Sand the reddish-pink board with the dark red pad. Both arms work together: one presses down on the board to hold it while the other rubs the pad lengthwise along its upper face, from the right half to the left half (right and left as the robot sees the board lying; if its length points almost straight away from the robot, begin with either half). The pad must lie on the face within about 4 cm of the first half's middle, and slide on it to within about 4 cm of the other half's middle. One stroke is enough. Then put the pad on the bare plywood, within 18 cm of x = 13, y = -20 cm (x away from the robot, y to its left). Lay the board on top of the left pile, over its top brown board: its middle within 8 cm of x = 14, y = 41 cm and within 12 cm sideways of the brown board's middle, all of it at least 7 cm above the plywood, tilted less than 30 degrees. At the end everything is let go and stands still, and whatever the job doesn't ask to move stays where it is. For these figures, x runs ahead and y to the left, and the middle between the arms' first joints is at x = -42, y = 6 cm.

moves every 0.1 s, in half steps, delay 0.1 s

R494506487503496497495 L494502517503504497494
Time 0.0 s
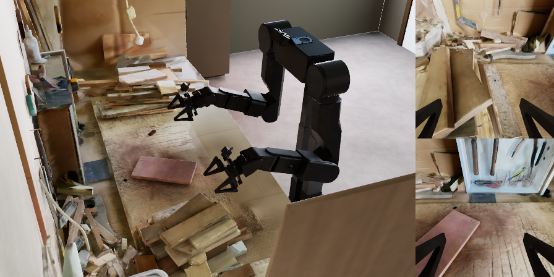C533 R472761697411533470468501595099e578776745 L510763585412535466464501593099e623775615

R486510472505492493495 L489500538506510496494
R472524448508486488484 L476498574508518494480
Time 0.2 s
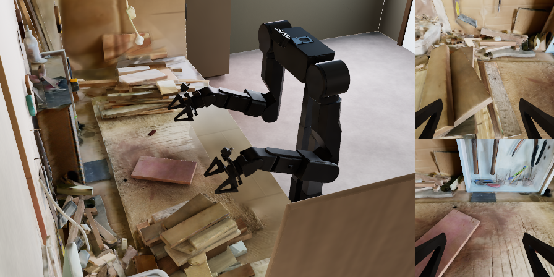C533 R472762696412535469467501594096e578776745 L511764586413537467465501594095e623775615

R457528428511480487487 L467498601513524492484
R449536415512476483478 L456492625517530493475
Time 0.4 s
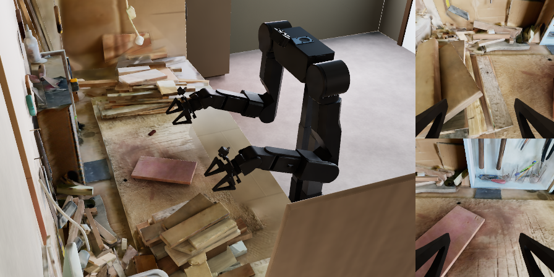C533 R469765691415540465462500593084e573775743 L509767592414543474471500596080e622776616

R448546412514476477485 L453490634519532494483
R446548411516476478477 L459502636518530491476
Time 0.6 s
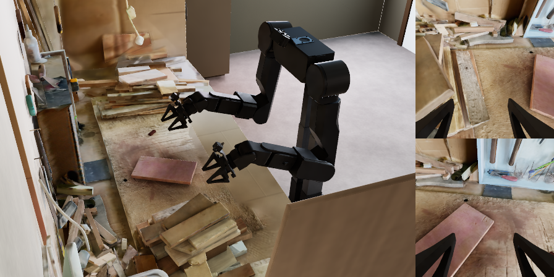C533 R465768682421547461455498589069e564775740 L506768604414549486481495598063e619776618

R446546411516476478485 L461514637518528491486
R449548410514476477477 L465534636517526489482e462502525
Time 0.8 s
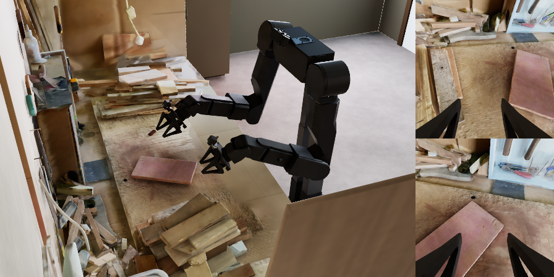C533 R460772674428554457447496585053e555773737 L503769617415552497490490599047e615777621

R449548410516476478485 L468542635517524489489e464500517
R451552411517476476477 L470548634514526490484
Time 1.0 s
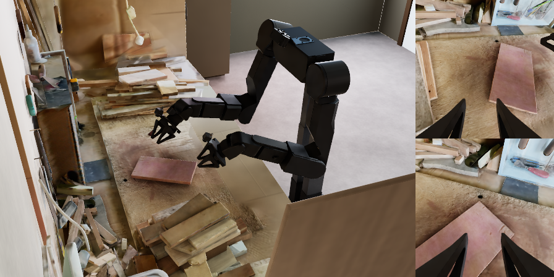C533 R454776666435561455440495580038e545769733 L500773629417556506498485599035e612777623

R453550403515476476485 L470550634515524488490
R458550407513478475482 L471552636515524488484
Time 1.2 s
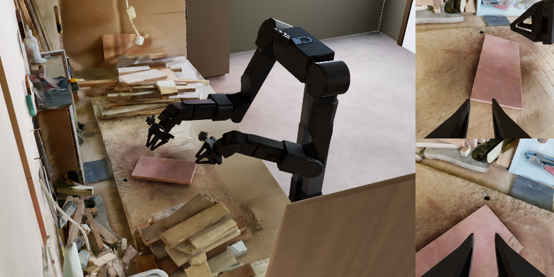C533 R450780660441567454435495576026e538766730 L498777638419558513503482598027e610777624

R461552412512478477490 L470548636514524490489e450496514
R470556434510484482488 L474548622515522488489e447494501
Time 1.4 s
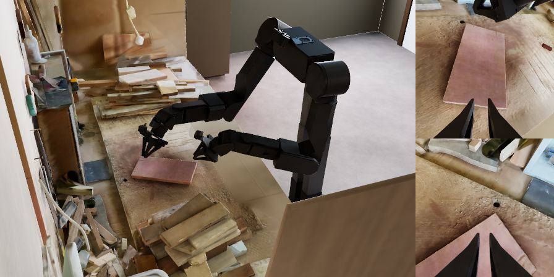C533 R445785649452574453427497569008e527759722 L496784654424561524511475596014e606777629

R477558450509490486495 L476548610508522490500
R488564466506494489500 L482552574506514494494
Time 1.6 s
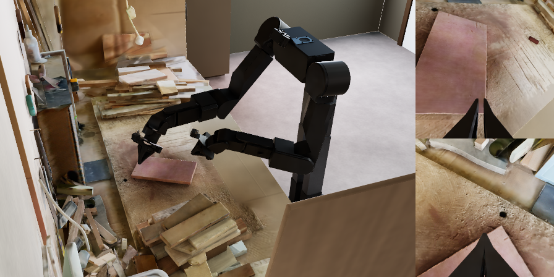C533 R441788643457577452424498565000e521753718 L494789664429562532517471594004e601776629

R493570477505496491500 L487554561506510496500
R497556484504498495500 L491550531503504497500e476494479
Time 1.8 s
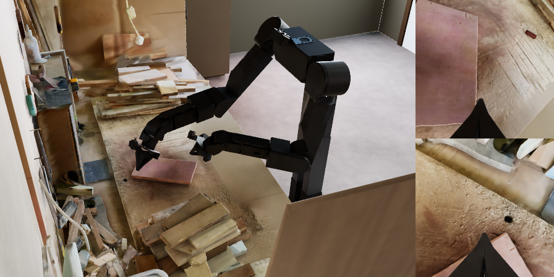C533 R439795640460578452423500564000e517749715 L492795670431563536520469593000e599776630

R500544489504500495500 L492542516e475494468
R504532489 L494528506495506502500
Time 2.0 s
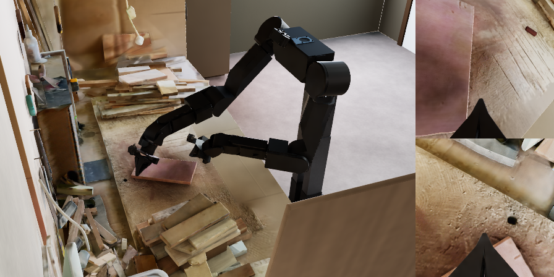C533 R439800640460579453423500564000e516747713 L492799675432562539520465591000e598776629

R504526489 L497536490
R503512491 L498522495
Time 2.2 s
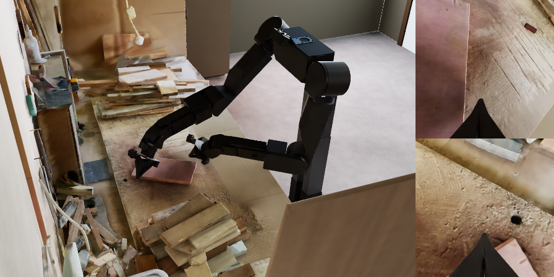C533 R439803640461579453423500564000e515746712 L491801675432562539522467592000e596775627

R503502492 L497506497
R501494490 L495496496
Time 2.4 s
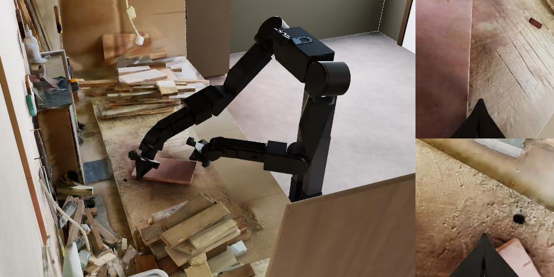C533 R439805640461580453423500564000e515745711 L492804675432563538521467592000e596775627

R501494490 L494494498
R501494490 L494494498
R501494490 L494494498e491498488
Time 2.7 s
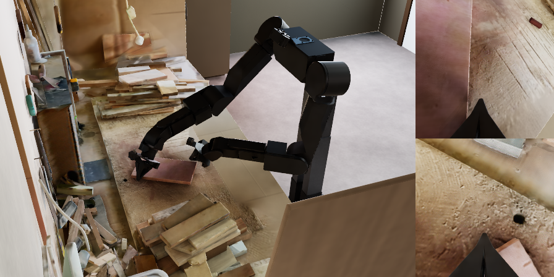C533 R439805640461580453423500564000e515745711 L492804675432563538521467592000e596775627

R500496494 L495494496e491498488
L497498497
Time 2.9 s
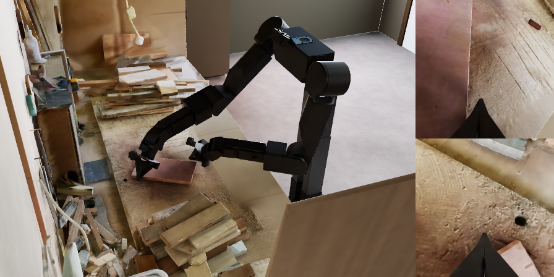C533 R439804639461579453423500564000e514745711 L491804675432563539521466592000e596775626

hold
hold
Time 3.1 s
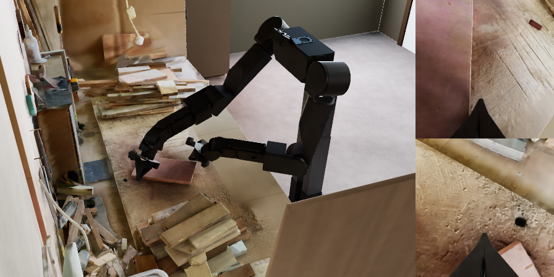C533 R439804639461579453423500564000e514745710 L491803674432562539521467592000e595775626

hold
R502504505 L503504497
R503506510 L505508491
R504506514 L503510484
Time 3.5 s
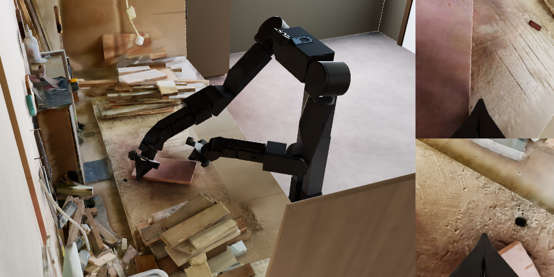C533 R439804639461579453423500564000e514745710 L491803674432562539522467592000e595775626

R502504520 L503508484e495496473
R501506522 L503506484e495496473
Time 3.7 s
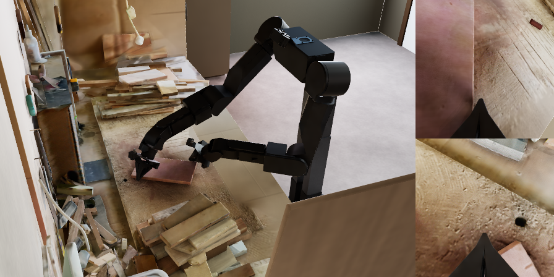C533 R439804638461579453423500563000e515745710 L491804673432562539522466592000e595775624

R500508523503500499500 L507506481496500499500
R495508532 L508506477499494497500
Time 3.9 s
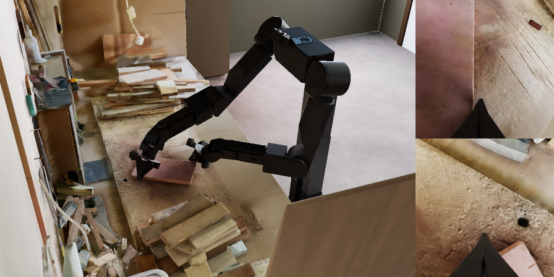C533 R440804638462579453422500563000e515746711 L491804673432562539523467592000e595775622

R488504540505502498500 L513506475499494497500
R484504552506504496500 L518508472497492497500
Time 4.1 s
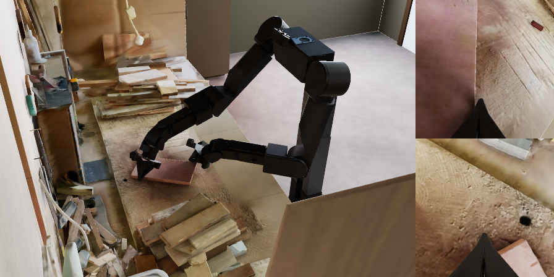C533 R441804639463580453421500562000e515746711 L491803671431562538521467592000e595775621

R483502555506504496500 L522508467497490497500
R483504566508506494500 L525512466497490497500e524502479
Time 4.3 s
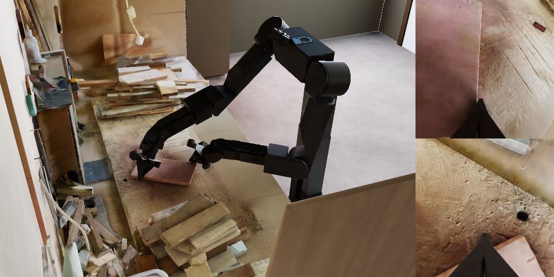C533 R441804641465582454421501561000e515746712 L492803670431562536519468593000e596775621

R480504576508506494500 L523512457497488497500e524500474
R481502580510506495500 L524514455497490497500
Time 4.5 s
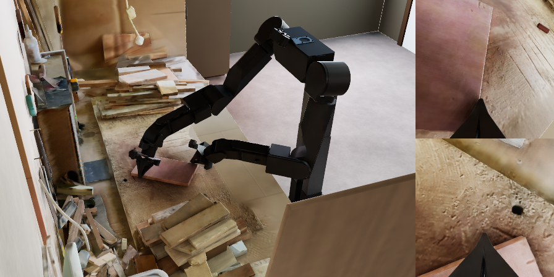C533 R441804644467584456421501561000e514746714 L493802667429562533516468594000e598775619

R486506582510508495500 L525514460498488495500
R493508580508506494500 L525516458498486493500
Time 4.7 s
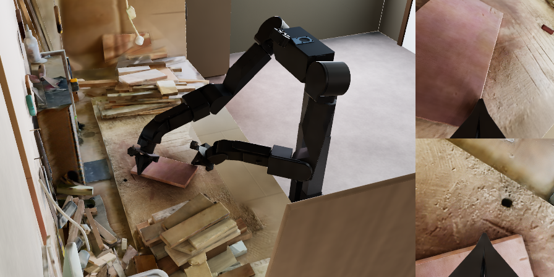C533 R440803647468585458421500561000e514746715 L494802664428562531514469594000e599775617

R502516585512506491500 L522516455498486495500
R506516585512506491500 L519518452496486494500
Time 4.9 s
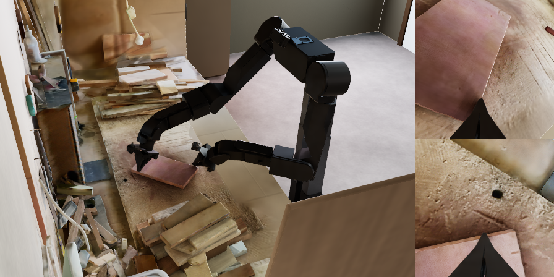C533 R439803653470587462422500562000e514747719 L495802662428563528510469595000e601775617

R510514580509506493500 L519518452496486494500
R514518575509506493500 L517518457496486494500
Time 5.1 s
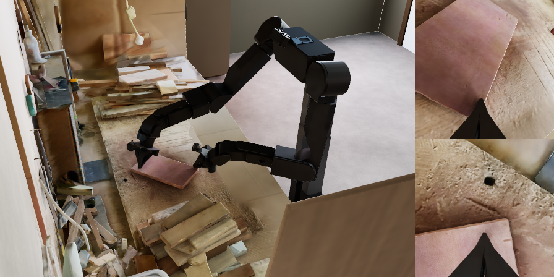C533 R440803658472589465422500563000e515748722 L496802658427563525506470595000e602775617

R515516571509506493500 L516518459496486494500
R514514562508504494500 L514520467498488495500
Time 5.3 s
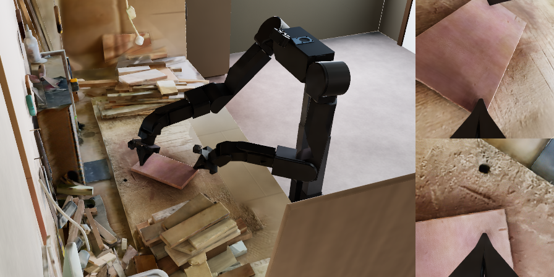C533 R441803662474591468423500563000e516749724 L496802656426564521502471596000e603775617

R511516559508504494500 L513520469498490495500
R510516550506504496500 L511520474498492495500
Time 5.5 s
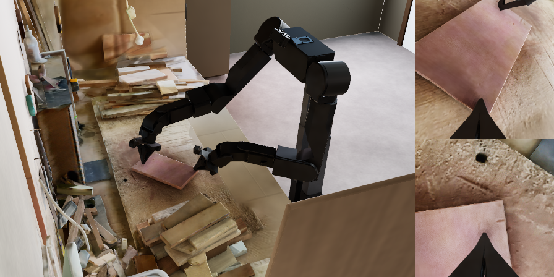C533 R443803665475592470423500563000e517750726 L496802654426564519500471596000e604775617

R508514543505504498500 L512518477498492495500
R507518541503504497500 L513518481499494496500
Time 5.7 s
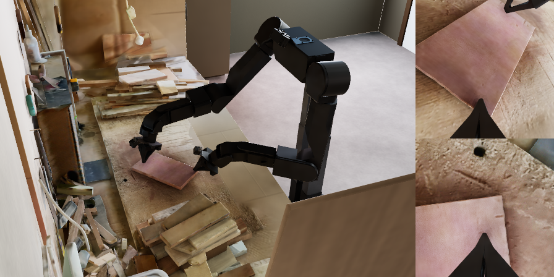C533 R443803667476593471423500564000e518751727 L496802653425564518498472596000e604775617

R505516535 L513520486500496494500e508500490
R501516532 L513520488500496494500e508500490
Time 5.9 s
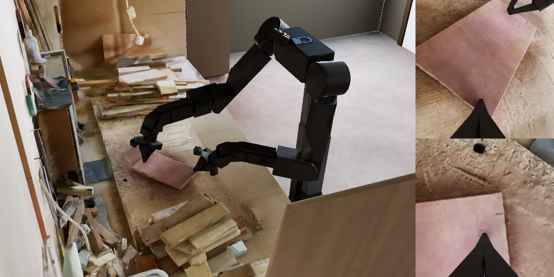C533 R444803667476593471423500563000e518751727 L496802652425564517497472596000e604775617

R501516532 L513518488
R501514532 L511518487
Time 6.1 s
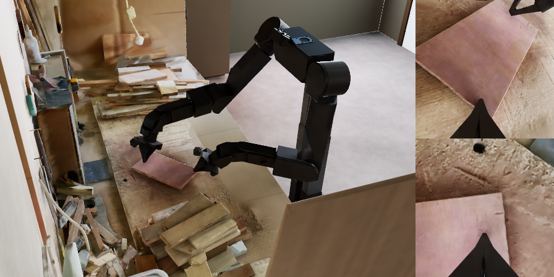C533 R444803668476593471423500563000e518751727 L496802652425564517496471596000e604775617

R501514532 L511518487
R503514529 L510518489
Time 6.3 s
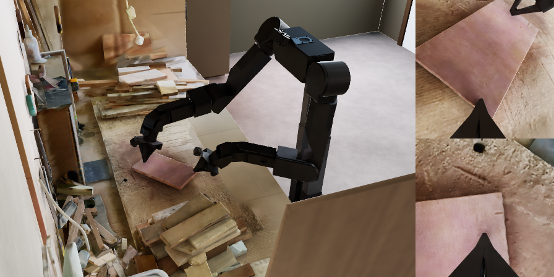C533 R444803668476592470423500563000e518751728 L496802651425564516496471596000e604775617

R502514524 L510518491
R502514520 L509518493
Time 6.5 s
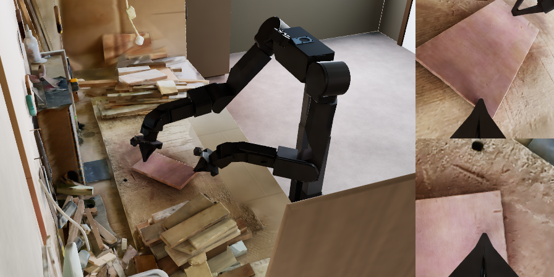C533 R444803669476592470423501563000e519752729 L496802651425564516496472596000e604775616

R502514518 L508518494
R502514518 L508518494
R502514518 L509518493
R502514518 L508518494
R502514518 L508518494
R502514518 L508518494
R502514518 L508518494
R502514518 L508518494
R502514518 L508518494
R502496518 L508518494
R503478516 L508518494
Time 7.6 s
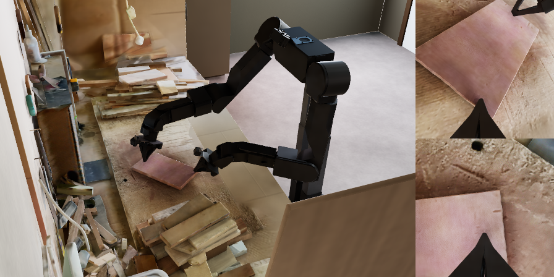C533 R444803669476593471423501564000e519752729 L496802651425564516496471596000e604775616

R499454521502500501514 L508518494
R497430516499498502507 L508518494
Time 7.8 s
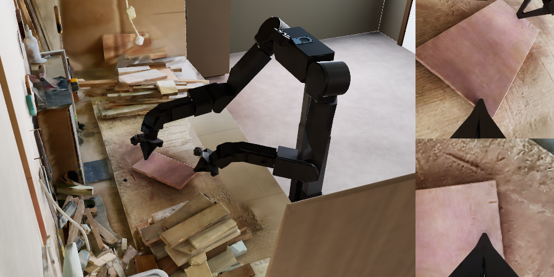C533 R445803673479594474424501565001e520752731 L496802651425564516496472596000e604775616

R493432544498494506513 L508518494
R493446569497490508507 L508518494
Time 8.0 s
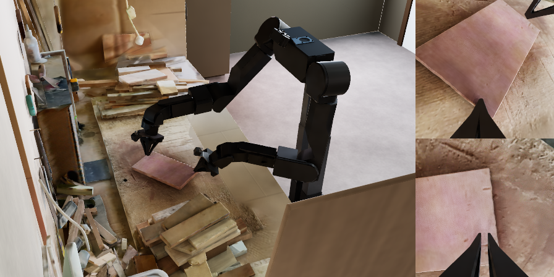C533 R446798677481595475423501564008e520753734 L496802651425564516496472596000e604775616

R500470602501492503517 L508518494
R502476604502492501512 L510518495
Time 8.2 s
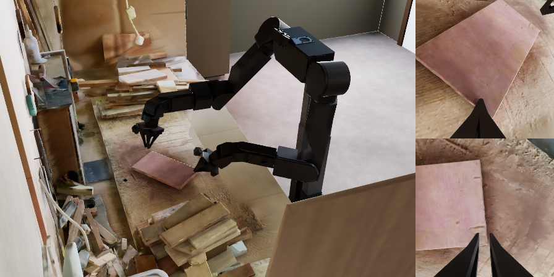C533 R446795683481595474422501562013e521753738 L496802651425564516496472596000e604775616

R499470595501490503518 L508518494
R498466590501490504513e502470579 L510518495
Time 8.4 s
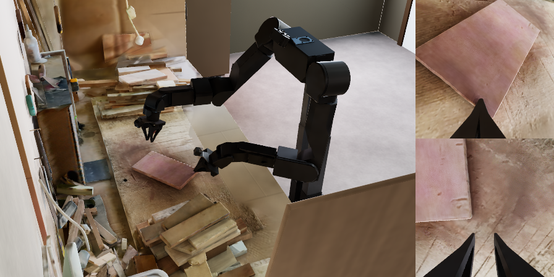C533 R447795698484596476420501559027e523752748 L496802651425564516496472596000e604775616

R500470597501490503519e502464585 L510518495
R504476605508488503513 L508518494
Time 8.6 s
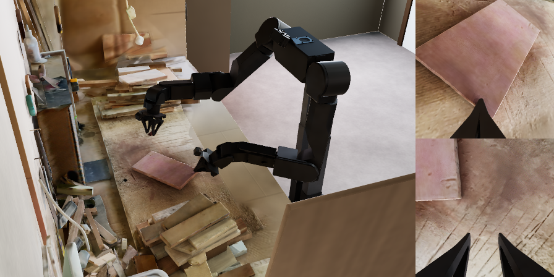C533 R447792709485596475418502558038e524749756 L496802651425564516496472596000e604775616

R503490588504490499518 L508518494
R503506577503490499512 L510518495
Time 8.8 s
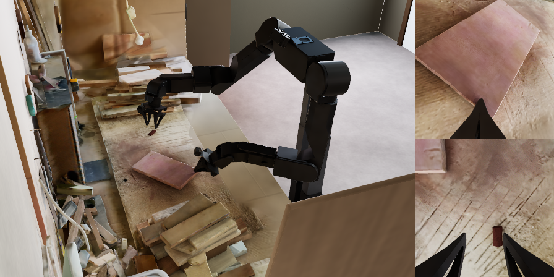C533 R448791721485596478416500554049e524746765 L496802651425564516496472596000e604775616

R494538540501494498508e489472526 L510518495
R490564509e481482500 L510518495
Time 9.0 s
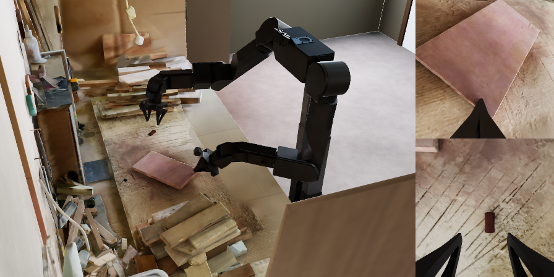C533 R448792728486596477414499551058e525743769 L496802651425564516496472596000e604775616

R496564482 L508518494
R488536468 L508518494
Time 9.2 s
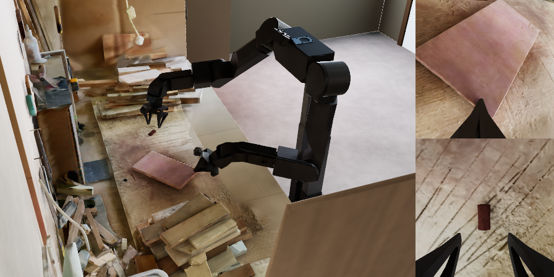C533 R449800733487597480415499552059e524741771 L496802651425564516496472596000e604775616

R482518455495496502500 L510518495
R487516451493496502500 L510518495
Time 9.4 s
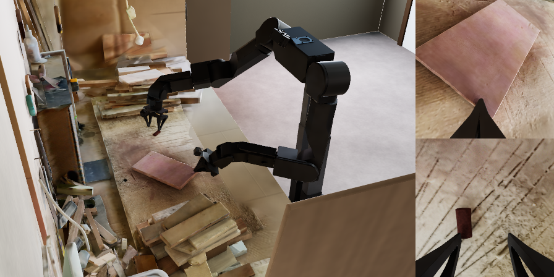C533 R448804734487597481415499553059e523741770 L496802651425564516496472596000e604775616

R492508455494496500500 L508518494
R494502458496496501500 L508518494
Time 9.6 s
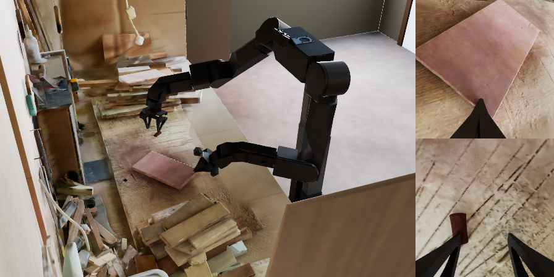C533 R447805733487597480415499553059e523741769 L496802651425564516496472596000e604775616

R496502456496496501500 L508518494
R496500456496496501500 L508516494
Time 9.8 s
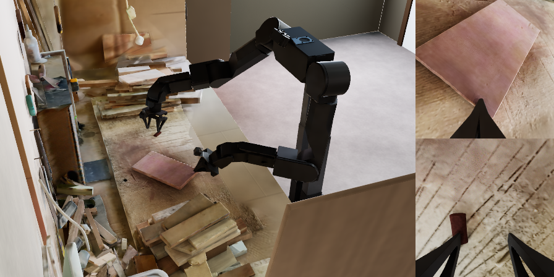C533 R447805733487597480415499552060e522741769 L496802651425564516496472596000e604775616

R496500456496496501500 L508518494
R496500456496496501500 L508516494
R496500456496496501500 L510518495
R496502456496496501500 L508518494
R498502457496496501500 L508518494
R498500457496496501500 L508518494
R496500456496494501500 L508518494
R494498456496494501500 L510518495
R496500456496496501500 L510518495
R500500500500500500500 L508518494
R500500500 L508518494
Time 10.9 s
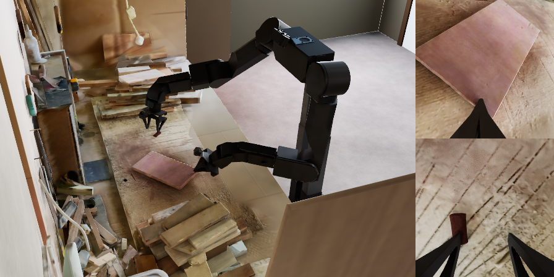C533 R447805733487597480415499553060e522741768 L496802651425564516496472596000e604775616

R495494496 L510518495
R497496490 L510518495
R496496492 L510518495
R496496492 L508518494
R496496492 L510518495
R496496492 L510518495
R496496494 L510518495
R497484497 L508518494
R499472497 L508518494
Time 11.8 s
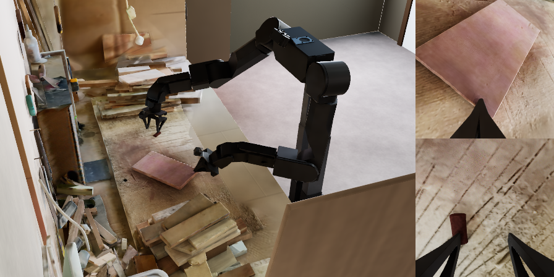C533 R447805733487597481415499553060e522741768 L496802651425564516496472596000e604775616

R507466486497496501500 L510518495
R512464472494492506500 L510518495
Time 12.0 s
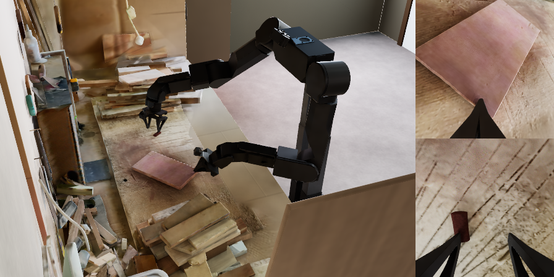C533 R448804732489598481415501553060e522741769 L496802651425564516496472596000e604775616

R523480466494490506500 L508518494
R530496468497490503500 L508518494
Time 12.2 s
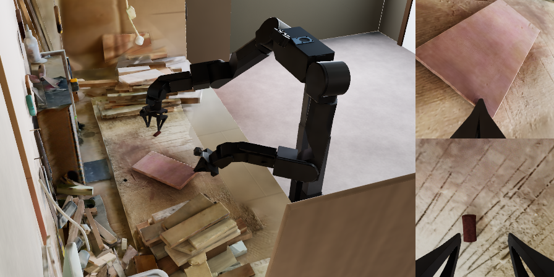C533 R449801729488597479414501550060e524742769 L496802651425564516496472596000e604775616

R517506474497492503500 L508518494
R503512478497496503500 L510518495
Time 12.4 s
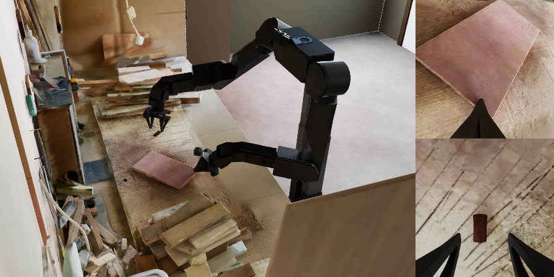C533 R452802728489597478412501548060e525743770 L496802651425564516496472596000e604775616

R498518487 L510518495
R499520485 L508518494
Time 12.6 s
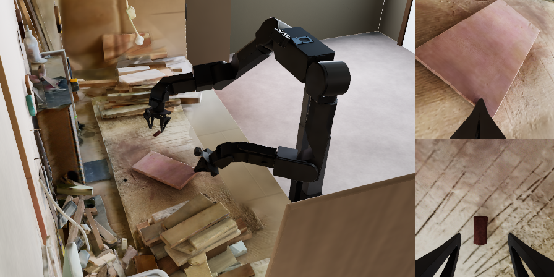C533 R452803728487597478412499548060e526743770 L496802651425564516496472596000e604775616

R501514484 L508518494
R501506484 L508518494
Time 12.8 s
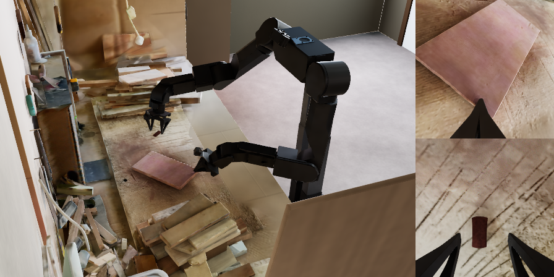C533 R452805728488597479412499548060e526744769 L496802651425564516496472596000e604775616

R499498485 L508518494
R499498485 L510518495
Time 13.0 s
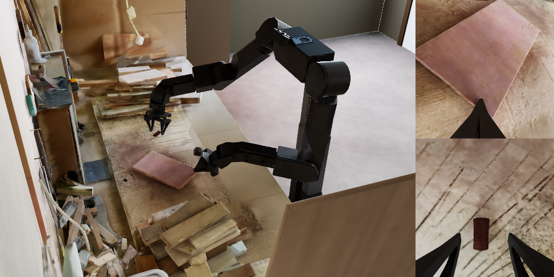C533 R452806728488597479412500548060e526744769 L496802651425564516496472596000e604775616

R499498485 L510518495
R499498485 L510518495
R498498487 L508518494
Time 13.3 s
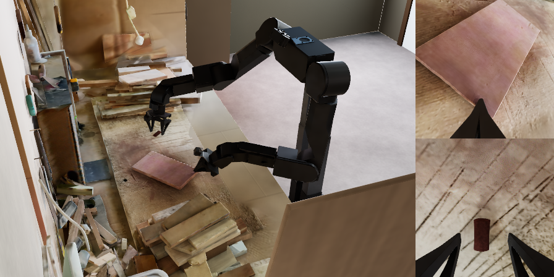C533 R452806727488597478412500548060e525744769 L496802651425564516496472596000e604775616

R498496493 L508518494
R497494497 L508516494
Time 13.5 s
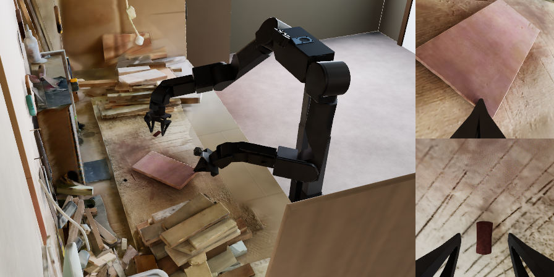C533 R453806726488597478412500548060e525744768 L496802651425564516496472596000e604775616

R497496497 L510518495
R496496499 L508518494
L508518494
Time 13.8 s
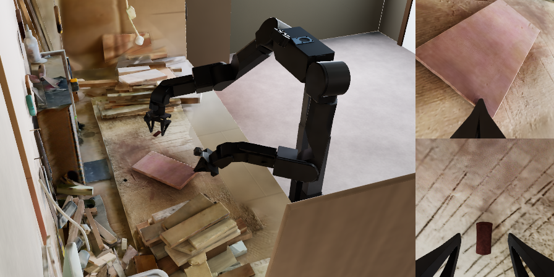C533 R452806726488597478412500548060e525744768 L496802651425564516496472596000e604775616

L508518494
L510518495
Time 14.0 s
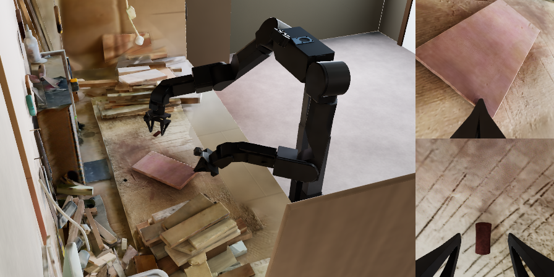C533 R452805726488597478412500548060e525744768 L496802651425564516496472596000e604775616

L510518495
R502500501500500500460 L508518494
R502502501500500500460 L508518494
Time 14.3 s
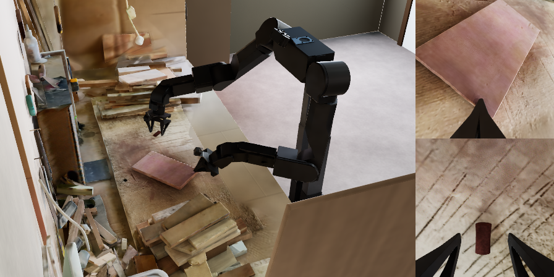C533 R452805726488597478412500548053e525744768 L496802651425564516496472596000e604775616

R502502501500500500460 L508516494
R502502501500500500475 L510518495
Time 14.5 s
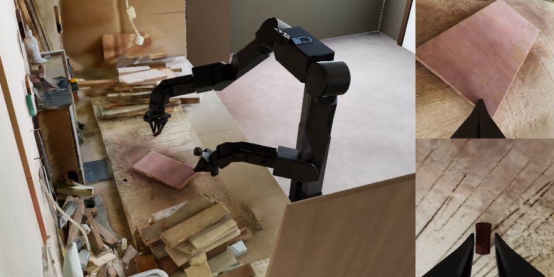C533 R452805726488597478412500548019e525744768 L496802651425564516496472596000e604775616

R502502501500500500489 L508516494
R502502501500500500489 L508518494
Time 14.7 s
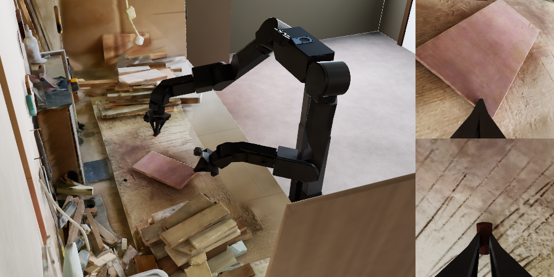C533 R452805726488597478412500548012e525744768 L496802651425564516496472596000e604775616

R502502501500500500489 L508518494
R500482500 L510518495
R501464498 L508518494
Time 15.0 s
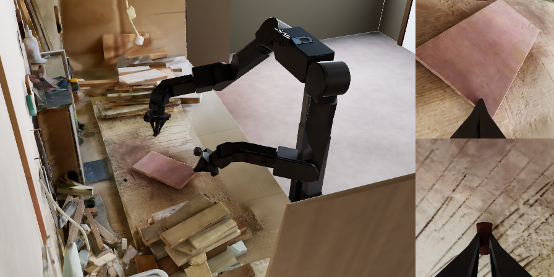C533 R452805726488597478412500547012e525744768 L496802651425564516496472596000e604775616

R494444475497504503490 L502502501
R490434461499508504490 L496486505
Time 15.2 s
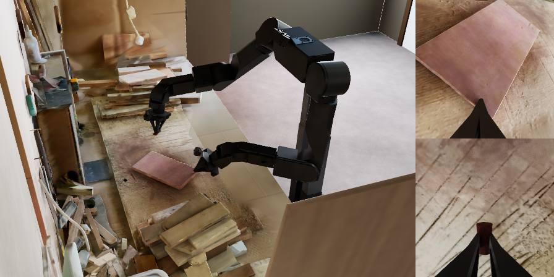C533 R452802725489597479412500548012e525744768 L496802651426565516496472596000e604775616

R488456424497512503490 L486484510
R485480391494514504490 L478484515
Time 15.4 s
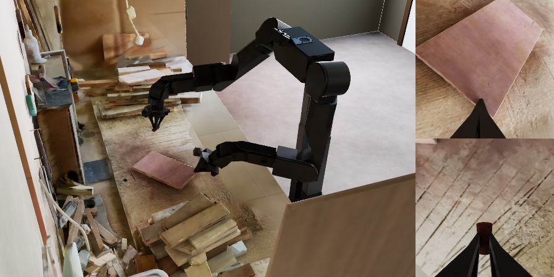C533 R451797722487597480415500553012e525745767 L497802650427567516495472596000e603775616

R487496381496516501490e477516433 L474488520
R481486385495516502490e470506434 L469490523
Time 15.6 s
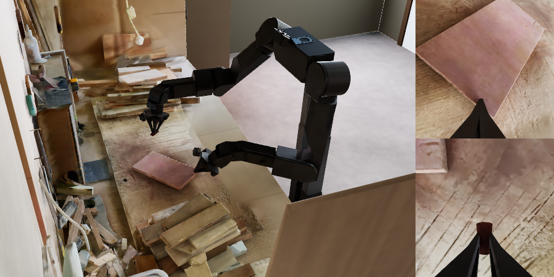C533 R450797712486597480419501559012e524748761 L496802650428567515494473596000e603775616

R479486397501514503490 L476502519
R484492393499516502490 L486510523e482498504
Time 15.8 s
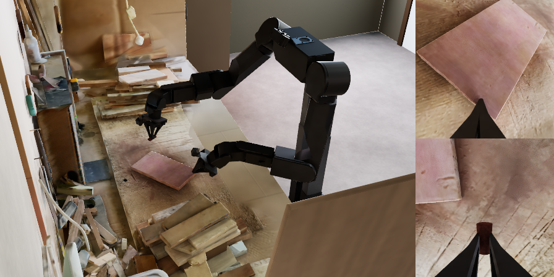C533 R448796702484597481423500564012e522749754 L494802649427567514494474596000e601775616

R488496388496516499490 L495516520e489498500
R491502399499516497490 L501522522
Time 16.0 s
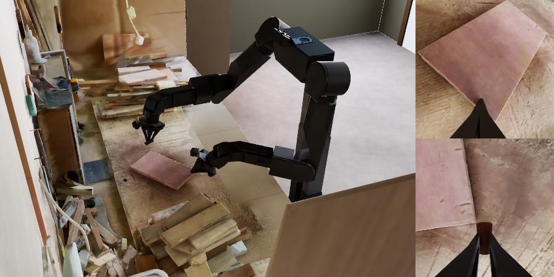C533 R446795691481596481427499569012e520750746 L493802649426566513493473596000e600775616

R500500500500500500490 L500500500500500500500
R500500500500500500490 L500500500500500500500
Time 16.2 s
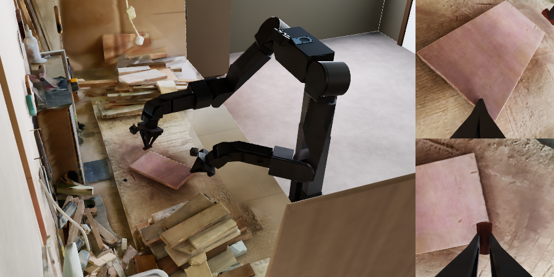C533 R446795681482596481429500571012e518750739 L493802650425565514494473596000e600775615

R489504519504510501490 L497490508
R497502501 L497490508
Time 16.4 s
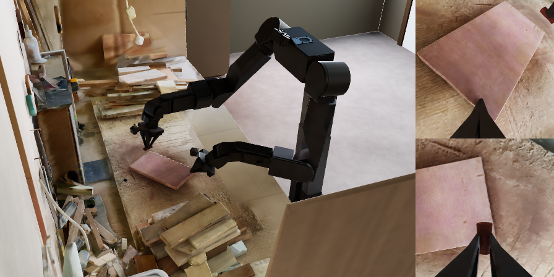C533 R446794682480596482430499571012e518750739 L493802650425565514494473596000e600775615

R499504508 L495490507
R497502508 L495490507
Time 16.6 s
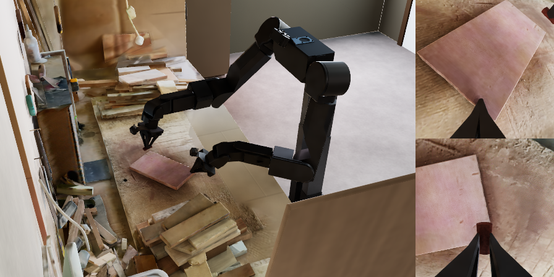C533 R446795683480596483431498572012e518750739 L493802650426566514494473596000e600774615

R499504508 L495490507
R499504508 L495490507
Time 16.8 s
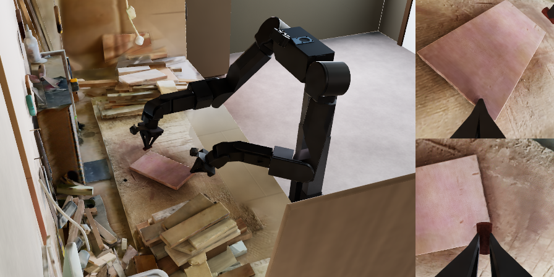C533 R446795683480597483431499572012e518750739 L493802650426566514494473596000e600774615

R497502508 L495490507
R499502504 L495492507
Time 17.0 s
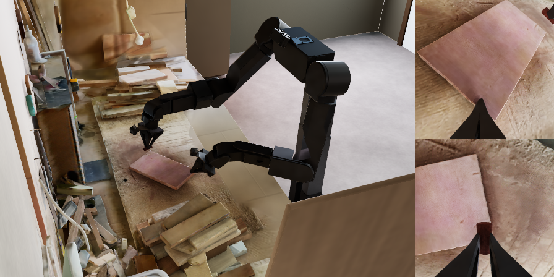C533 R446795683481597483431499572012e518750739 L493802650426566514494473596000e600774615

L495492507
L496492505
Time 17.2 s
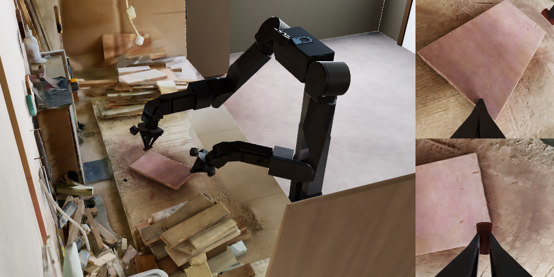C533 R446795683481597483431499572012e518750739 L493802649426566513494473596000e600774615

L497494503
R500500489500502500490 L499482504
R501502479 L499470504
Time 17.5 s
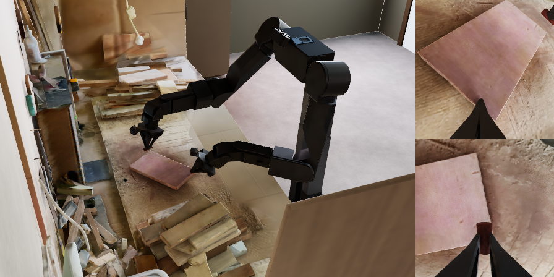C533 R446795683481597483431499572012e518750739 L493802649426566513493474596000e600774615

R500504468502504501490 L493460508
R504504453 L485452512502502505500
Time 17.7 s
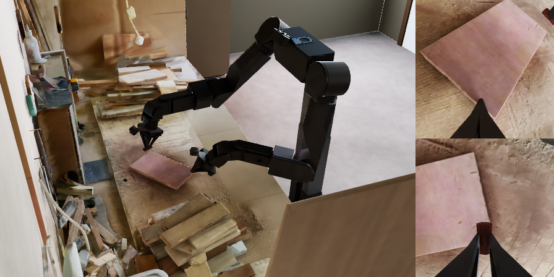C533 R445796683481597483432499574012e518750738 L494800649427567513493474596000e600774615

R507504443498500499490 L478468515503504503500
R504506451500502500490 L471482522503504503500
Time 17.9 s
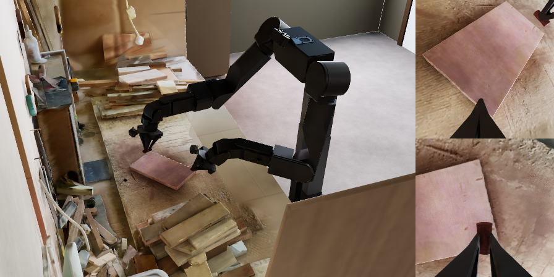C533 R446796679481597483433500574012e518750735 L493798649427567513493474596000e599774615

R503510461 L480492521
R505512461 L492500516
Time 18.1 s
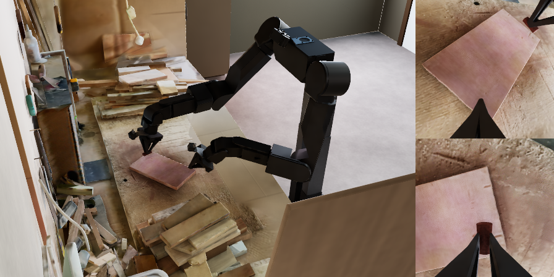C533 R446797675480597483434500575012e517750732 L491796650426566513494474596000e597774615

R506514464e490490480 L499512510e494496492
R506514466e490490480 L497520509e494498492
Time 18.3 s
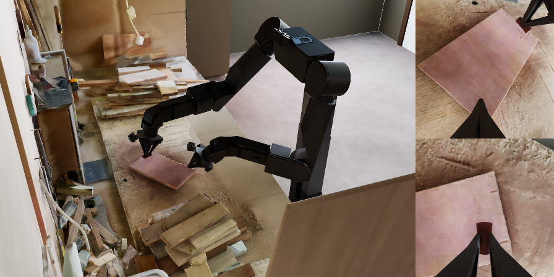C533 R446798672480597483434500576012e517750730 L490796651426566514494473596000e596774616

R505512474 L498528506
R503512480 L496526501
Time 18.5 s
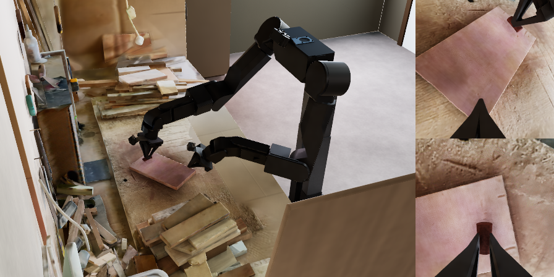C533 R446799670480597483434500575012e516749729 L490797653426566515495472596000e596774616

R504512482 L498524499
R504512482 L501522498
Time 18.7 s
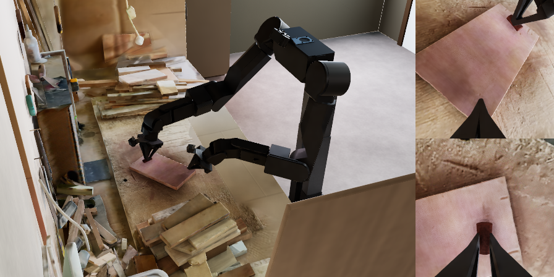C533 R446801669481597483434500575012e516749728 L490800653426566515495473596000e596774616

R503506486 L503520497
R502502488 L506522496
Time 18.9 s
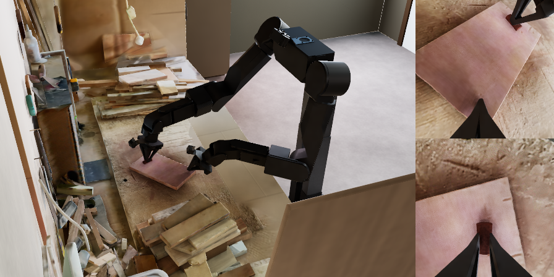C533 R446802669481597483434500575012e516749728 L490801653426566515495473596000e596774616

R502500488 L506524494
R504498489 L512528491
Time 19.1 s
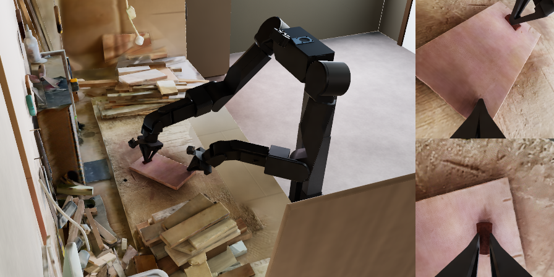C533 R446802669481597483434500575012e516749727 L489802653426565515496472596000e596774616

R504500489 L513528492
R504500489 L514528490
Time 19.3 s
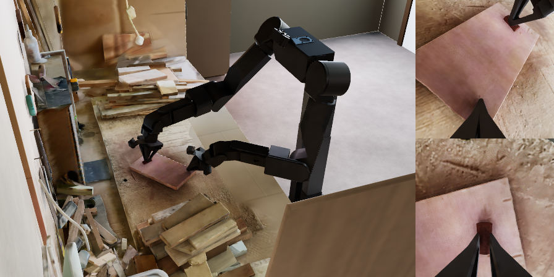C533 R446802668480597483434500575012e516749727 L489802653425564516497472596000e596774616

R503500491 L513526492
R502500494 L513526492
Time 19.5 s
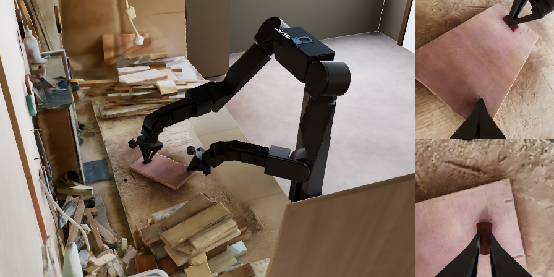C533 R446802668480597483434499575012e516749727 L489802653424564516497472596000e596774616

L513526492
L513526492
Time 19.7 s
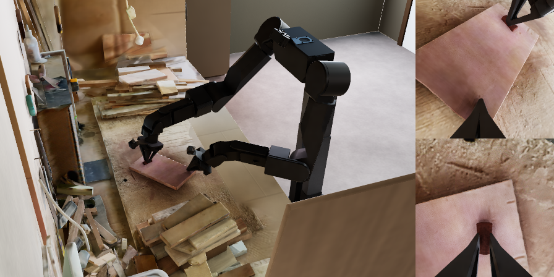C533 R446802667480597483434500575012e516749727 L489802653424564516497472596000e596774615

L513526492
L513526492
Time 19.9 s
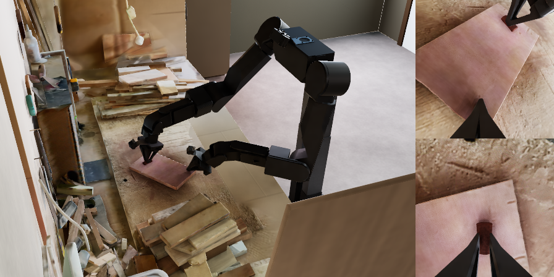C533 R447802667480597483434499575012e516749727 L489802653424563516497472596000e596774615

L513526492
L513524494
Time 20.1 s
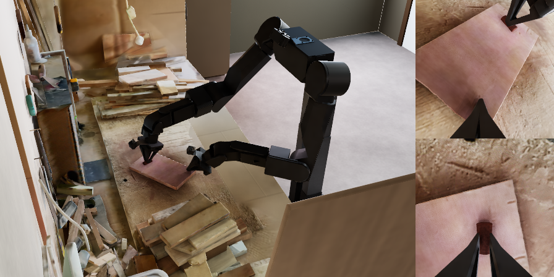C533 R447802667480597483434499575012e516749727 L489802653424563517497471596000e596774615

L513524492
L513524494
L513524494
L513524494
L513524494
L511524493
L513524494
L513524494
R511502493 L511524493
R520504486 L513524494
R537504473 L513524494
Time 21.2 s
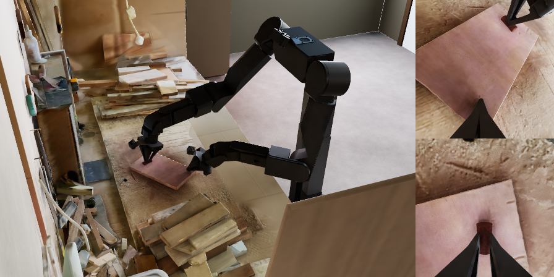C533 R446802667480597484435499576012e516749726 L489802653424563517497471596000e596774615

R549504462 L513524494
R563508454 L513524494
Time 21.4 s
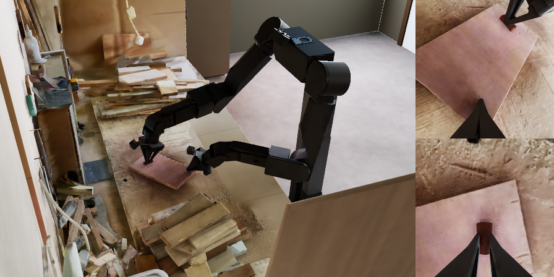C533 R449802665479597485435498576012e517750725 L489802653424563517497471596000e596774615

R563504452 L513524494
R568504452 L511524493
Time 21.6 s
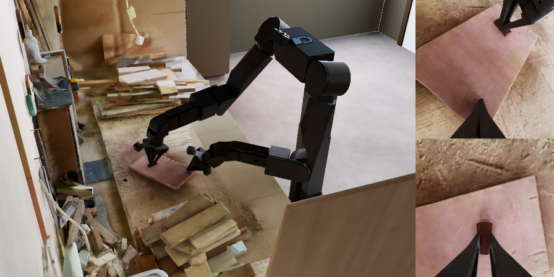C533 R452802662479597485435498576012e519752725 L489802653424563517497471596000e596774615

R568504452 L513524494
R567504454 L513524494
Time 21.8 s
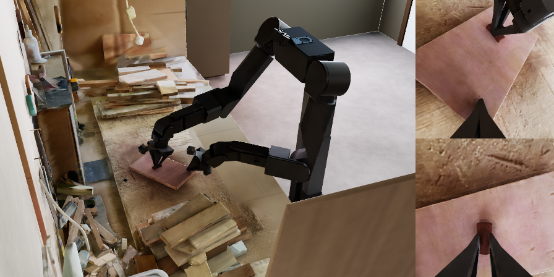C533 R459802657479597485435498576012e523755723 L489802653424563517497471596000e596774615

R565504455 L513524494
R555506464 L513524494e502498488
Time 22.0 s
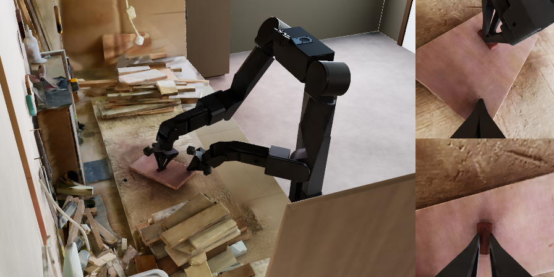C533 R464802653479597485435498576012e525757721 L489802653424563517497471596000e596774615

R544506471e511508498 L513524494e503498486
R528506486e502502505 L510522489496502494500
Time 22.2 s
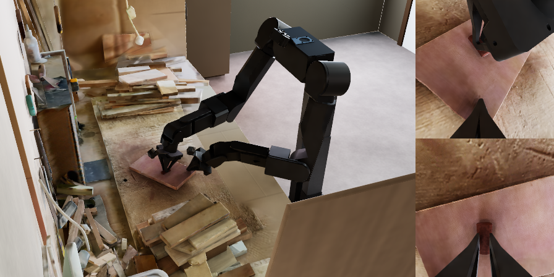C533 R468802650479596484435498576012e527759719 L489802653424563517496470595000e596774615

R516504497 L510524489498500495500
R505490517 L510524489498500495500
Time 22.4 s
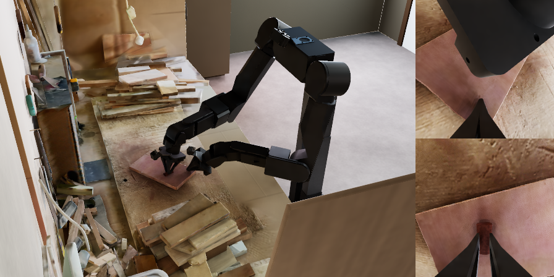C533 R470802648479596484434498575012e527759719 L489802653424563517497470595000e596774614

R503476527 L510524489496500494500
R499468552497504501490 L501502498496500494500
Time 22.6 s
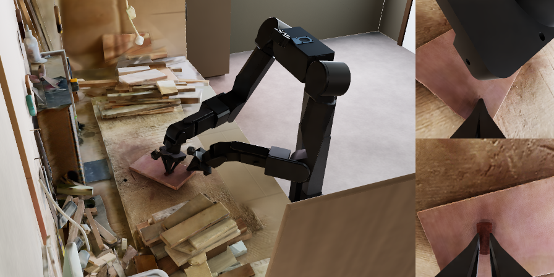C533 R470801648480597484434499575012e527759719 L489802653424563517497470595000e596773614

R494470589500508500490 L491478507496500494500
R490486626500512500490 L492464504499496496500
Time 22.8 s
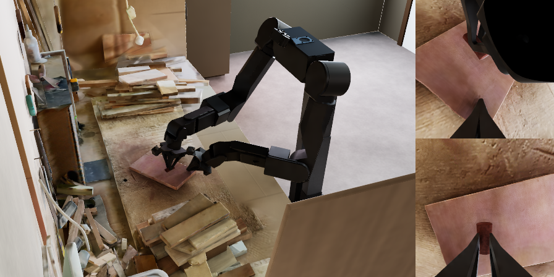C533 R471797651480597484434499575012e528759723 L489802653426565517496471596000e595773614

R488496638497512501490e513500619 L493450502504494501500
R490500643499512502490e515494626 L495450483511484500500
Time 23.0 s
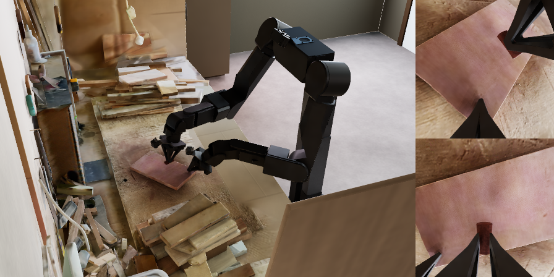C533 R470796662481597483437501577012e529760731 L490802652429569515493472596000e594773614

R488500648505512504490 L501454466518472496500
R497500618499510502490 L501456456525464496500
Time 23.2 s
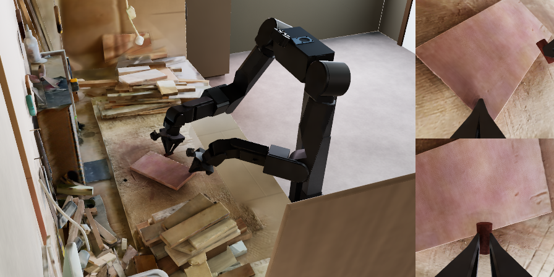C533 R469796676480597485440500580012e530759742 L492802648432572511484470594000e595773614

R499504601499508502490 L502458458527464495500
R499516576e510482569 L497454467527466497500
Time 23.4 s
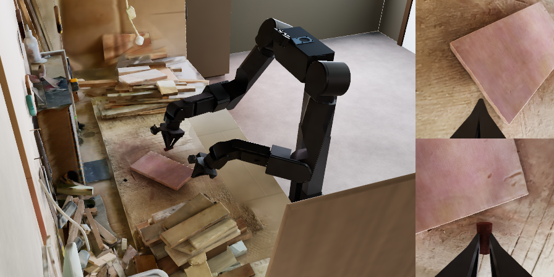C533 R468797686479597486443500582012e532759750 L495803640436576507469466589000e597774615

R499526559e504480556 L492450468524466498500e487500514
R503530541 L494458468524470498500e485498507
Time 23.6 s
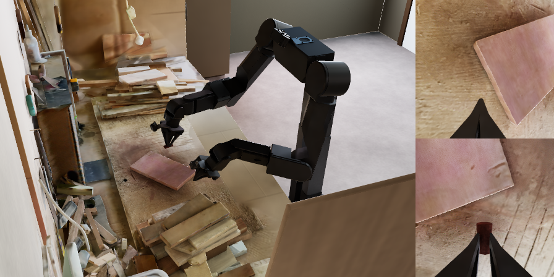C533 R467798691478596484444501583012e533757755 L497803636439579505455461581000e598774617

R507532522 L488460468519474500500
R510538518 L481470476511482506500
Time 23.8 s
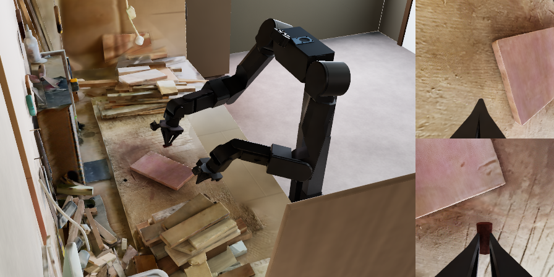C533 R466799693477596485444500583012e533756757 L499803633443582505448459575000e598775617

R509536516 L472480501507494511500
R510526514e497490516 L473492516505500510500
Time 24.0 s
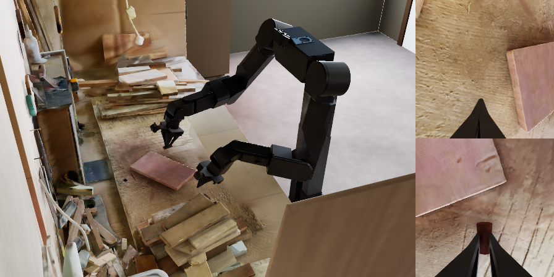C533 R466802694477596485444499583012e533757757 L499804628444583503441457569000e599775617

R511516512e493486519 L478500514504500508500
R504508518504500499534 L483490513504500508500e489498502
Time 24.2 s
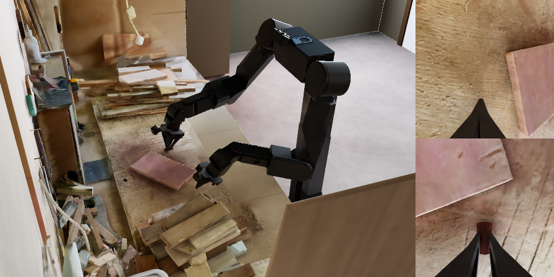C533 R467804693478596484444501583012e533757758 L499805628443582503442457569000e599775617

R497500522502502501534 L485484514502498505500e489498502
R495498520502502501527 L485482512
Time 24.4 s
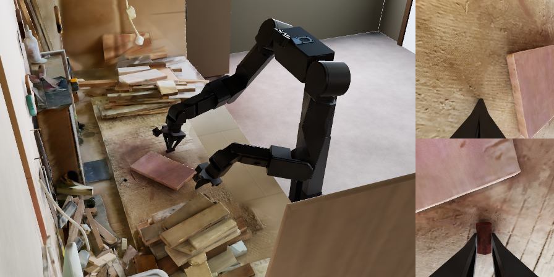C533 R469806693479597485443500582028e532756758 L498806628442581504441455567000e599775617

R496498518502502501507 L484480516500502506500
R498498512 L484482516500502506500
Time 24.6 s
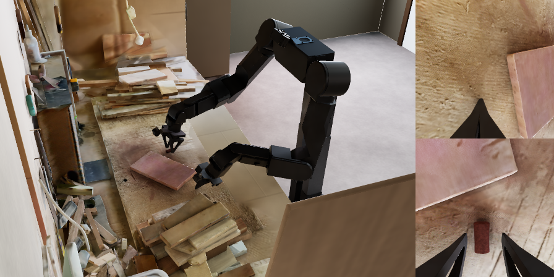C533 R469805694479597486443500582044e532756759 L498806628442581503441455567000e599775617

R501498504 L485482514
L488484511
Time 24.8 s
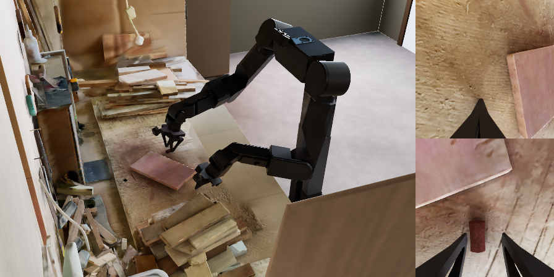C533 R468805695479597486443499582044e532755759 L498806628442581503441455567000e599775617

R501470503500500500506 L488484511
R499438502500500500506 L488484511
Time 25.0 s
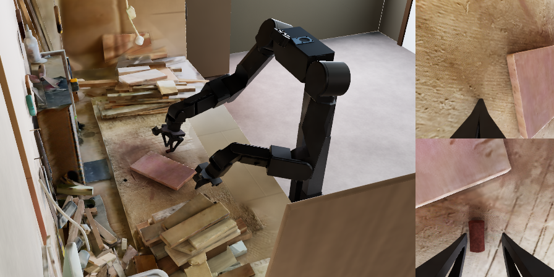C533 R468805695479597486443499582044e532755759 L498806628442581503441455567000e599775617

R479444488493494508496 L488484511
R458466475487490514500e471476505 L488484511
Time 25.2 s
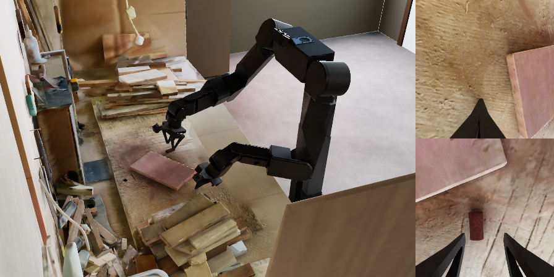C533 R469801696480597487443500582048e532754761 L498806629442581503441455567000e599775617

R437490469482484515486e463472496 L490486509e489496490
R416504473483476519490 L490486503e490496486
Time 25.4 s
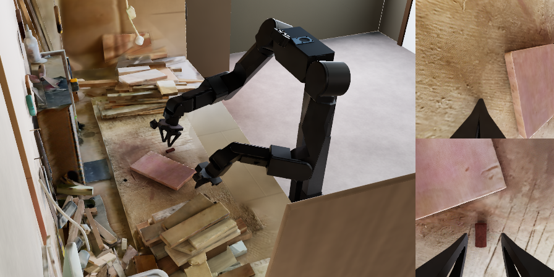C533 R466797693476595480441503581042e530753761 L498806629442581503441455567000e599775618

R402510472481480519481 L488486498
R401512468479478518486 L489492494
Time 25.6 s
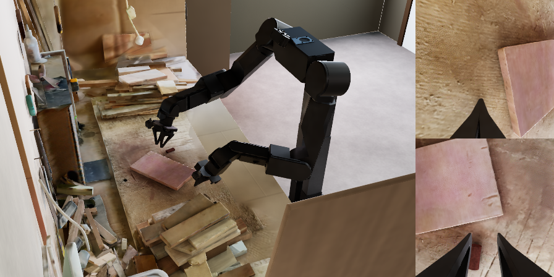C533 R455796688469589467431503572029e525749760 L497805632441581505442454567000e597774617

R403514462479478518483 L493498495
R406518461480478516490 L495500496
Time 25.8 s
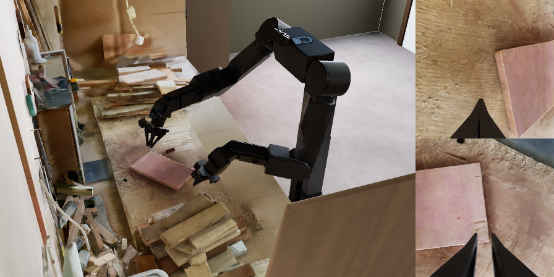C533 R445796686465583456424502565015e519745757 L496804632440580505443453568000e597774617

R436534459486482510488 L493502495
R463548468493492502495 L492500497e488494485
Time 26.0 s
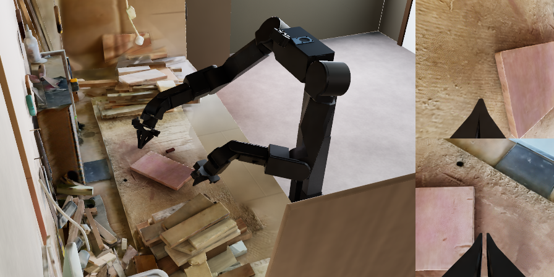C533 R435796682463576446419501558003e514740753 L496805631440580504443454568000e596774617

R496558480 L494500498e489494483
R514558484
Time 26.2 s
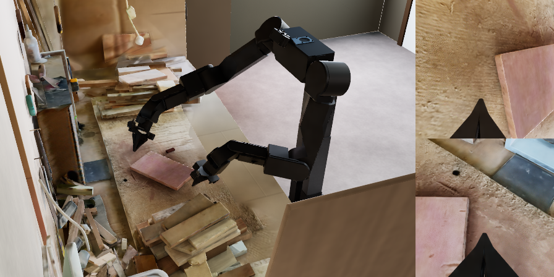C533 R432799680462573443417501556000e510738748 L495804632440580504442453567000e595774617

R515534482 L501502496
R514516479 L503504497
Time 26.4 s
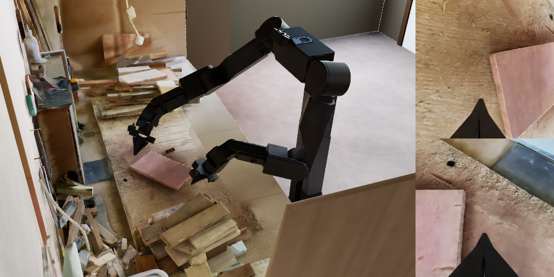C533 R432803680463574444418502557000e509738746 L494804633440580504443453567000e595774617

R512508479 L503504497
R510506478 L502502494
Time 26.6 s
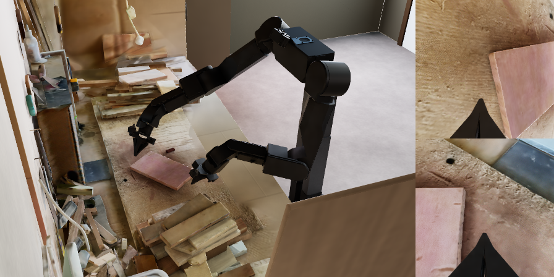C533 R432804680463574444418502557000e509738745 L494804633440580505443453567000e595774617

R510504478 L503502492
R510506478 L500500494
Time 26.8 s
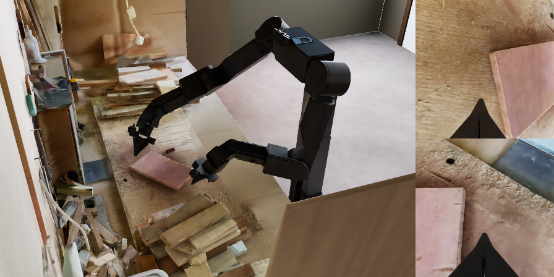C533 R432804680463574444418502557000e509738745 L494804633440580505443453567000e595774616

R508506482
R505504491
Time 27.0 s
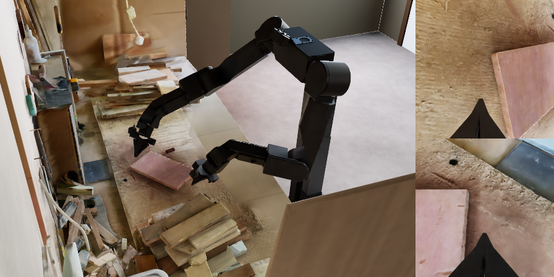C533 R433804678464574444417502556000e509738744 L494804632440580504443453567000e595774616

hold
hold
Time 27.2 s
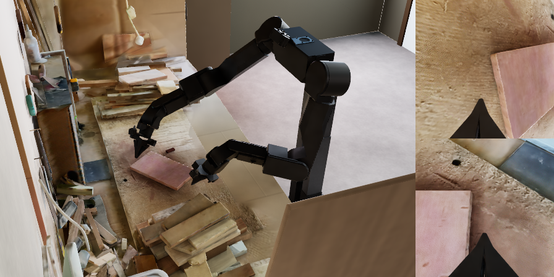C533 R433804677464574444417502556000e509738744 L494804632440580504443453567000e595774616

hold
R509504499 L500504500500502500500
R518506496 L500508500
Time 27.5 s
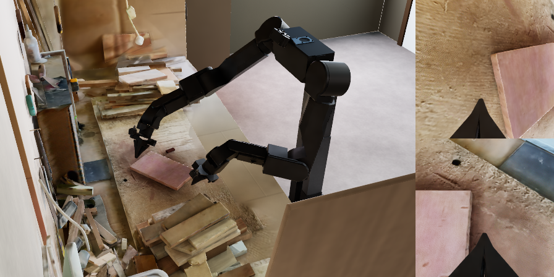C533 R433804678464575444417502556000e509739744 L494804632440580505443453567000e595774616

R525504494 L503512499
R526500492494498498500 L503514499
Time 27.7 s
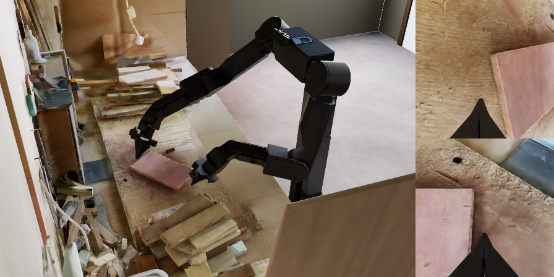C533 R435806677464575445417502556000e510740744 L494804632440580505443453568000e595774615

R522494491491496497500 L503512499
R523498493491496495500 L504510499
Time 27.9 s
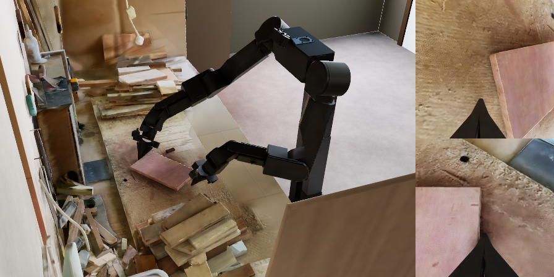C533 R437806675465574443417504555000e512741745 L494805632440579505444453568000e595774615

R525500496492494493500 L504506499e500498489
R526500498492494493500 L504506499e500498489
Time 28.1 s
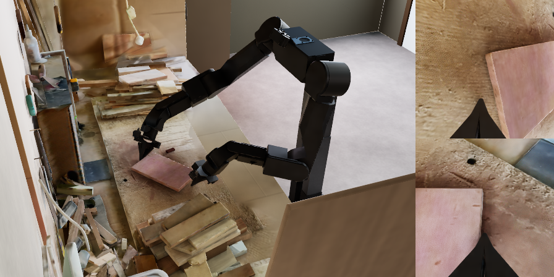C533 R439805673468573440416507553000e512742745 L494806633440580505443453568000e595773615

R522502503492494493500 L501502496
R524500504492494493500
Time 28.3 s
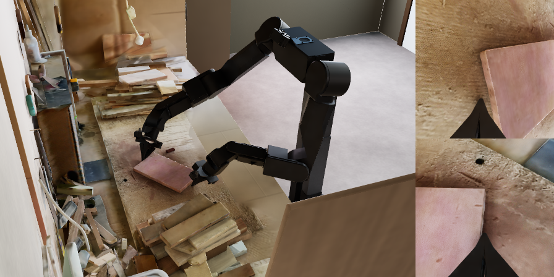C533 R442805672472572437414510551000e512742745 L494806633440580505444453568000e595773614

R521504507493494491500
R521504507493494491500
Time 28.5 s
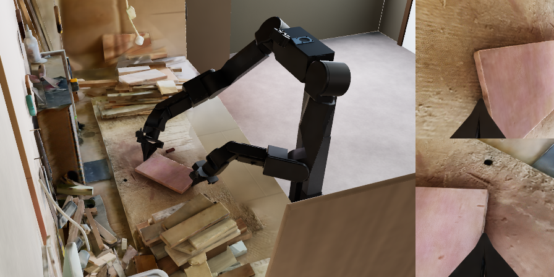C533 R444805671475571434413514548000e513742746 L494806633440580505443453568000e595773614

R515504505492494493500
R510504501494494494500
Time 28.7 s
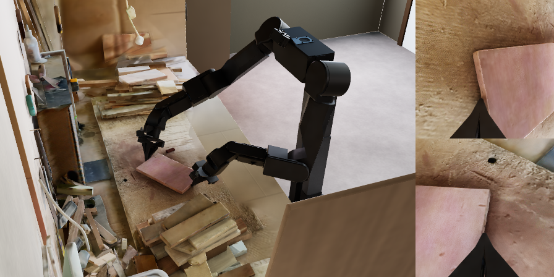C533 R445805672478570432413517546000e513742746 L494806633440580505443453568000e595773614

R507506505498496495500
R504506499
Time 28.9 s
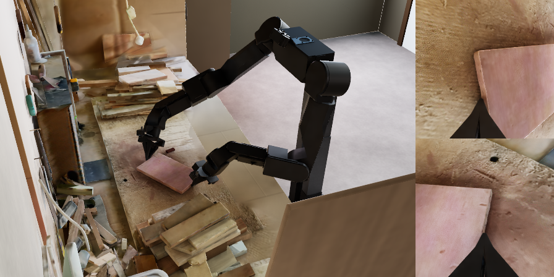C533 R446805673480569431412519544000e512741746 L494806632440580505443453568000e595773614

R503502497 L499502502
R504500495 L497500503e493496491
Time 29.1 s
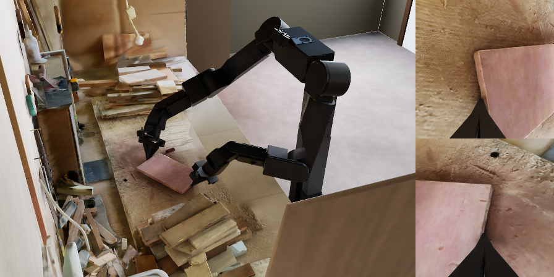C533 R446806673481570431412520544000e512741746 L494806632440580505443453568000e595773614

R502500494 L494500504e490496492
R503498492 L493500508
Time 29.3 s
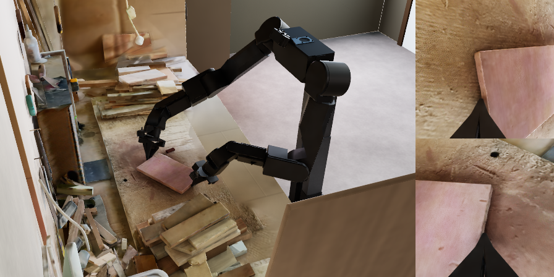C533 R446806674481570431412520544000e512741746 L494806632440580504443453567000e594773614

R505498493 L492500510
R505498491 L492500512
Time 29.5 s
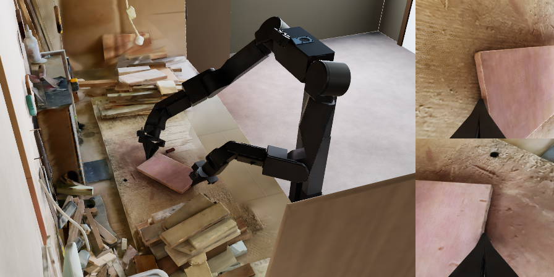C533 R446806674481570431413520544000e512741746 L494806632440580504443453567000e594773613

R505500493 L490502511
R506502494 L490502511
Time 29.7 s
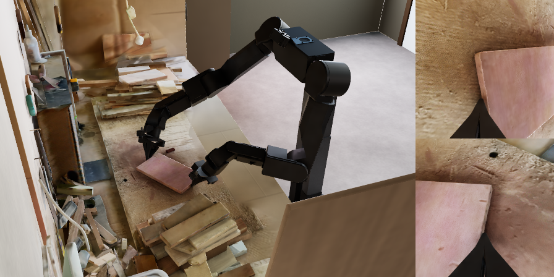C533 R446806674481570431413520545000e512741746 L493806632440580504443454567000e593773613

R507500492 L492502510
R507500492 L495504509
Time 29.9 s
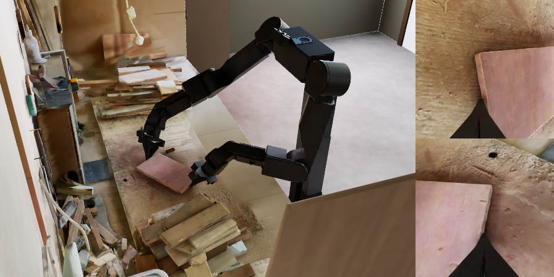C533 R446806674480570431413520545000e512741746 L493806632440580504443454568000e593773613

R507500492 L497504509
R507500492 L497504509
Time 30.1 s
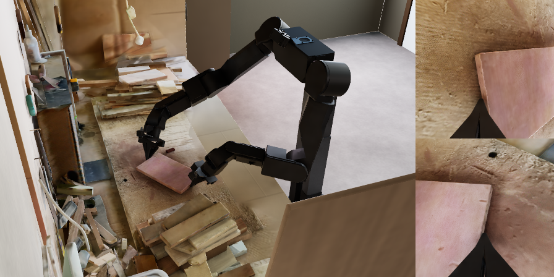C533 R446806674480570431413520545000e512741746 L493806632440580503442454568000e593773613

R506500494 L497504509
R506502494 L497504509
R506500494 L497504509
R506502494 L497504509
R506500494 L497502509
R506500494 L497504509
R506500494 L497504509
R506500494 L497504509
R506500494 L497504509
R506500494 L497504509
R510484489 L493486513
R513466486498496499500 L488468515
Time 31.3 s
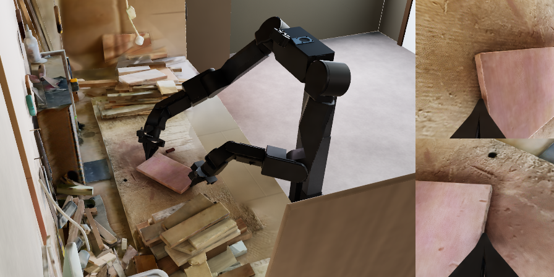C533 R446806674480570432413520546000e513742747 L493806632440580503442454567000e593772613

R515442480494494500500 L485444512501506503500
R510428478493496502500 L479422512502510507500
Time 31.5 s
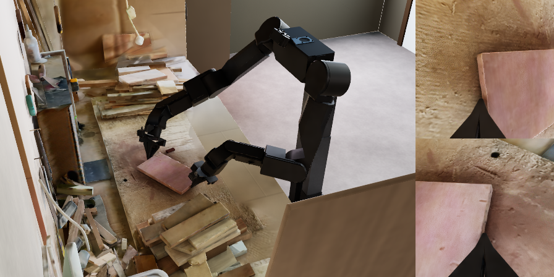C533 R448804673482571432414522546000e514743748 L494806630444583502439457566000e592772612

R508410471492498504500 L474388502500512511500
R507396473493500502500 L468360495501516515500
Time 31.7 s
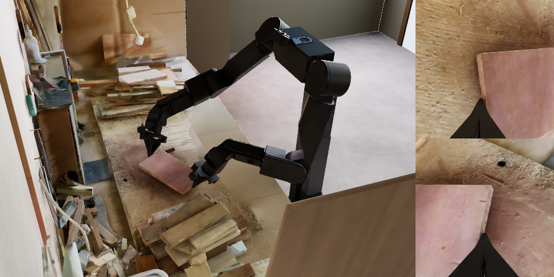C533 R449798671483570431414524546000e515744750 L496803629447585503438459567000e590771609

R511386470493500502500 L466344488502518520500
R514384465493498502500 L472344484502516520500
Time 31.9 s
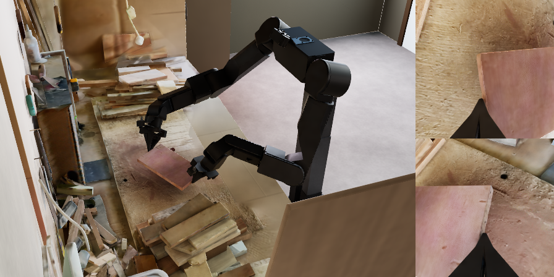C533 R449788669483570430416526547000e516744751 L495794625447585505440459569000e587768603

R522390455492498504500 L479356476500518517500
R525398445492500504500 L484366467500520517500
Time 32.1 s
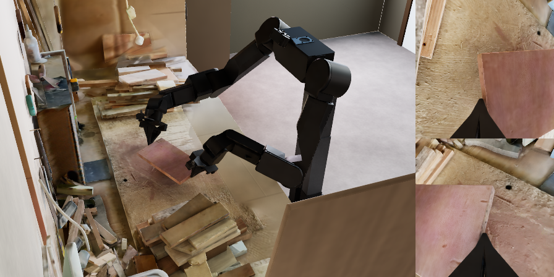C533 R450781667483569430416528547000e516744752 L494785621447584506442458569000e585765597

R536410421489500500500 L494386445499520515500
R544424397488500498500 L506408424502520511500
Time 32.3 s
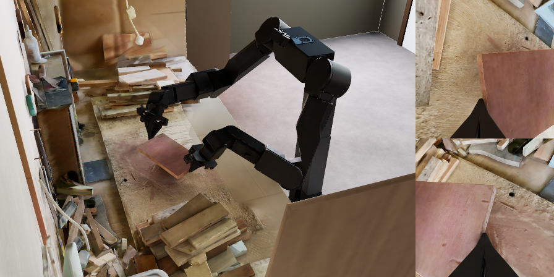C533 R452772664482569430417528549000e516744752 L493775616445583509447457573000e583760589

R554442377486498497500e505530419 L510434404501516509500
R553456372487496500500e508530410 L512448398501514509500e547454421
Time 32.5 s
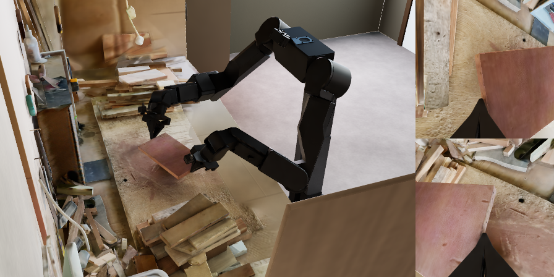C533 R456766654481568429420531551000e517747746 L495768605445583514453456576000e587754579

R552472374486498497500 L513464401501514509500e550452429
R557484374488498498500 L513474396497514508500
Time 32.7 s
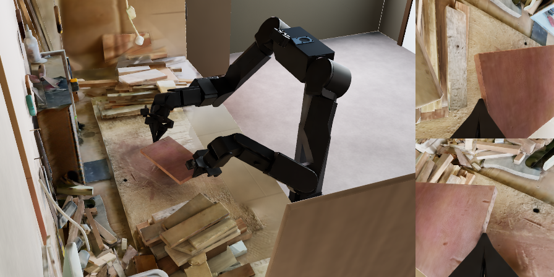C533 R459763643481565427421534551000e518750738 L497765593445582517457455578000e593750571

R559488374491498497500 L512482398502514505500
R561490373492498497500 L517490398503514503500
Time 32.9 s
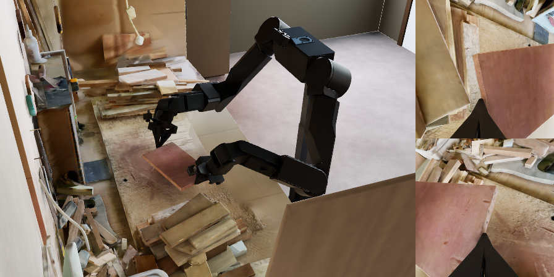C533 R463763633480563425422537551000e519752730 L499763581444581519462455581000e598745565

R559492372492498497500 L519496398502512501500
R559496374491498495500 L518498400502512501500e529450459
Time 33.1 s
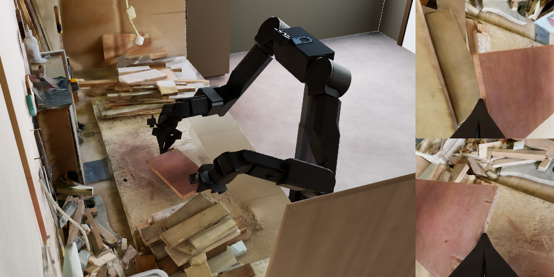C533 R468762622480561424423539551000e520753722 L501762569445581521466455583000e603741560

R553496379493500495500 L513496407504514501500e518446462
R553494379493500495500 L508490403501514503500
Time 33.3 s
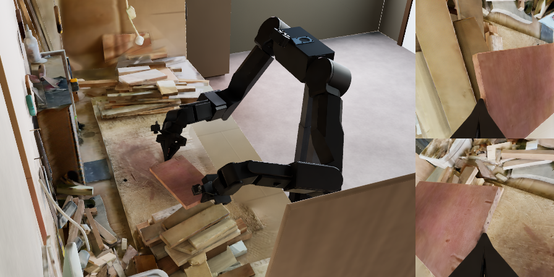C533 R473763612480559422425542551000e522754714 L505763558446581524469455584000e607736556

R545496395494498498500 L504494423504510501500
R537500411496498499500 L501500443504508501500
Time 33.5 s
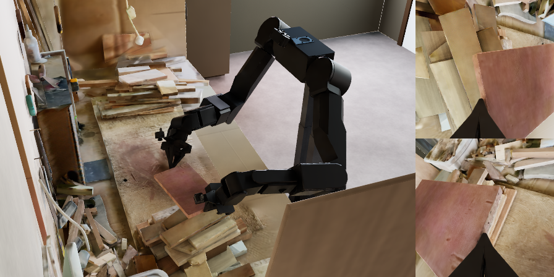C533 R478764602481558421426545550000e525754706 L507762546447581525472456585000e608731553

R522508436e490476463 L493508470503510503500
R515512450e483474475 L490514486504508506500e486482491
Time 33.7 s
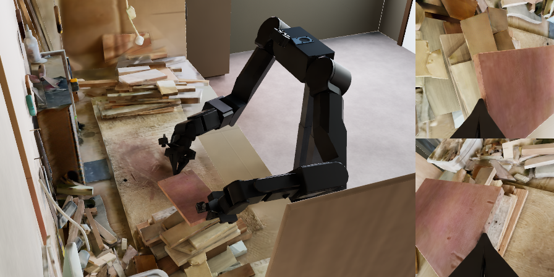C533 R481766595481557420427547550000e526753701 L509764538448582526472456585000e608728552

R505520472 L487526506505508504500e489488496
R501526485 L490532516502508501500
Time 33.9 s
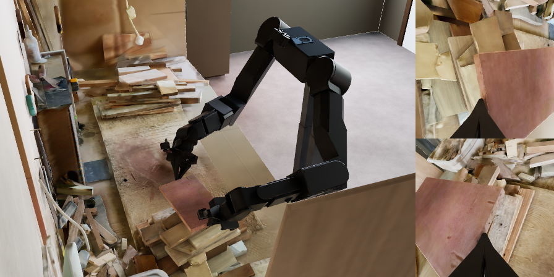C533 R482768592481557420427546550000e525752700 L509766535448581527473454585000e608727551

R499524491 L485524518501506503500
R496524494 L485522520503506503500
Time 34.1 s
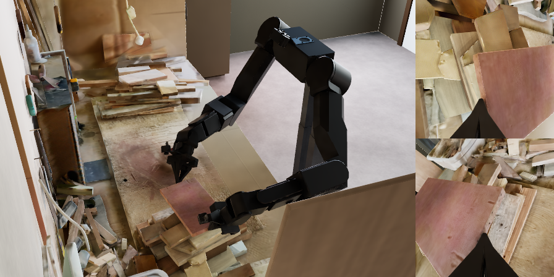C533 R483770591481556419426546549000e525752699 L510769534448581527474455585000e608726551

R492524499e481484506 L483524526503506503500
R492526499e478484507 L483526526
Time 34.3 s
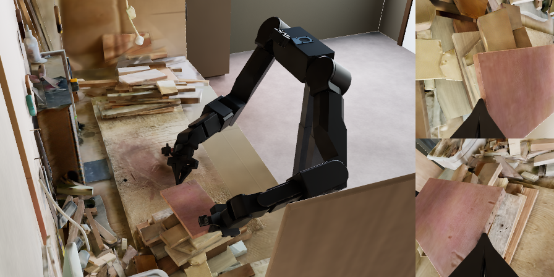C533 R484772590482555419426547548000e525752699 L510771533448581527474455585000e607726551

R489520507504500506500 L481516536503508503500
R476502509 L481510542504508501500
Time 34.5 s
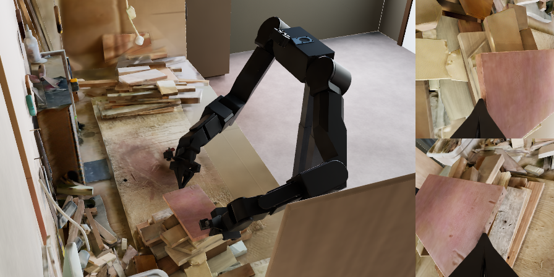C533 R485775589483556419426547548000e524751700 L510772531447581526473455585000e607726551

R476500515 L484508535504508501500
R473502522 L487506525503508503500
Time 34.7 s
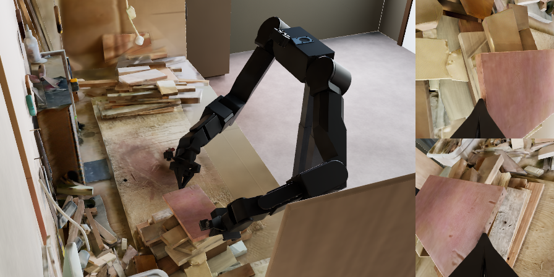C533 R485775589483555418426547548000e524751700 L510773531447581526473455585000e607727551

R467500533 L492506512503508503500
R462498542e470488536 L498504499504506501500
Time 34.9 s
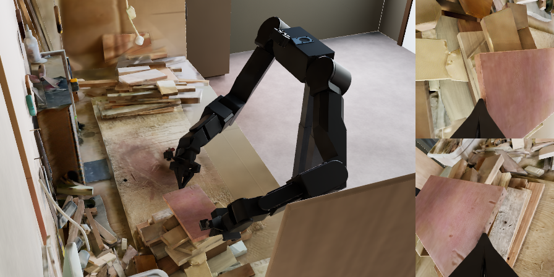C533 R486774589483555418426548547000e524751700 L511773531447581527475455586000e607726551

R457492551e467486546 L500496489
R445498566508504507500 L503490480
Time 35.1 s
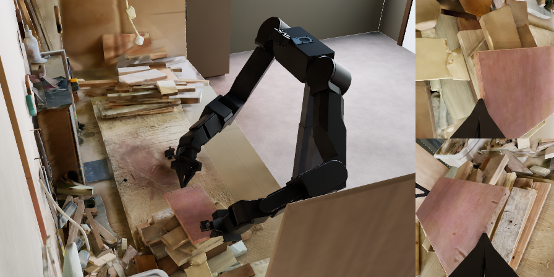C533 R487773590486553417425550544000e523751702 L511773530448581528476455586000e607726551

R442476569506508506514 L509476480502500501514
R447460568504508506510 L512462483502500501510e512472485
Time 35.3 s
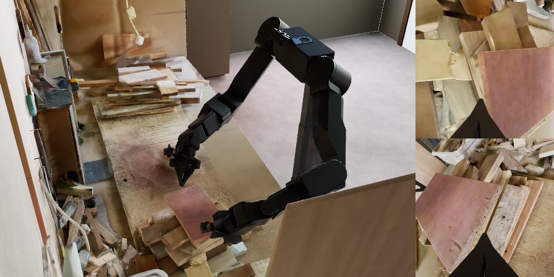C533 R485773594486555418425548545001e522751706 L512773529448580529477454586001e606725551

R459440568500506506538 L518442490499500502538e530464481
R465438575502506505530 L531430490496500501530
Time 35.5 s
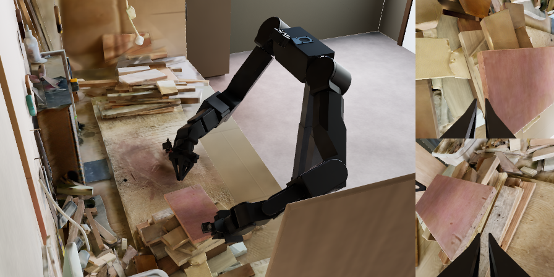C533 R484769598485555418425548545016e520751709 L513770528448580531476452584016e607723550

R474446567502506505538 L525438509496506505538
R480458559501506504523 L522462521497506503523
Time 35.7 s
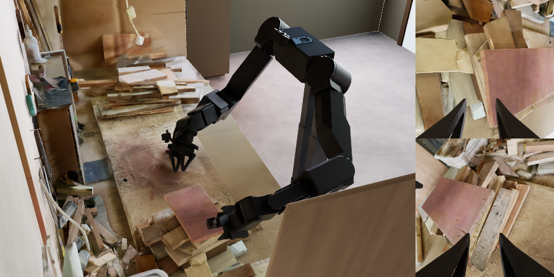C533 R484762603485555418424547545042e519751713 L516763526447580529475453585042e611720548

R479484541501506503512 L515486518500504500512
R472502532503508503500 L506490513
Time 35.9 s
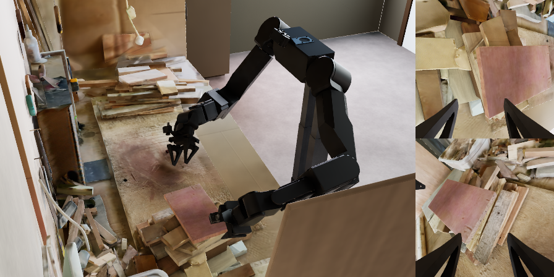C533 R485758605485554417424547544058e519751715 L518761527447580529476454585058e614719547

R467512527506508502500 L499494508
R467512527506508502500 L499494508
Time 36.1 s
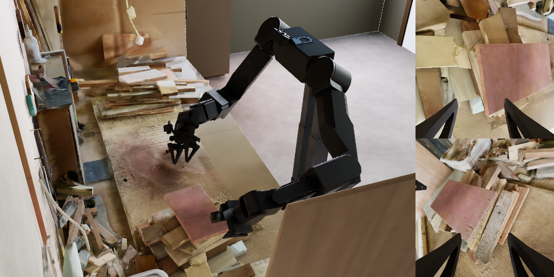C533 R485757606485553417424547544059e519752716 L519761527448580529476454585059e615718547

R467512527506508502500 L499494508
R467512527506508502500 L499494508
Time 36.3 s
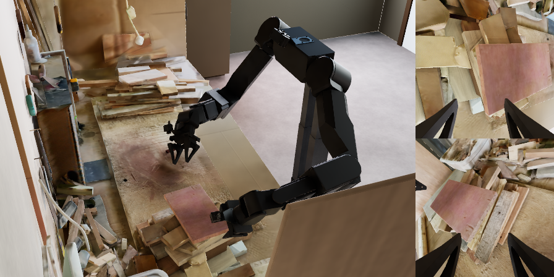C533 R485758606485554417424547545059e519751716 L519760527448580529476454585059e615718547

R473508522504506501500 L500498506
R481502512
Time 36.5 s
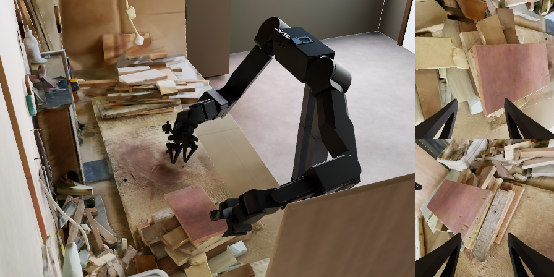C533 R483759608483555418425547546059e519751718 L518760528447580529477454586059e615718547

R490500505
R495500502
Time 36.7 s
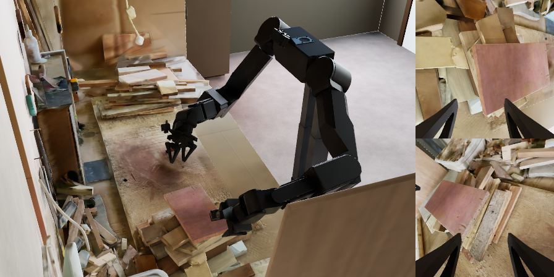C533 R482759609483555418425547547059e519751718 L518760528447580529477454586059e615718547

R495502502
R497502503
R497502501
hold
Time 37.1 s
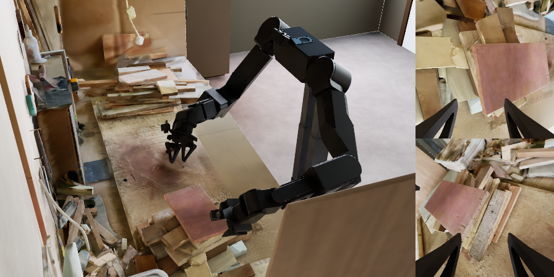C533 R482759609483555418425547547059e519751718 L519760528447580529477454586059e615718547

hold
hold
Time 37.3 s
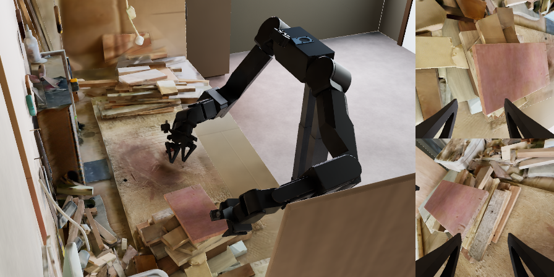C533 R482759609483555418425546547059e519751718 L519760528447580529477454586059e615718547

hold
hold
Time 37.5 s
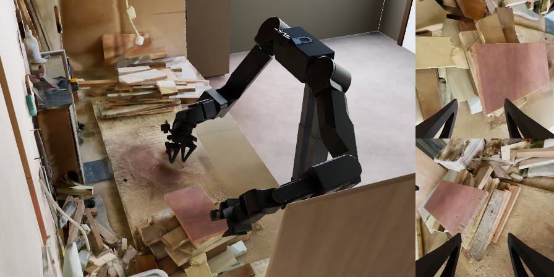C533 R482759609483555418425546547059e519751718 L519760528447580529477454586059e615718547

hold
hold
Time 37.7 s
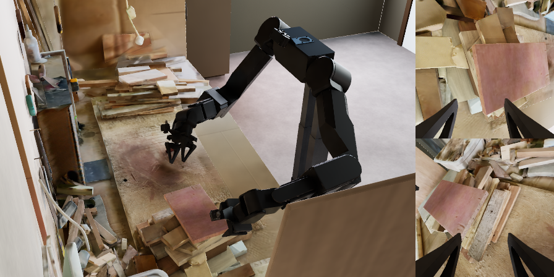C533 R482759609483555418425546547059e519751718 L519760528447580529477454586059e615718547

hold
hold
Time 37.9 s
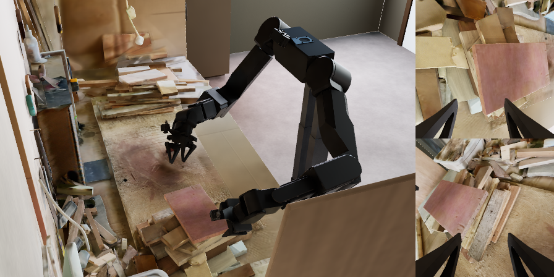C533 R482759609483555418425546547059e519751718 L519760528447580529477454586059e615718547

hold
hold
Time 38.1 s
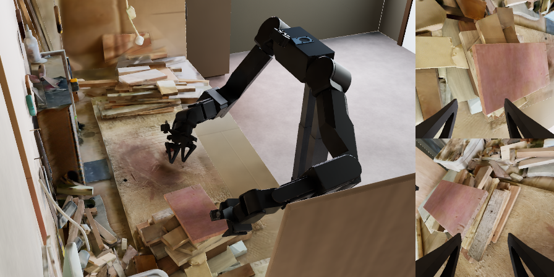C533 R482759609483555418425546547059e519751718 L519760528447580529477454586059e615718547

hold
hold
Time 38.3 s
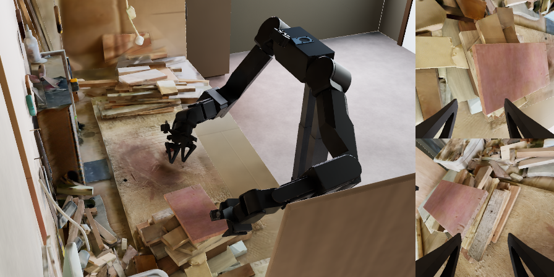C533 R482759609483555418425546547059e519751718 L519760528447580529477454586059e615718547

done
